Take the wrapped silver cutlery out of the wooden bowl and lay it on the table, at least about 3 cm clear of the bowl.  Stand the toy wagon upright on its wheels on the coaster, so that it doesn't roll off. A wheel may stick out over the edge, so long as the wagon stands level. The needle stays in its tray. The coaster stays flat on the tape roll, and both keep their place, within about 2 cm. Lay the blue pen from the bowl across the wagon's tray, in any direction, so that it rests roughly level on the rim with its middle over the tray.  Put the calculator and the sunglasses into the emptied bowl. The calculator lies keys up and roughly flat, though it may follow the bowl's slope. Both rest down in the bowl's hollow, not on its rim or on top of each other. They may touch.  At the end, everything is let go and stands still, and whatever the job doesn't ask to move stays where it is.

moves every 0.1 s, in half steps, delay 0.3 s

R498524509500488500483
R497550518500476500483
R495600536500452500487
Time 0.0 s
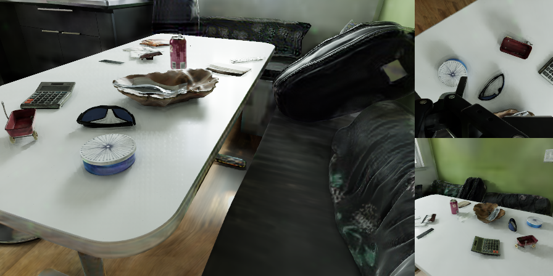C530 R403480358500600502432498573088e335408257

R494640551500434500500
R492672560498418499500
R494690564497410500500
R496694565497406500500
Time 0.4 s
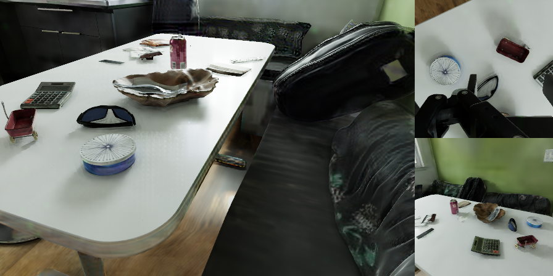C530 R402489362500600502420498560072e339406260

R499696567497406500500
R499692567498406499500
R501688568497408498500
R501668561497418498500
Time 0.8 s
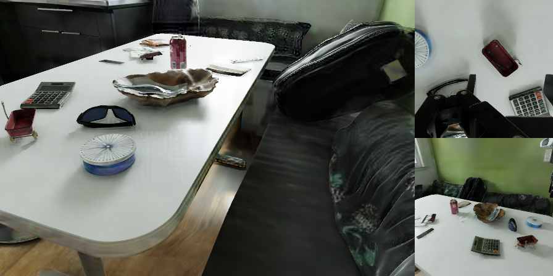C530 R399517371499600501402499519072e350402273

R503648558498428499500
R508608549498444499500
R512576544500458500500
R515540534501474498500
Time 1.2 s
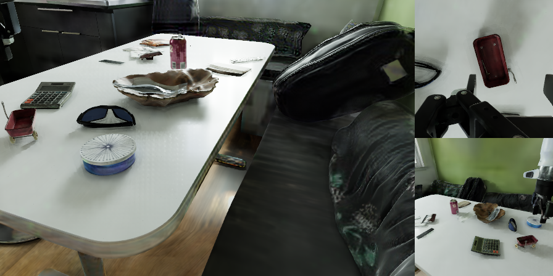C530 R398540377499600500402499481072e361401292

R513516525501486498500
R512502517502492497500
R510496513502496497500
R510494510
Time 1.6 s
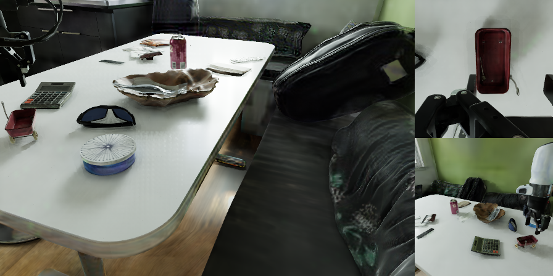C530 R397553382499600499408498462072e368404307

R510494510
R510496507
R506498505
hold
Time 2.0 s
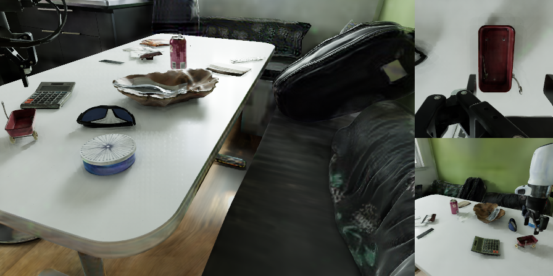C530 R398553383499600499408499460072e368404308

hold
hold
hold
R501522498
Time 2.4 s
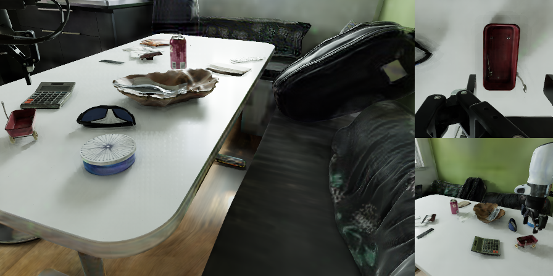C530 R399552384500600500408500460072e369404308

R504542498
R505568496
R505586496
R505588496
R504584498
R503566502
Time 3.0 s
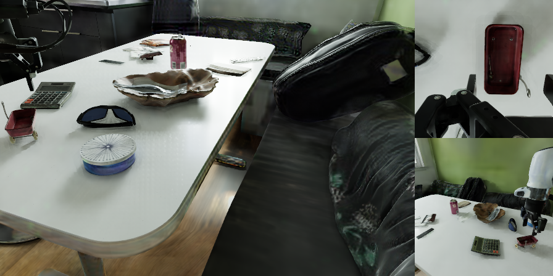C530 R399559384500600500408501460072e371407313

R504552505
R504538505
R504530505
R503520502
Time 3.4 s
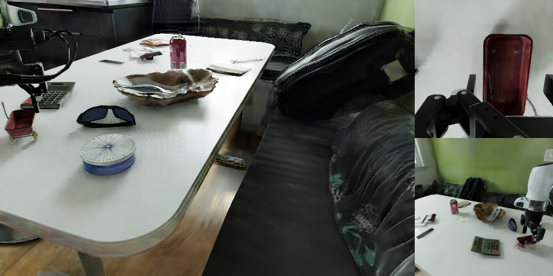C530 R399570383500600500409500460072e374411322

R503512502
R502504501
hold
hold
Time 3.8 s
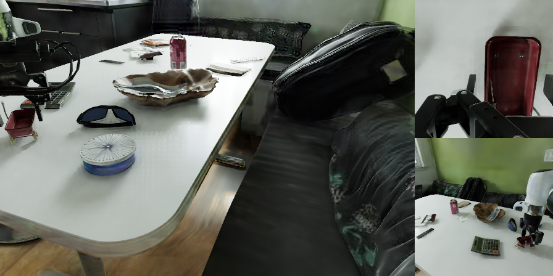C530 R399574383500600500409500460072e376414325

hold
hold
R500500500500500500460
R500498500500500500460
R500500500500500500460
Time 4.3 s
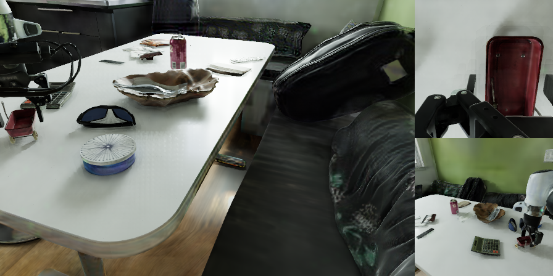C530 R400574383500600500409500460072e376414326

R501500498500500500460
R501476498500500500460
R501454498500500500460
R523416487499500502460
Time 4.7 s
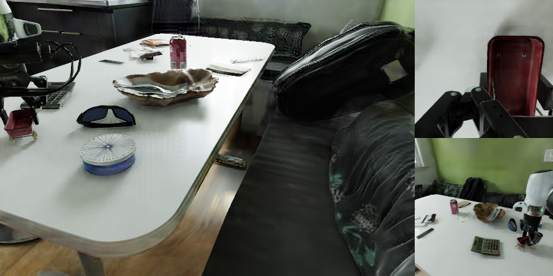C530 R400574383500600500409500459051e376414325

R542380474
R586382447
R619396427
R639426410
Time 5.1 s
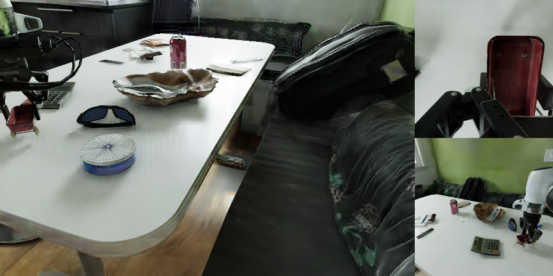C530 R403568384501600500409501460051e376411321

R644452401
R637468406
R630472418
R610474438501500506490
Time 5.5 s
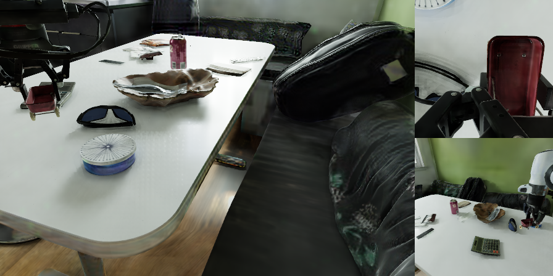C530 R422556376502600500409502460051e375406311

R594478453501500506490
R565486471500500507490
R542492484500498507490
R518498496501498508490
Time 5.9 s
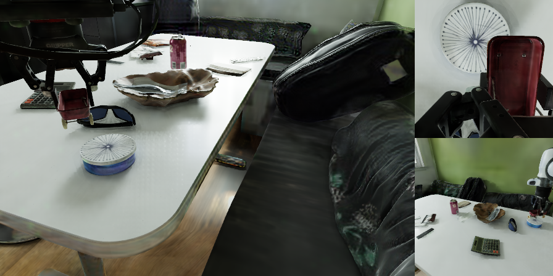C530 R446552361503600500408503460051e380406306

R502500504501498508490
R494500505501500508490
R492500507500500507490
R491498506501500506490
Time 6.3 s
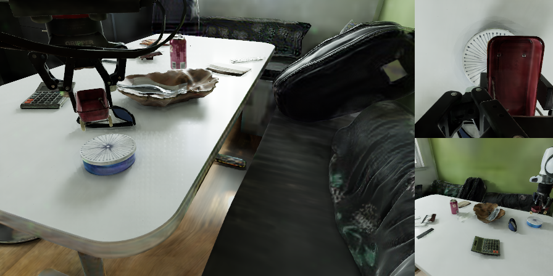C530 R452551358503600499408502460051e382406306

R491498506501500506490
R492498507
R492498507
R495500506
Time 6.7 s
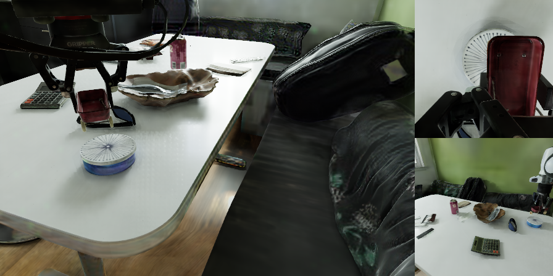C530 R452551358502600499408501460051e382406306

R496500505
R496502502
hold
hold
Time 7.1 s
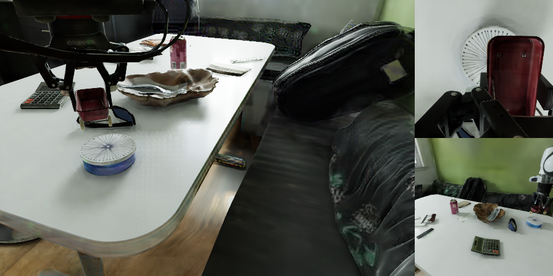C530 R451550359500600500408500460051e382406306

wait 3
R508520499
R518538496
R527562498
R537578498
R534574498
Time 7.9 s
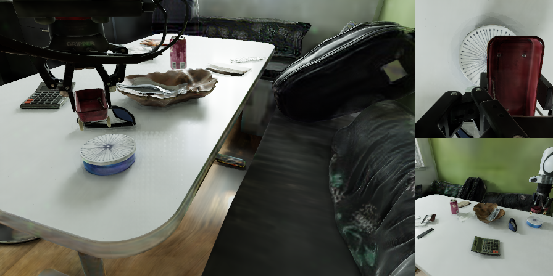C530 R451552358499600499408499460051e383407308

R528564499
R520548503
R518532506
R515518507
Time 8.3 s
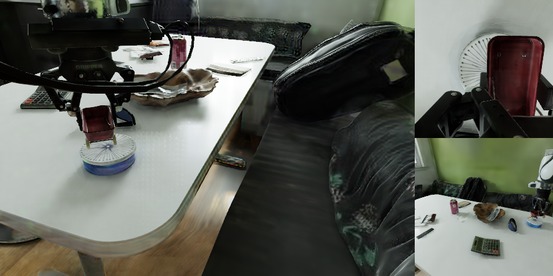C530 R453562357498600499408498460051e388411312

R515508504
R513504503
R512504501
R512504501
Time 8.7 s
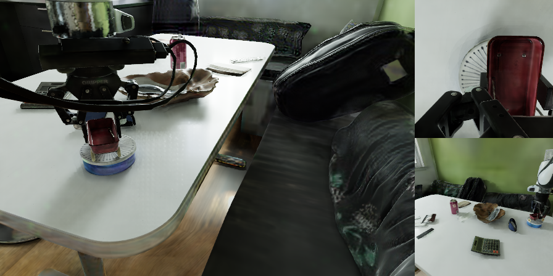C530 R454566358498600498408498460051e391413315

R512504501
R510504500
R506504499
R503504500
hold
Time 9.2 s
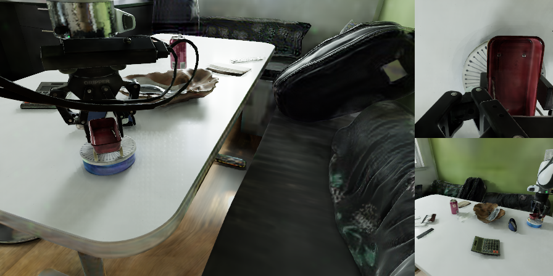C530 R455566358500600499408500460051e392414315

hold
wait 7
R498502499500500500521
R498502499500500500521
R498476499500500500521
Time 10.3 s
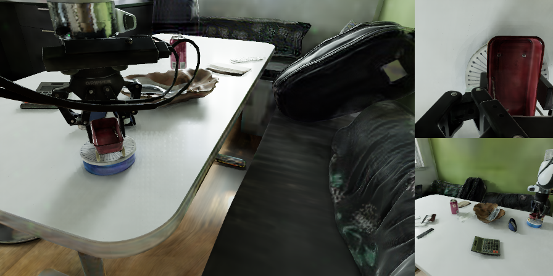C530 R455566358500600500408500460051e392414315

R498446499500500500514
R501384506500498500506
R500332510500496500500
R497346566504474495500
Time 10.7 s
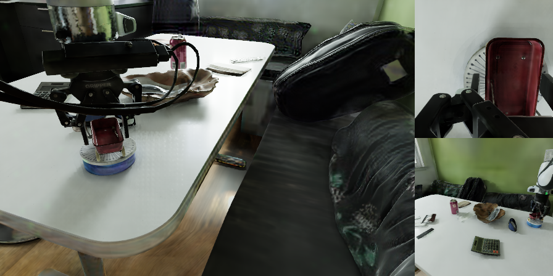C530 R455566358500600500408500460072e391413314

R496380618506454489500
R492432662505436486500
R491474687505426486500
R502494695505422486500
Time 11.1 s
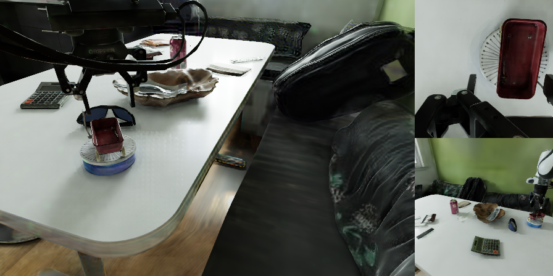C530 R458549367503600504413505451072e387410311

R517504699508422486500
R527504699511422486500
R529504699513424487500
R530500679513432490500
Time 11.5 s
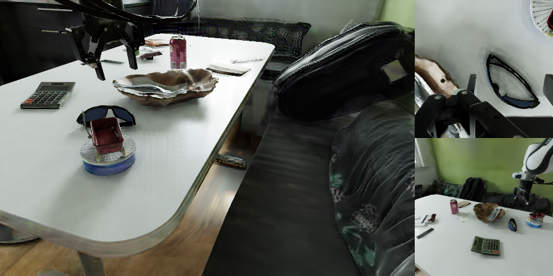C530 R454546396507599512438513423072e387413317

R530496659512442491500
R529494617509456494500
R524490587506466495500
R518486549501478496500
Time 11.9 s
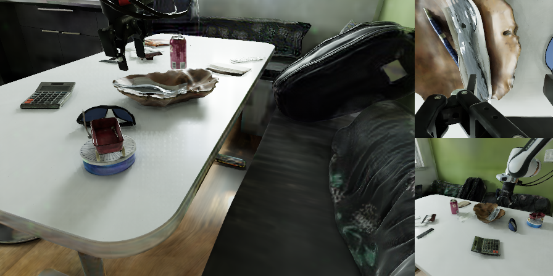C530 R456548423506597522469523408072e394422327

R512482524497488498500
R507480508496494499500
R503478500496494499500
R501478496493496500500
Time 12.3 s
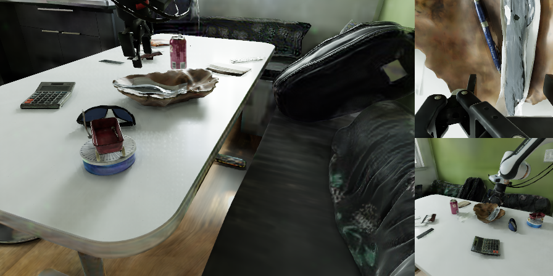C530 R458550434505596527481528406072e399429331

R499478494493496500500
R499480494494498501500
R499484494
R498490493
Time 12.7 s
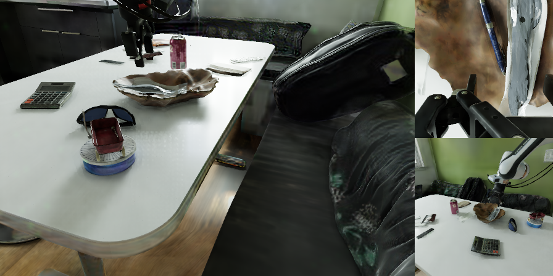C530 R459549434504596527483527405072e400429331

R498494493
R496496495
R495498496
R495500496
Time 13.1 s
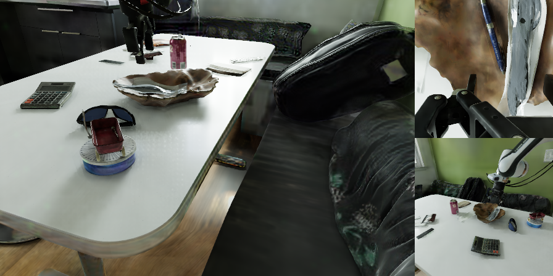C530 R459548434504597525484526405072e400429331

R496502495
R496502495
R496502495
R498500496
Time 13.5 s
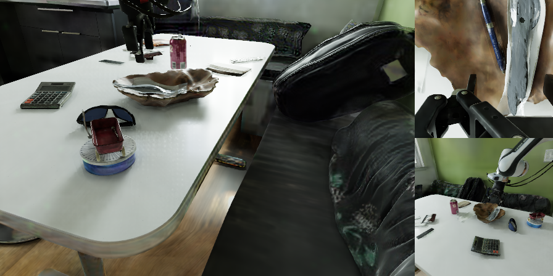C530 R459547434504597525483525405072e400429331

hold
hold
hold
hold
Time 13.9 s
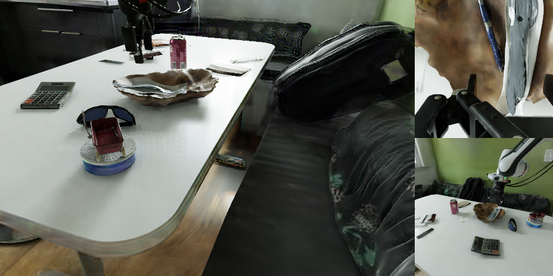C530 R459547434504597525483525405072e399429331

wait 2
R506526502
R513550503
R515578504
R520600507
R517600511
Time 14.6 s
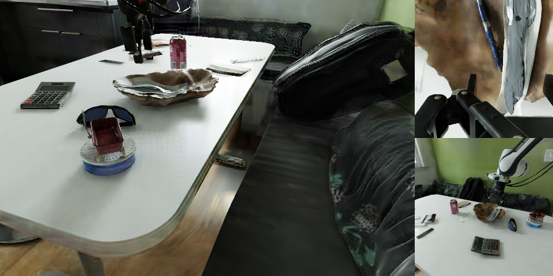C530 R458548433504597524483525405072e400429331

R516590515
R517570518
R517554521
R517544523
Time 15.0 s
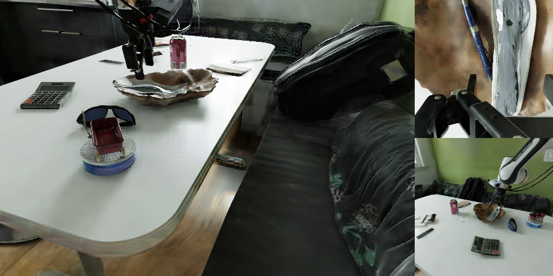C530 R459561431503597524482524405072e403434333

R517540523
R517532523
R516526522
R516518522
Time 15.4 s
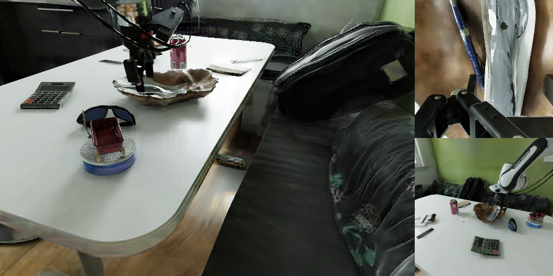C530 R459567431503597524482524405072e404437335

R514516521
R513516520
R514516518
R512514517
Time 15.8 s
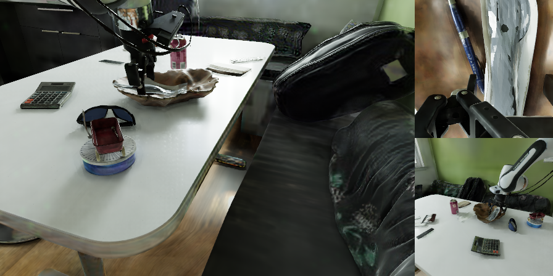C530 R459568431503597524482524405072e405439335

R507512513
R504510508
R500506503
R500504497
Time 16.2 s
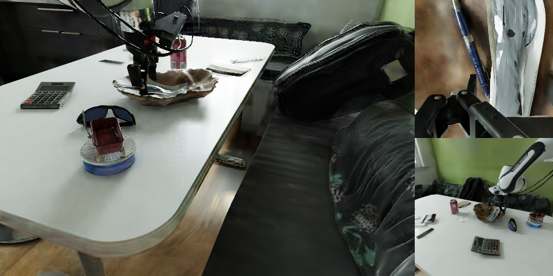C530 R461569433504597525482525405072e406440336

R499502494
R499500492
R499500492
R499500492
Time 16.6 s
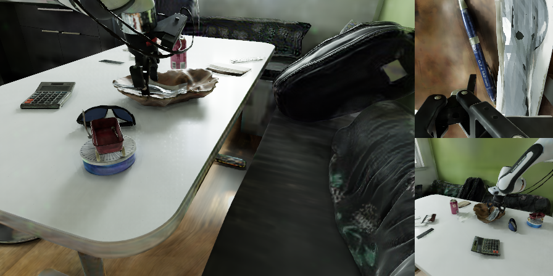C530 R461570434504597526483526405072e406442337

R499500492
R499500492
R499500492
R498500493
R498504486498500499460
R496508479498500499460
R495508481498500499460
R492506484500500500460
R491478488500500500460
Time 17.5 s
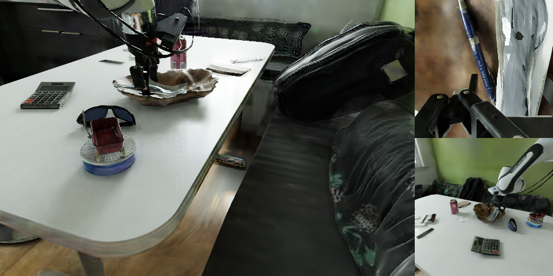C530 R461570434505597525483526405060e406442337

R490452493500500500460
R456420482499504502460
R424388475499508502460
R368402459496516502490
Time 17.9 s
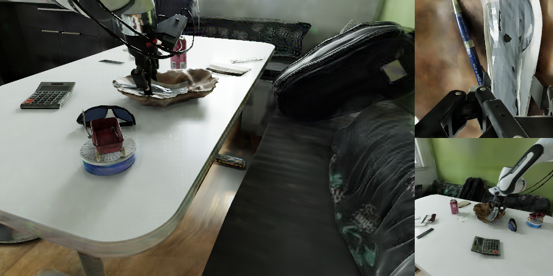C530 R462570432505597525483525405045e405439336

R323428445495524504490
R297460433495528504490
R292482427494530501490
R297492423496530499490
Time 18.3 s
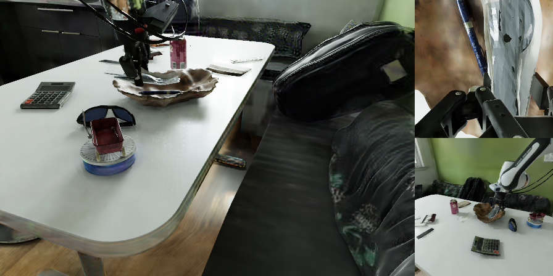C530 R450560430505597523479524405045e398431334

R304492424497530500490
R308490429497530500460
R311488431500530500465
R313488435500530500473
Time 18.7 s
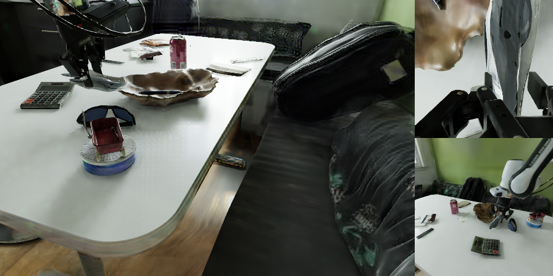C530 R419563420506598518467519407035e383421332

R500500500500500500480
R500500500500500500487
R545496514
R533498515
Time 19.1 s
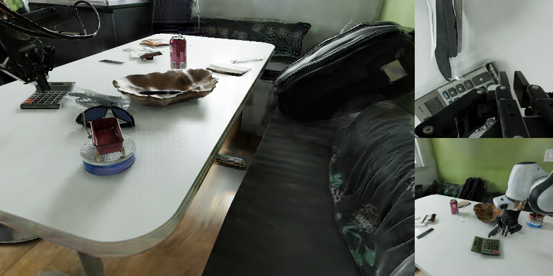C530 R393565411508599514458516411004e373416330

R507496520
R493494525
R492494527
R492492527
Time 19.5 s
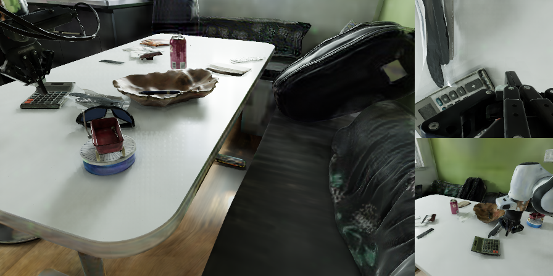C530 R399565410509599513457516411000e373416330

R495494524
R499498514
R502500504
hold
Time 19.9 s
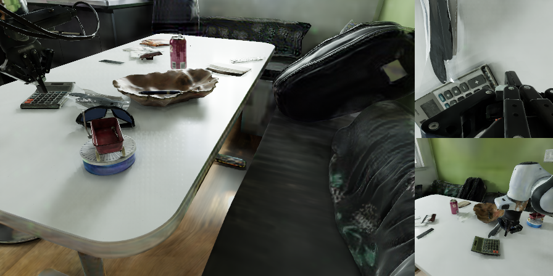C530 R398564412508599515459517411000e373416330

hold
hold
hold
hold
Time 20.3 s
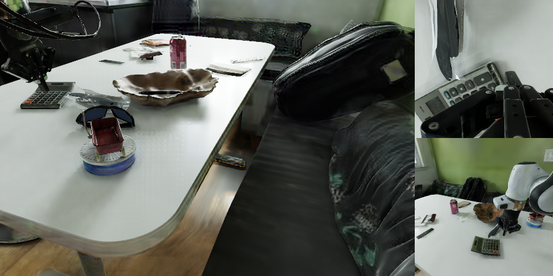C530 R399565413508599515459517410000e373416330

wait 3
R519490517492502504540
R540482533483502509540
R581468569468504519540
R606462596459504524540
R589474591467502523534
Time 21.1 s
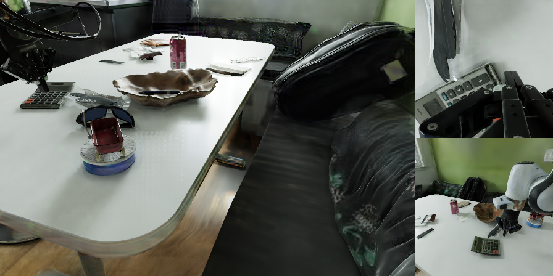C530 R400564413507599510458512410012e375417331

R581488595471502525525
R571500595469502527517
R556508585473500525508
R547510581480500523500
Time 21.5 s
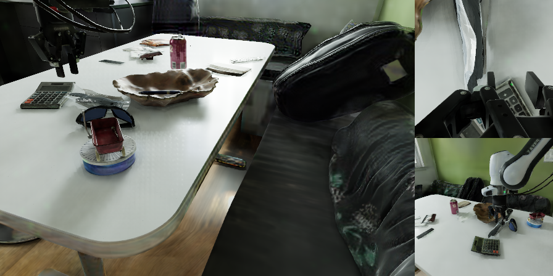C530 R415555422500600491454492412046e381423335

R524518564491498518500
R506520548496496515500
R492518534502496511500
R486514525503496510500
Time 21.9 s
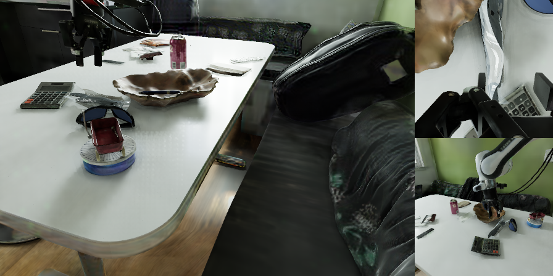C530 R424553429493597478452477415054e387433343

R485510519503496510500
R485508516503496510500
R487508513504496508500
R493508510502498504500
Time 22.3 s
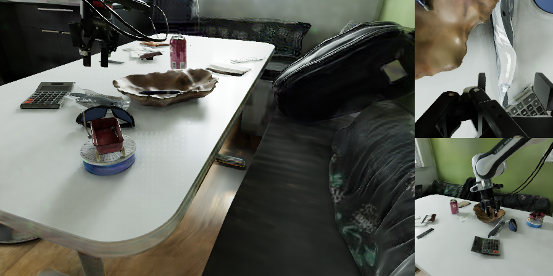C530 R425554432490597476453475415054e389439346

R496506505
hold
hold
hold
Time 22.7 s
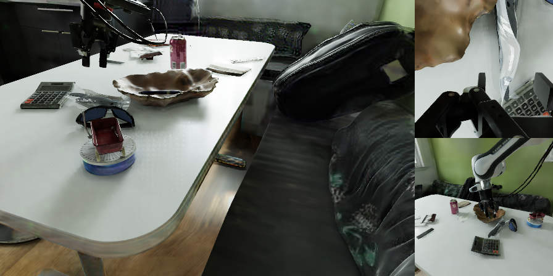C530 R424555434487597477455474415054e390441347

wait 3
R501498496
R501498496
R501498496
R501498496
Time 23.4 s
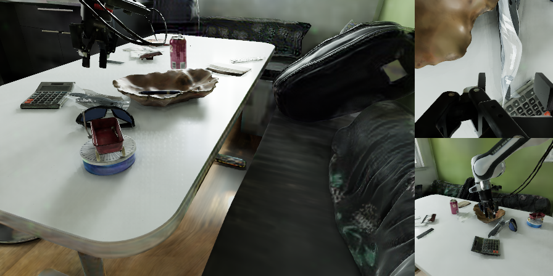C530 R423556434487597477455474414054e390441347

R495520484
R488540473497500500500
R482568464
R478588463498500499500
R483592469
R487586475
R491568483
R496554489
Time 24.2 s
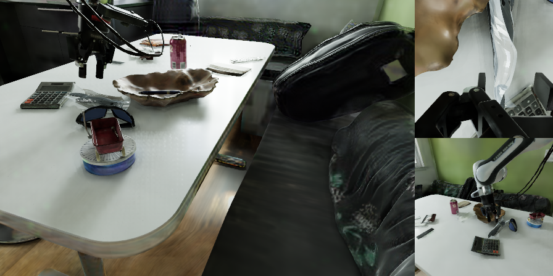C530 R421565429486596475456471415054e390442348

R498542493
R499536494
R500526497
R501518498
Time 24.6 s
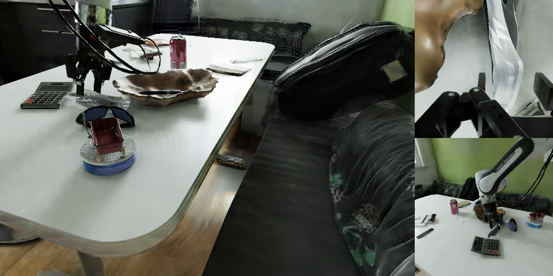C530 R419574426486596474456471415054e391445349

R502512501
R502510501
R503508500
R501506498
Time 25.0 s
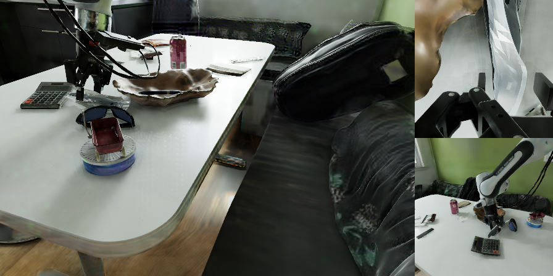C530 R419576426486596475456471415054e391445349

hold
hold
hold
hold
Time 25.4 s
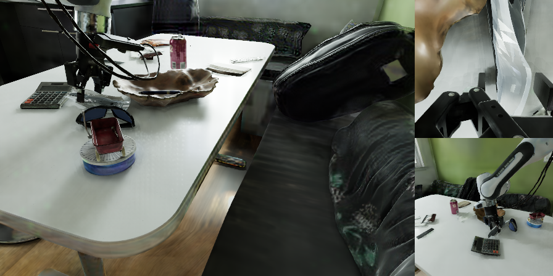C530 R419577426487596476456473415054e391445349

hold
hold
hold
hold
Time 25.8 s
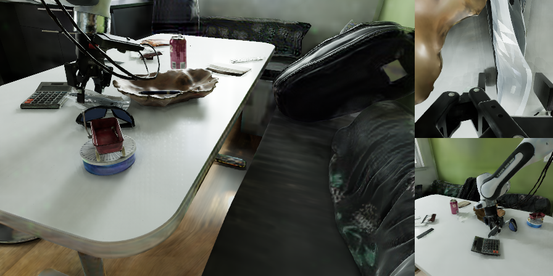C530 R419577426487596476455473415054e391445349

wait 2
R500496500500500500460
R500496500499500502460
R498496499499500502460
R498498499499500502460
R500474497499500502467
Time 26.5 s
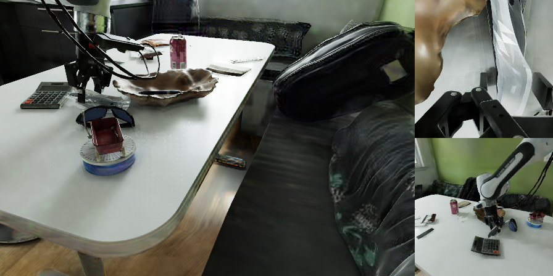C530 R419577426488596476455473415047e391445349

R500448497499500502472
R491410488499500502472
R483380479499500502472
R444394435
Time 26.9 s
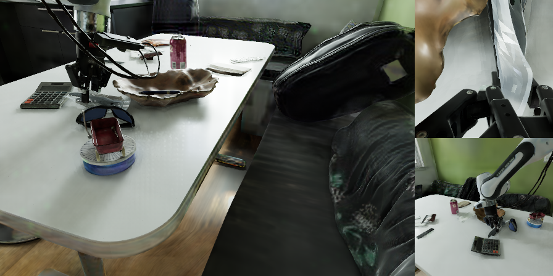C530 R419576426488596476455473415028e390443348

R410420394
R378462354
R364492336
R369514339
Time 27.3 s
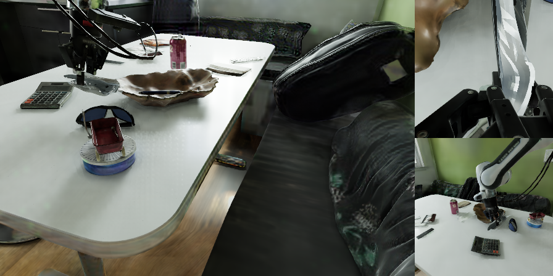C530 R415561423488596476455473415027e387434343

R377522348
R406540386
R433556419504504501490
R463562456504504501490
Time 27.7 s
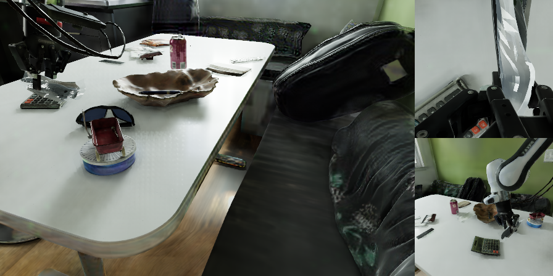C530 R397562401488596473457471415027e381421334

R481564485504506501490
R492554504503504502490
R497548513
R501534516
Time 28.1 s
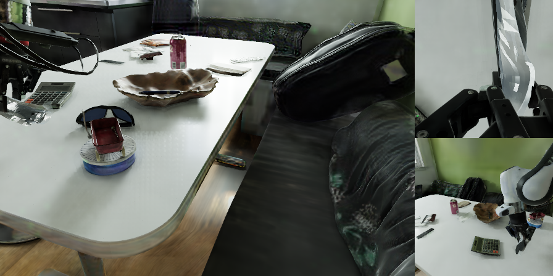C530 R389570389489596474456471415027e378418331

R501524518
R504514521
R504510521
R504508521
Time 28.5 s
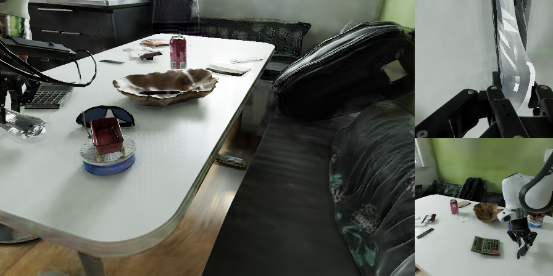C530 R388575388488596474456471415027e379420333

R504508521
R504508518
R502508514
R501508508
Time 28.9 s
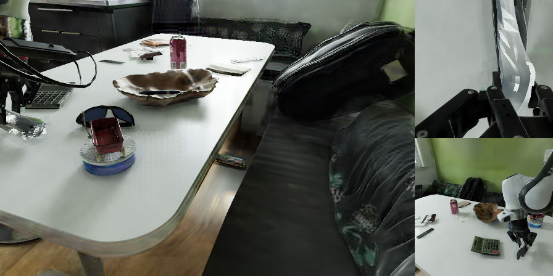C530 R388575389488596474456472415027e379420333

R499504504
hold
hold
hold
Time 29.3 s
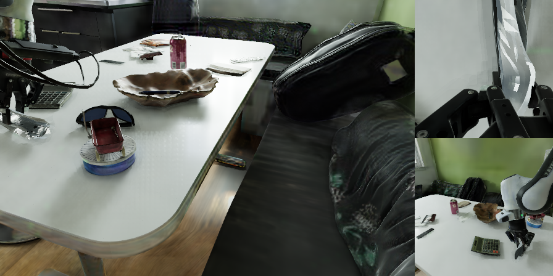C530 R389576391487596475455472415027e380421334

R498496499
hold
hold
R500496497
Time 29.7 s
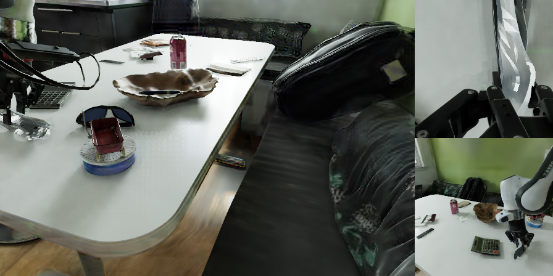C530 R388577391487596475455472415027e380422335

R501496498
R501496498
R501496498
R500496497500500500540
R500496497500500500540
R500496497500500500540
R500498497500500500537
R502476501500500500528
R505454506500500500520
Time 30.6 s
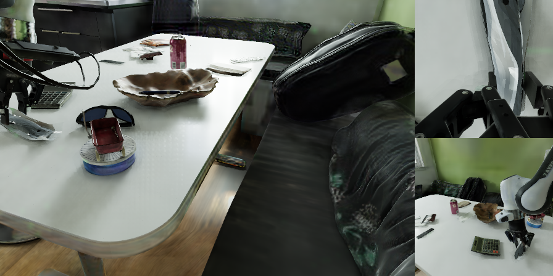C530 R388576392487596475455472415044e380421334

R528422526501494498512
R550394543501488496500
R592402568503478490500
R627422584505468484500
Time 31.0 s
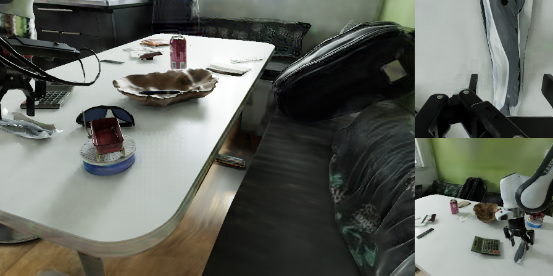C530 R389572393488596476455474415072e379420333

R652456591505460481500
R664482595504458478500
R668500600504456478500
R670510604506456479500
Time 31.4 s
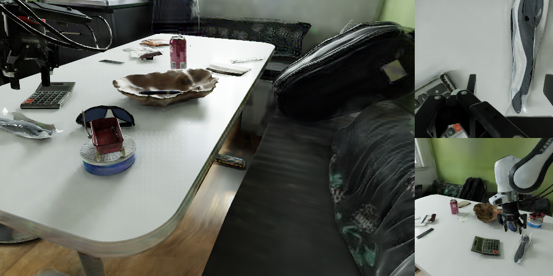C530 R403557405497598481465481408072e379417330

R669514609507456480500
R672514614509456482500
R668514616512456481500
R664514615513458483500
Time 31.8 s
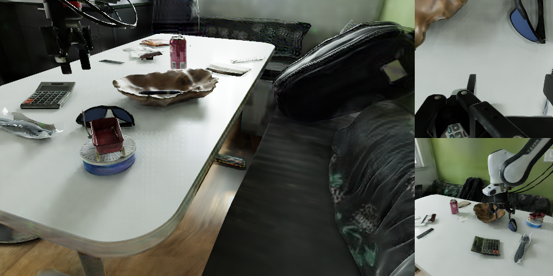C530 R426553418511599487485489402072e384422334

R645518603512464484500
R626520591513468487500
R598522572510476490500
R575524557508482493500
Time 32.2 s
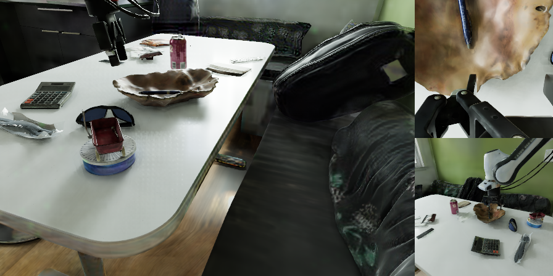C530 R448551433521598497505496400072e390430339

R548524539504488495500
R529524527502494497500
R518524519
R515522514
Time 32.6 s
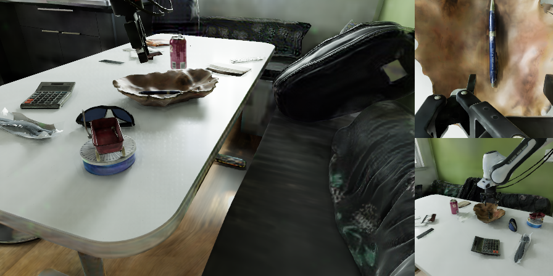C530 R460551440525597503515499401072e395436341

R513522510
R514522508
R512520507
R509516504
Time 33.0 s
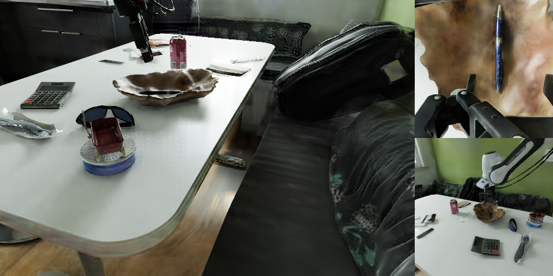C530 R460551442525597504516500401072e396439342

R506508505
hold
R499496502
R496494499
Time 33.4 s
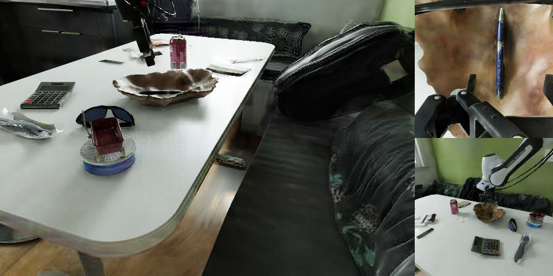C530 R462554442525597504517500402072e397441343

R497496498
R496498495
R496498495
R496498495
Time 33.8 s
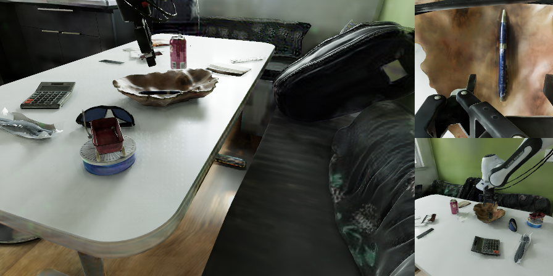C530 R462554443525597505517500401072e398441343

R496498495
R496498495
R496498495
R504518495500498500460
R509540494500498500460
R518566496500496500460
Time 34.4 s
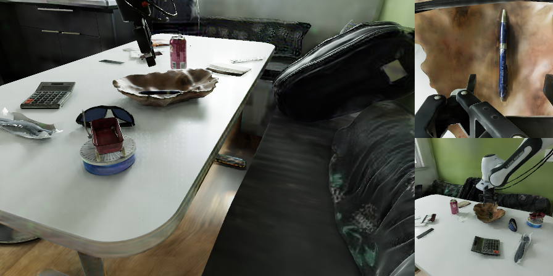C530 R462554443525597504516500401072e398441343

R526588499500496500466
R530594503500496500475
R534592508500498500484
R532574514501498498493
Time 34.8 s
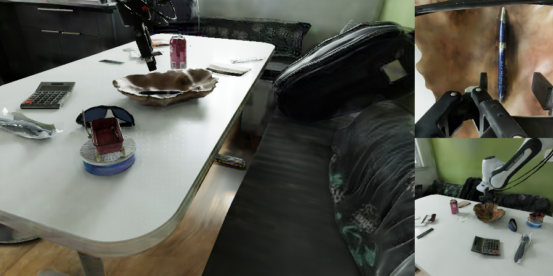C530 R462559442525597504517500401042e399444344

R529556517
R527542518
R525534517
R523524515
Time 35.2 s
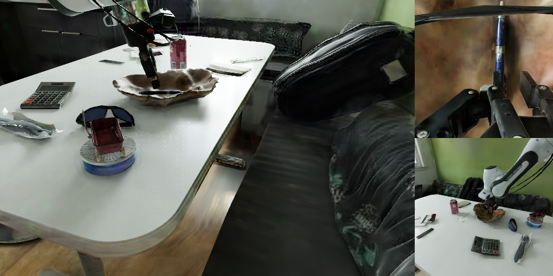C530 R464570441525597504517499402026e401450346

R519518515
R517512513
R516510512
R516510509
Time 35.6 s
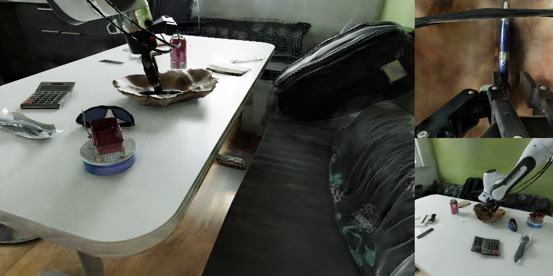C530 R466574442525597504517500401026e402453347

R514510508
R512510507
R508508506
R505504504
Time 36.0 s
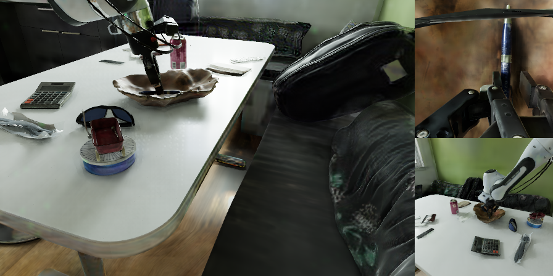C530 R467574442525597504517500401026e402455347

hold
hold
hold
hold
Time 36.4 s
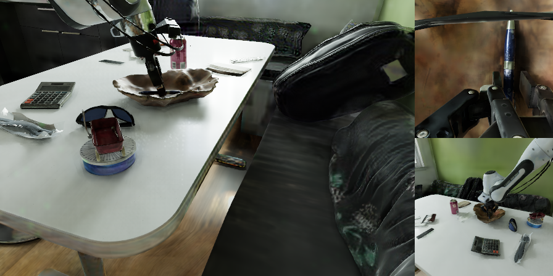C530 R468576443526597505518500402026e403456348

R497498498
R497498498
R497498498
R497498498
R497498498
R497498498
R497498498499500502474
R497498498499500502474
R497498498499500502477
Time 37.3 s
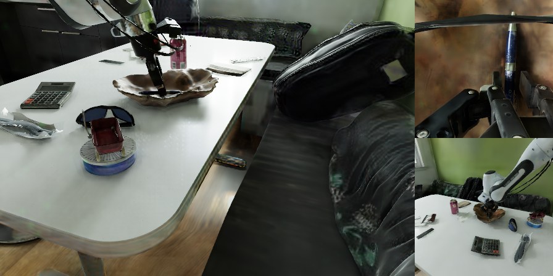C530 R468576443526596505518500402026e403457348

R497498498499500502486
R497474498499500502490
R497450498499500502490
R495412476499520502490
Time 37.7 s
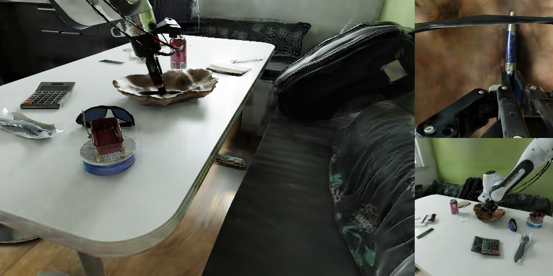C530 R468576443526596505518500402010e403456348

R491382453499540502490
R483396417499572502490
R478422387499594502490
R472456368499608502490
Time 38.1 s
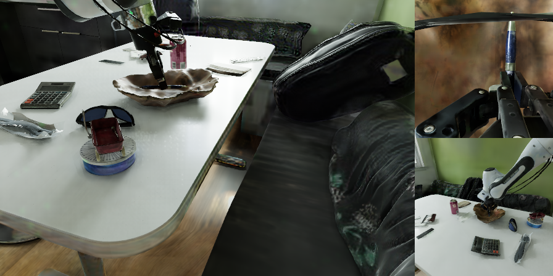C530 R469567443526596504513501401010e401452346

R469478363499614502490
R469486363499616502490
R470484364500618500490
R472480368500618500490
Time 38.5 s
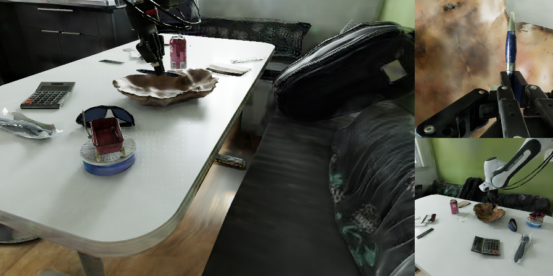C530 R468557429525597492467500406010e397441343

R471478370500618500490
R471476373500618500490
R470476374500618497490
R469476376500618497490
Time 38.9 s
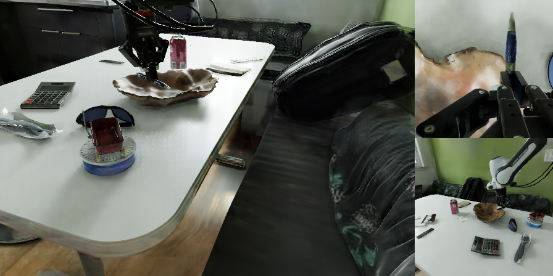C530 R466557411515597479421499439010e395434339

R468476377498618499490
R467476379498618499490
R468476380498618499490
R471478380498618499490
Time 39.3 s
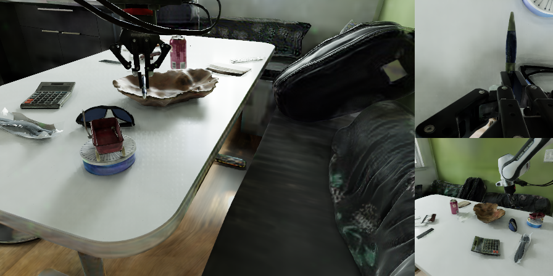C530 R464555396503597474401499485010e394429335

R471478380500618500490
R470476381500616500490
R469476386500614500490
R467496402501598498490
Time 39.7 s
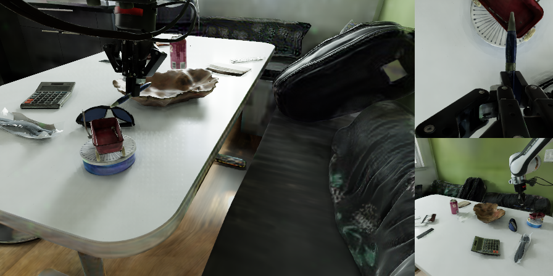C530 R462553379489596476409500541010e393423329

R465518418500584497490
R468538446501556496490
R471550468501536496490
R480544487501520496490
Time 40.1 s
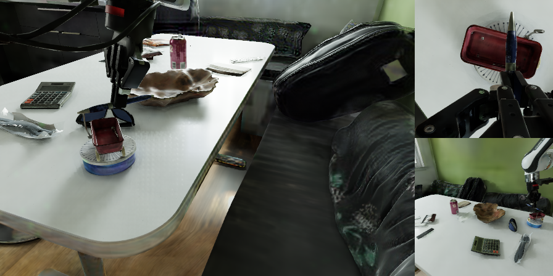C530 R459552361476596485446499584010e392417322

R488536496501512496490
R496524502501510496490
R501516506499508494490
R504510505499508494490
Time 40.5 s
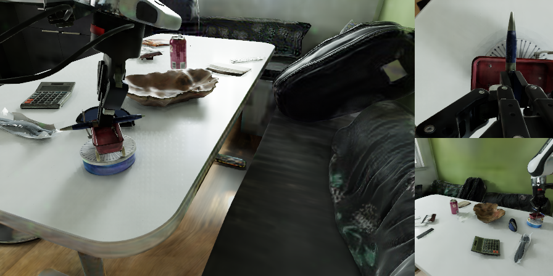C530 R455558356475596488456499590010e392416320

R505508506501506496490
R506508505501506496490
R505508504500506497490
R503506502500506497490
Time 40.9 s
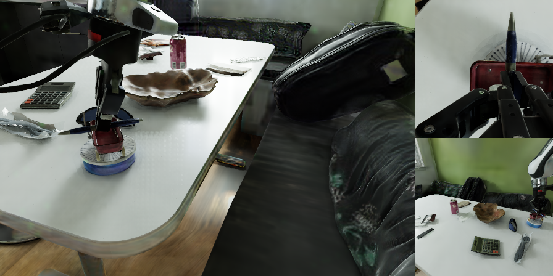C530 R455559356475596489457499590010e392416320

R503506502
R503504500
hold
hold
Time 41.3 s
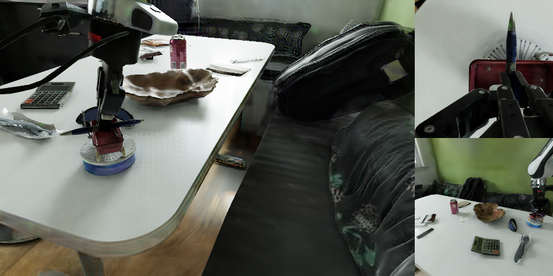C530 R455560357476596489459500591010e392417320

hold
hold
hold
hold
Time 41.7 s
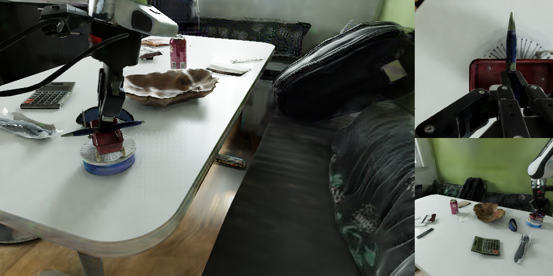C530 R455560356476597489460500592010e392417321

R499498502500500500515
R499498502500500500515
R506474505500500500515
R512450507500500500506
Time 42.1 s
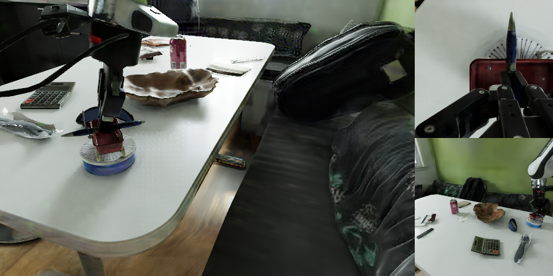C530 R455560356476597489460500592010e392417320

R492424537494492495500
R469402564487484490500
R424422596479474484500
R389452619473468479500
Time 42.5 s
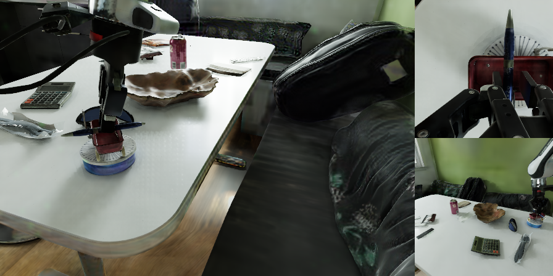C530 R456557358477597490460500591025e390416320

R367486625471464475500
R364508622468464473500
R373516617469464471500
R385520618469464469500
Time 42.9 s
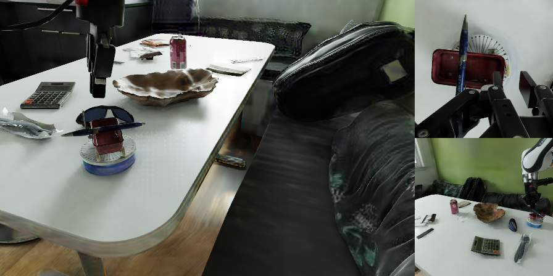C530 R443549376488597480448511584025e383413321

R395520621471464465500
R399522626472464464500
R400522630474466462500
R400522635475466461500
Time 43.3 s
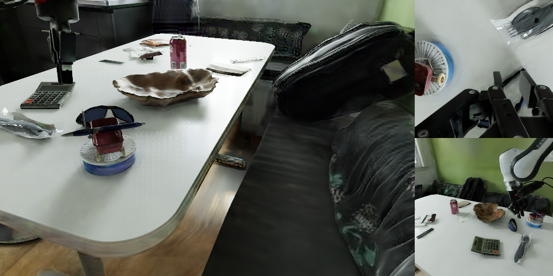C530 R422551392504595470437526573025e375415328

R402522639476466459500
R401524643477464457500
R401524646481464455500
R400524650482464454500
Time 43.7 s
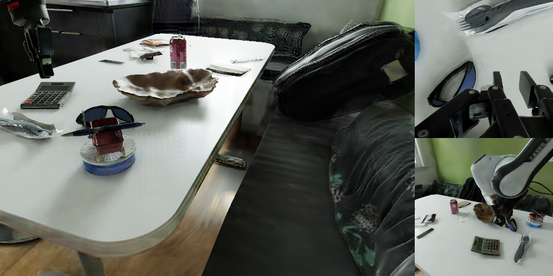C530 R400554413527589463429544555025e364426342

R402522649485466453500
R402522649487468455500
R414520636490472457500
R427518623492476461500
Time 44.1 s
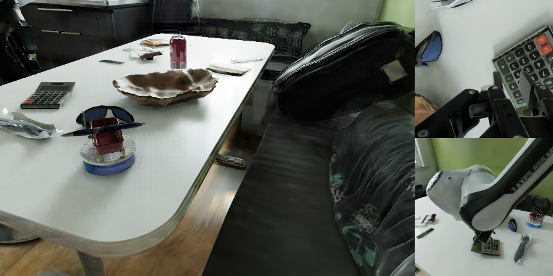C530 R382558432549580465429560538025e352442353

R450510598494480468500
R469500587498482476500
R484482571501486483500
R494478544500492487500
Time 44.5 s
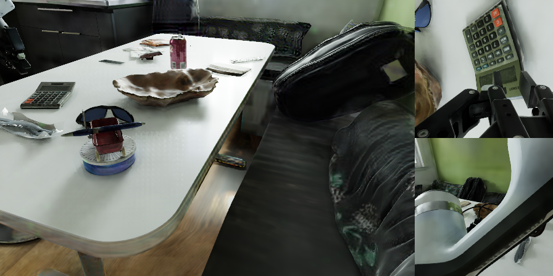C530 R368563446565569467436572526025e342464360

R502480524498494489500
R505484514497494490500
R505484506497494490500
R505484504494496491500
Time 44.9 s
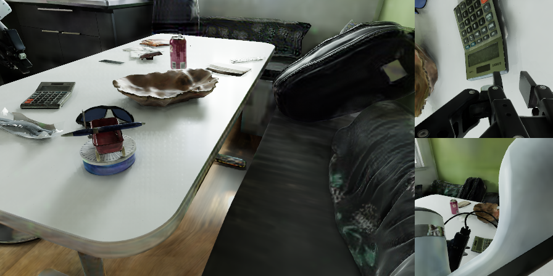C530 R365563454568567471438574526025e340479362

R502484504497496490500e494522498
R498486506499496494500e494516498
R495492506
R498494503
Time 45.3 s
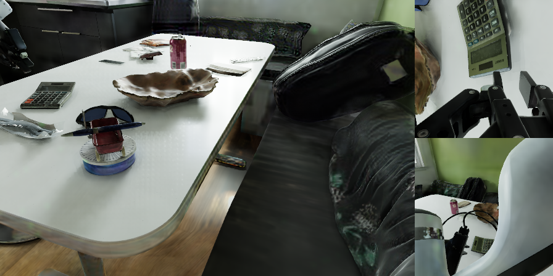C530 R366562454570565470439576523025e339482362

R502494501
hold
hold
hold
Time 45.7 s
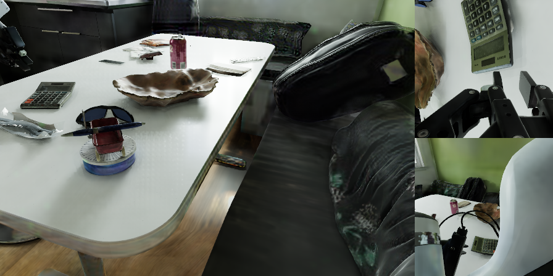C530 R365561455572564472440577523025e339484362

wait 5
R497502498
R497502498
R513516490500500500515
R529530485500500500515
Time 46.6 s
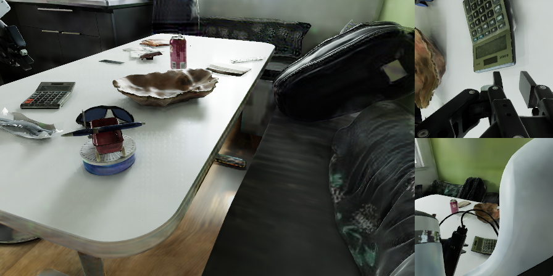C530 R366561455572564472440577523025e339484362

R547544478502498501512
R559550475
R555540474
R544530476
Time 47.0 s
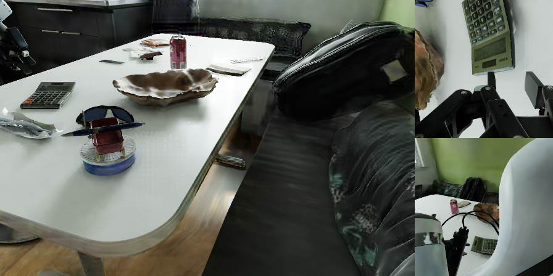C530 R369565454572563472440577521040e340482362

R530520480
R522514484
R518512489506502499500
R519512492506502499500
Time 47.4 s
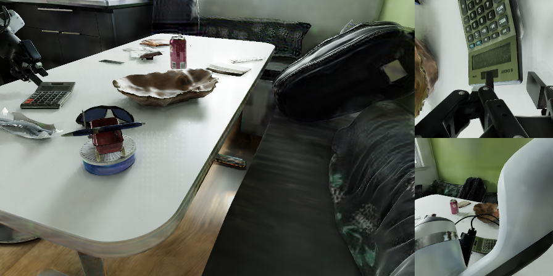C530 R377572451572564471440577520040e342477363

R514508495506502499500
R510502500507502500500
R506498502508502499500
R503498502508502499500
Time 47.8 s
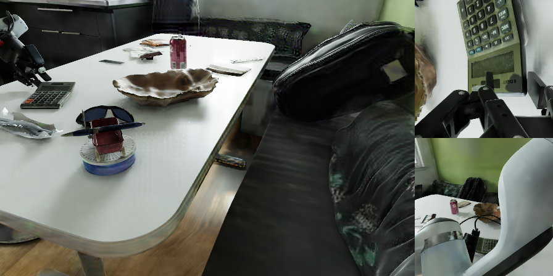C530 R379574448572563471440577519040e343475363

R503498502508502499500
R502498504507502500500
R502498504
hold
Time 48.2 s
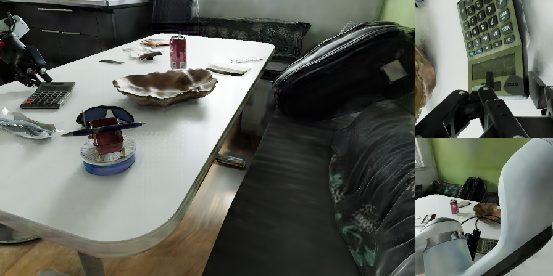C530 R380574448572563471440577520040e343475363

hold
hold
hold
hold
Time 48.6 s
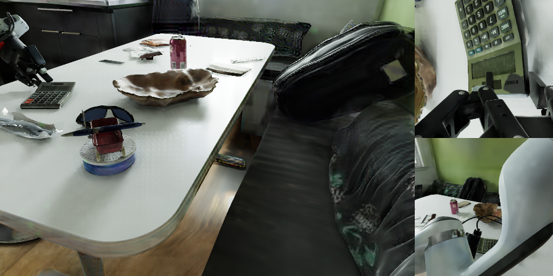C530 R380574449571564472440577523040e343474363

hold
R500500500498500499460
R500500500498500499460
R500500500498500499463
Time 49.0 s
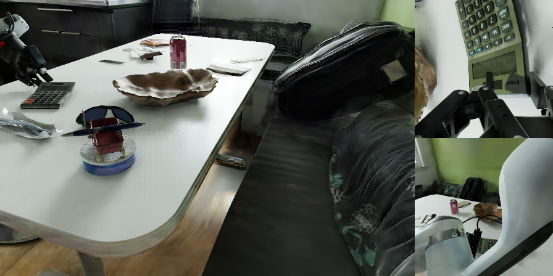C530 R380574449571564472440576523040e344473363

R500500500498500499472
R500502500500500500478
R498502499500500500478
R498478499500500500479
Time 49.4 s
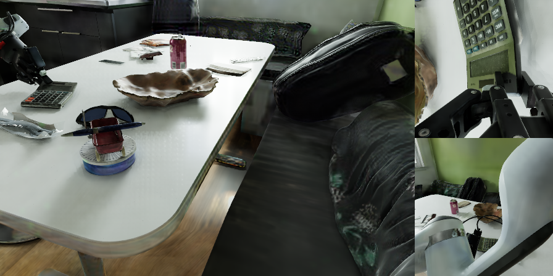C530 R380574449571564472440577523022e344473363

R498452499
R498402499
R498358496499500502480
R538344496497492500484
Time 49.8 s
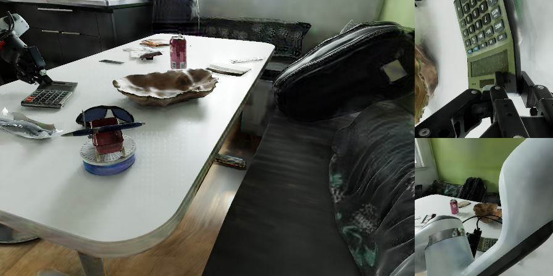C530 R381572449572564472440577523020e344471362

R579346495494486501489
R633388494494480501491
R669430496495474504491
R691464497495472504491
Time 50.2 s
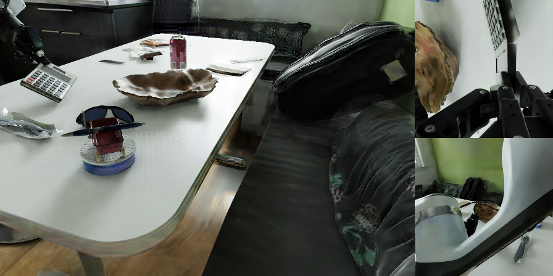C530 R384553452573564475441577524009e346461361

R696478496495470504491
R688480500495470504491
R682476506496468502491
R677472509496468502491
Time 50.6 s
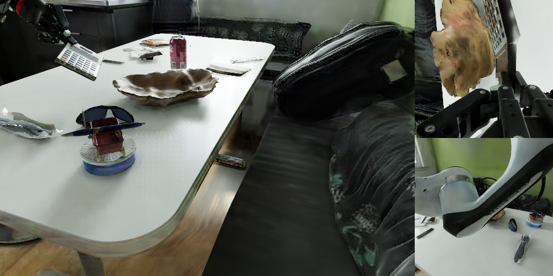C530 R412544454575564482439577516009e354450358

R676470514496468502491
R670472514496468502491
R665474518496468502491
R635500518497474500491
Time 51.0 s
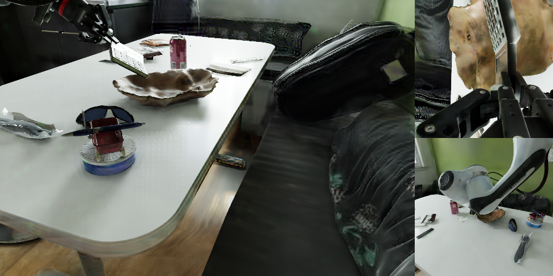C530 R441543455577564492437577507009e366446356

R607526519497478500491
R561546522498484499491
R529558527500488497491
R511548531498490496491
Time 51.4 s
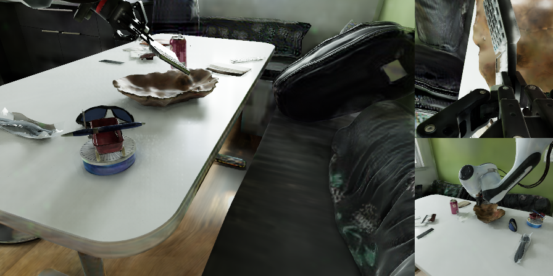C530 R464542455576565501435576500009e375447355

R506534532501492496491
R507514530501494496491
R509500527502496494491
R511492526504496495491
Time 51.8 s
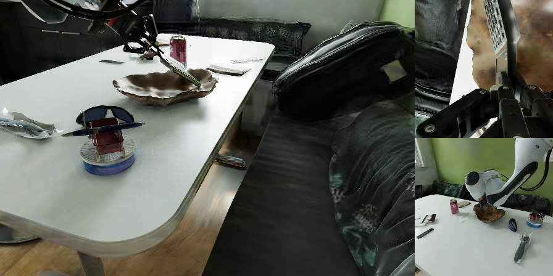C530 R467551455575566502434575496009e379451356

R510490523504496495491
R510490520504498495491
R510492520
R509494517
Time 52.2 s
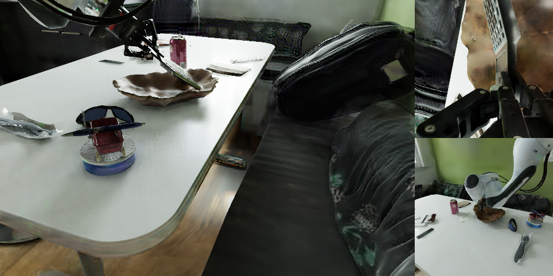C530 R467552456575566503434575496009e379453357

R506498512
R504500508
hold
hold
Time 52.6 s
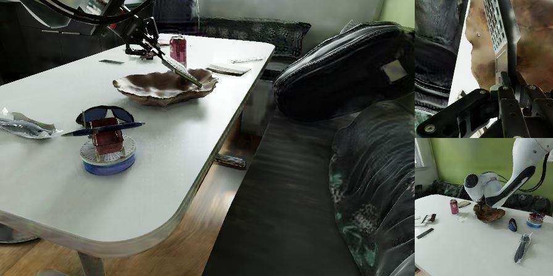C530 R468551458576564504436576496009e379454358

hold
hold
hold
hold
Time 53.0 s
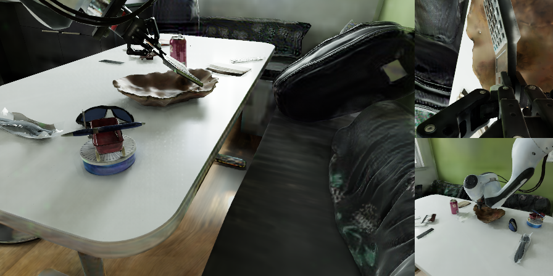C530 R468551459577564504436577496009e379455358

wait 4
R496518499498500509525
R493538502498500516525
R488558506498500526524
R487576510496498535515
R489582514496498538507
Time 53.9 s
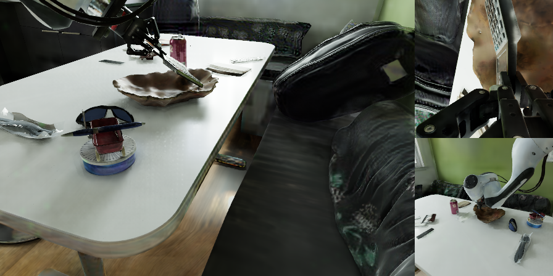C530 R468552459576565504436576497018e380456358

R491584516496498538500
R483568515499498532500
R473552515498498526500
R463516512498498519500
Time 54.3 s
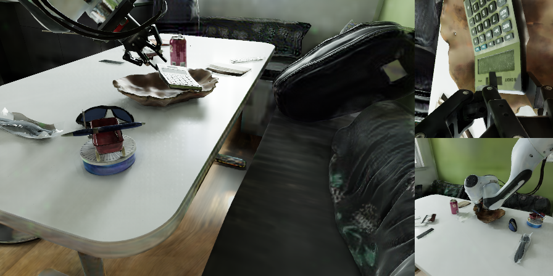C530 R466561459566575503425566496034e384459358

R456488509497498513500
R445440496500504513500
R437398480502508514500
R428396433516536525500
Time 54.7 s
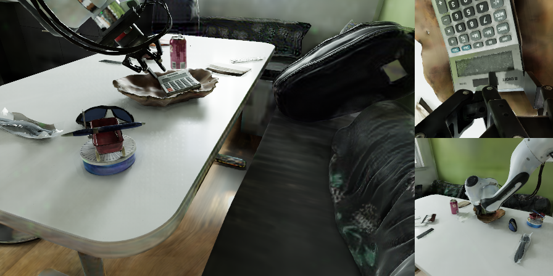C530 R463566461560580504420560496034e386461357

R422406385528560536500
R424446346535580547500
R428478327537590551500
R431500324537594554500
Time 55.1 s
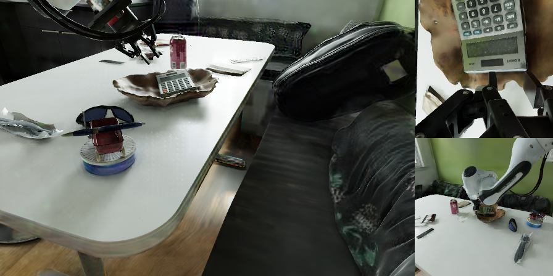C530 R457552461556583506417555511034e385451354

R433508328536596552500
R432508332531598551500
R430504338528600549500
R429500345522600547500
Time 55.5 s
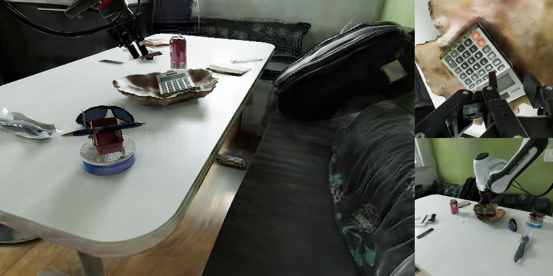C530 R453550440538592501424530558034e384434344

R430498354519598545500
R436496373512586540500
R441494389509576534500
R446494416505558526500
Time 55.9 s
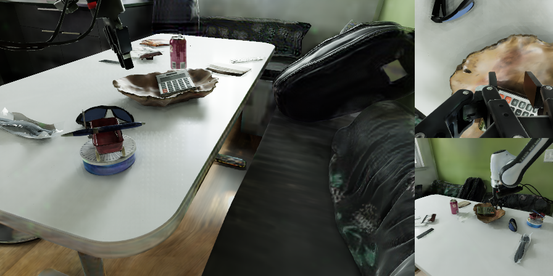C530 R448551420517599499459508591034e386424335

R450494437501544521500
R453494459501526516500
R459492474500514513500
R463492482500508510500
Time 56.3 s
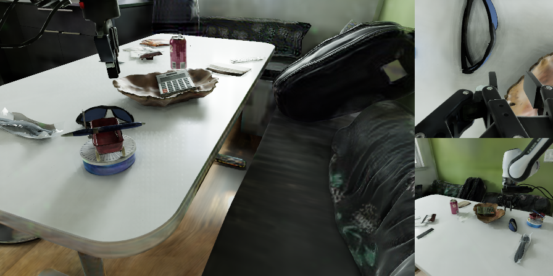C530 R445552408506600500488501599034e386419329

R468492486500504510500
R470492487500504510500
R470494487500502510500
R475492486500502507500
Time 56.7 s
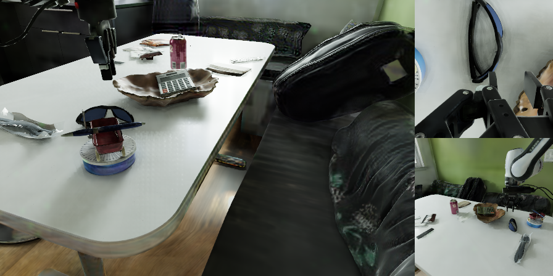C530 R443552405504600500495500600034e385417327

R484494491
R492496494
R497498498
hold
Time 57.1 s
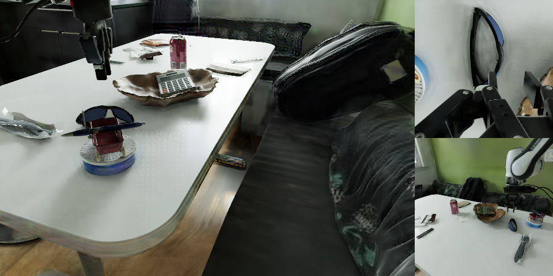C530 R440551404500600500497500600034e385417326

R503502502
R503504502
R503502502
R503502502
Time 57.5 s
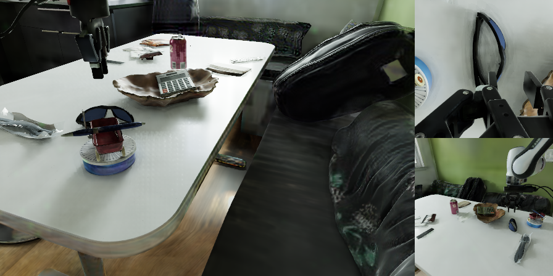C530 R439550403500600500497500600034e384416325

R503502502
R503502502
R503502502
R503502502
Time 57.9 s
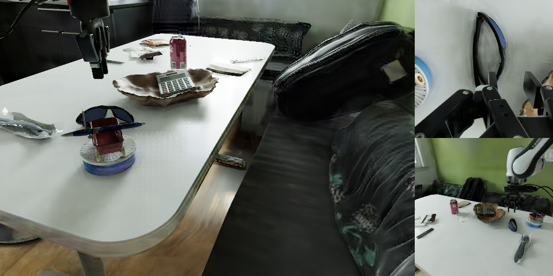C530 R439551403500600500497500600034e385416325

R505524504
R508544503
R509570504500502500500
R511588508
R513596513
R513594515
R514578518
R513562520
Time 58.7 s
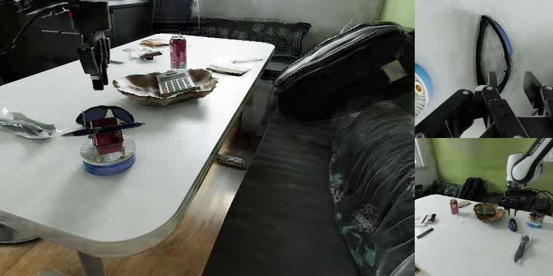C530 R439560402498600498497502600034e387420329

R513546520
R510536520
R510524520
R508516519
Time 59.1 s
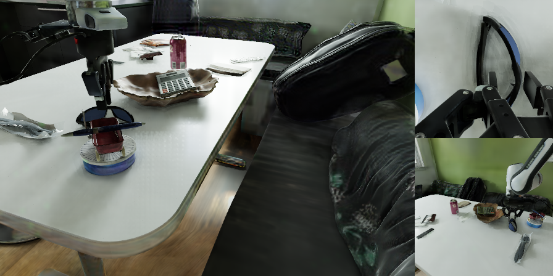C530 R439569401498600498498502600034e389424333

R508510519
R509506517
R508506516
R508508516
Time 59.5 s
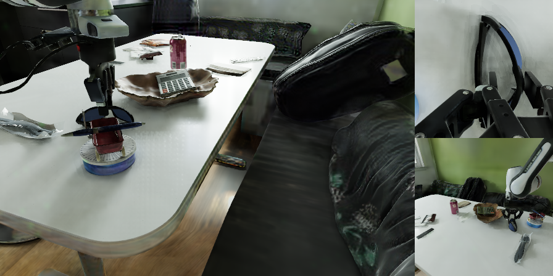C530 R440572402498600498498502600034e390426335

R506508512
R504506508
R502504504
hold
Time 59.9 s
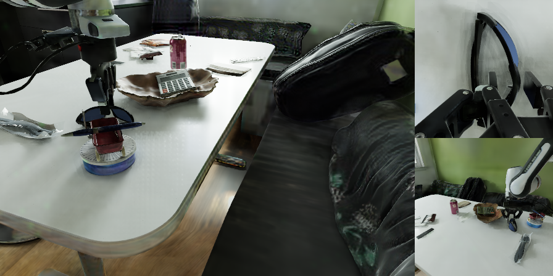C530 R440573403499600499497501600034e391427335

hold
hold
hold
R498498499500500500466
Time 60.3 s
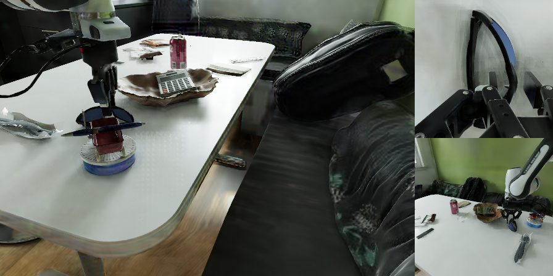C530 R441573404500600500497500600034e391428336

R498498499500500500466
R498498499500500500469
R498498499500500500478
R498474499500500500487
R498450499500500500491
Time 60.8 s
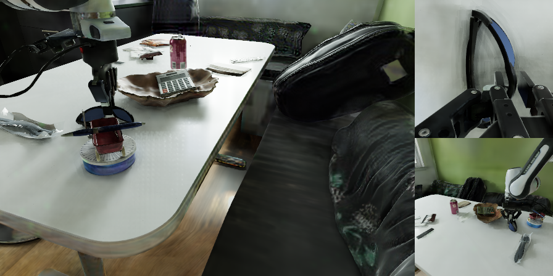C530 R441573404500600500497500600013e391427336

R504404508498510499491
R507364513497518500491
R524372541494550498491
R537396566491578496491
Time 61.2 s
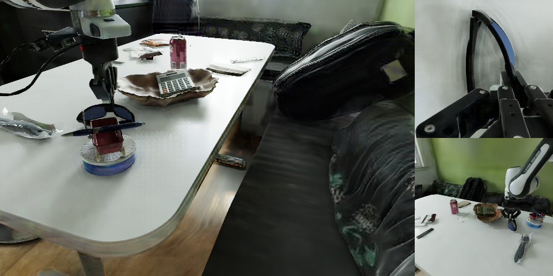C530 R441570405500600501497499600009e390426334

R548442589486598495491
R554480604484608495491
R563510616482612497491
R572526623481612495491
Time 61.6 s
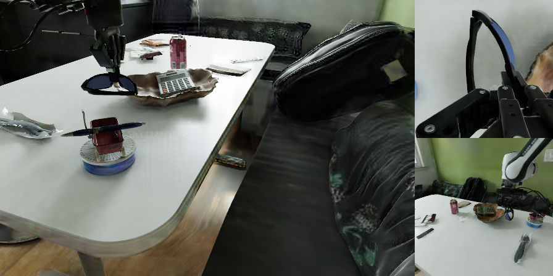C530 R446552413502600500527499596009e387424334

R575532620481608495491
R571532615482600497491
R555524590485572496491
R548534579489556494491
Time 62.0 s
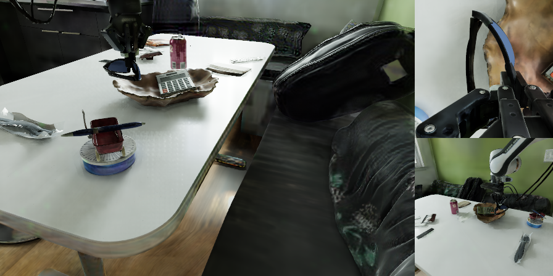C530 R453551428499600493573505568009e390437343

R539544570492548494491
R526556542492536497491
R517566523494522495491
R510558510495514496491
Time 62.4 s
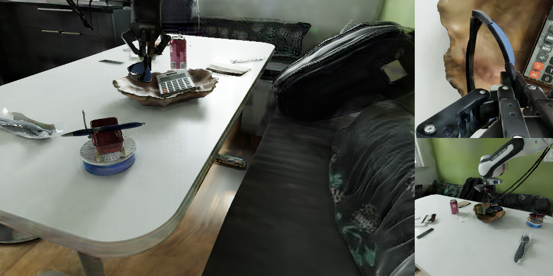C530 R460557439495599489591509541009e395457352

R502540504495510496491
R502516504495508496491
R504502505496506495491
R502496504498506496491
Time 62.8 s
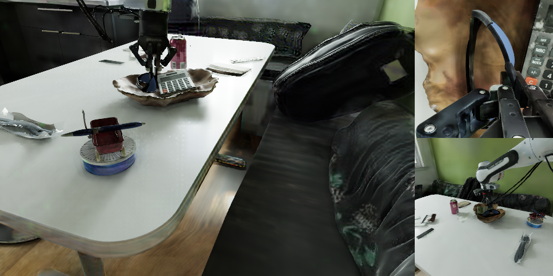C530 R462566440494599488594509534009e398468354

R502496501495506496491
R501498498495506496491
R501498498495506496491
R500500497497506498491
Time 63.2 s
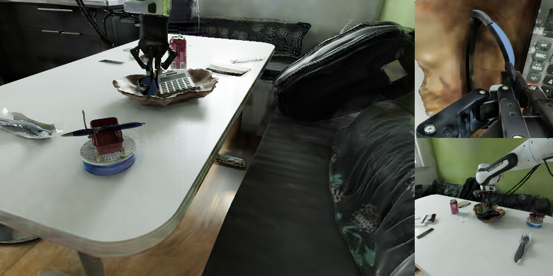C530 R462567441495599489594509534009e399471354

hold
hold
hold
hold
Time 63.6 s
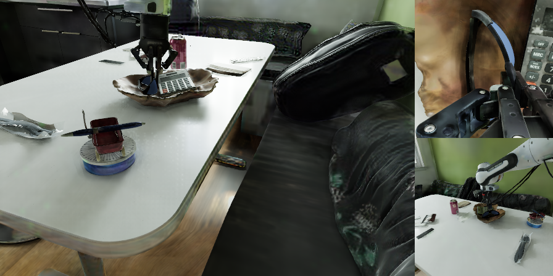C530 R462567441495599488595508531009e399471354

hold
hold
hold
hold
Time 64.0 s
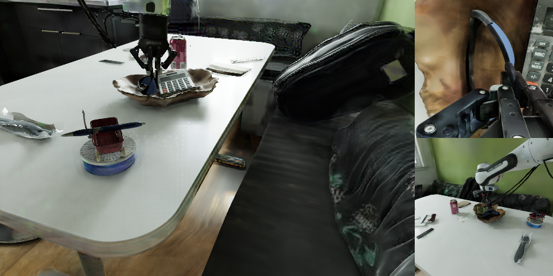C530 R462567441496599487595508531009e398471354

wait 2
R500498500499500502517
R500498500499498502517
R502476504500498500517
R505454506500500500508
R502412501
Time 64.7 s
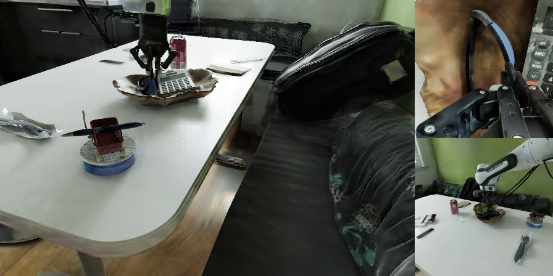C530 R461567441496599487595508531018e398471354

R496376495
R487366480
R477368467
R472400458
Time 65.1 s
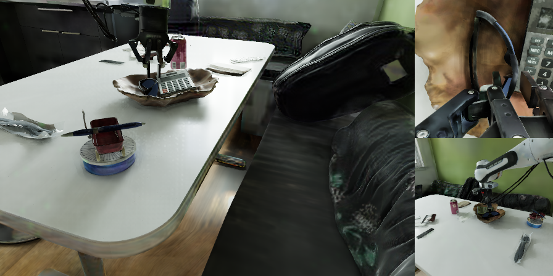C530 R462559442496599487595508531026e398469354

R468430453
R471464455
R479486461494496501500
R486498469
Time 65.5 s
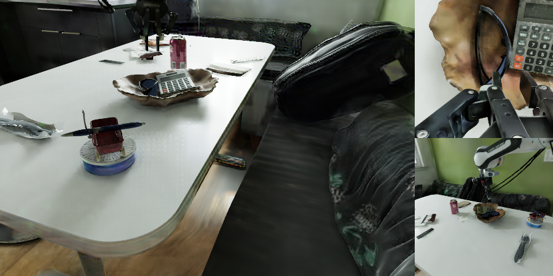C530 R461541441496599489595507530026e396458352

R491500476
R495500481
R497496485500494497500
R497498485
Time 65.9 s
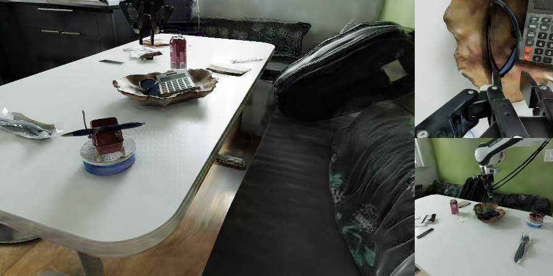C530 R459540439494599487595509529026e394452351

R495504484
R495514484
R498518486
R500516493
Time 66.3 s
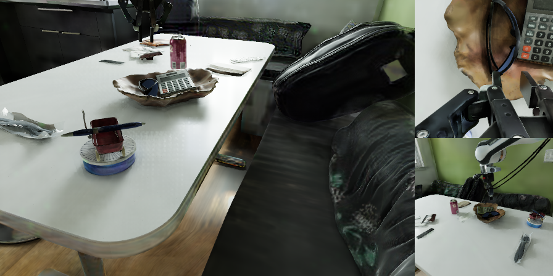C530 R459537438496599488595507531026e393450350

R501510498
R502502504
R502498507
R502498507
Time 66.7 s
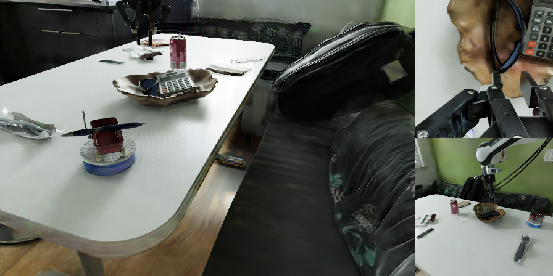C530 R458540436496599487595508531026e393448350

R502498507
R502498507
R502498507
R501498506
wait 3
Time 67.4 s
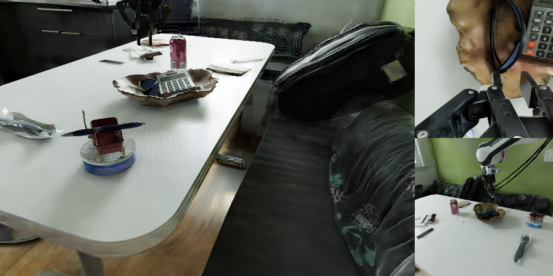C530 R459539436496599487595508532026e393448350

R500504500
R501504498
R501504498
hold
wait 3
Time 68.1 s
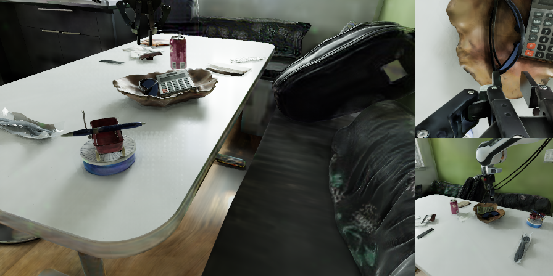C530 R459539437496599487595508532026e393449350

hold
hold
hold
hold
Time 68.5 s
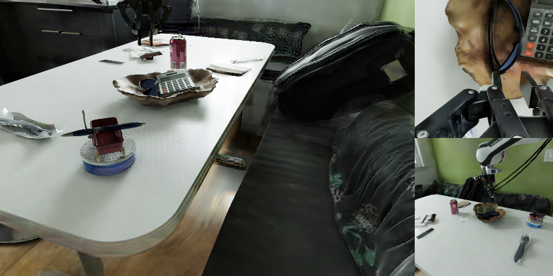C530 R459539437496599487595508532026e393449350

hold
hold
hold
hold
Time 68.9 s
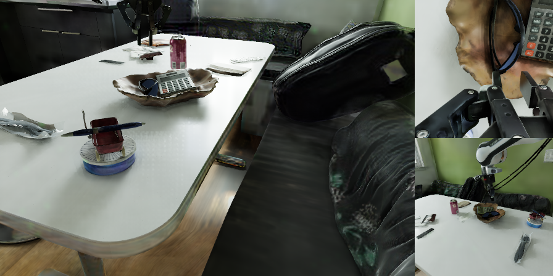C530 R459539437496599487595508532026e393449350

done
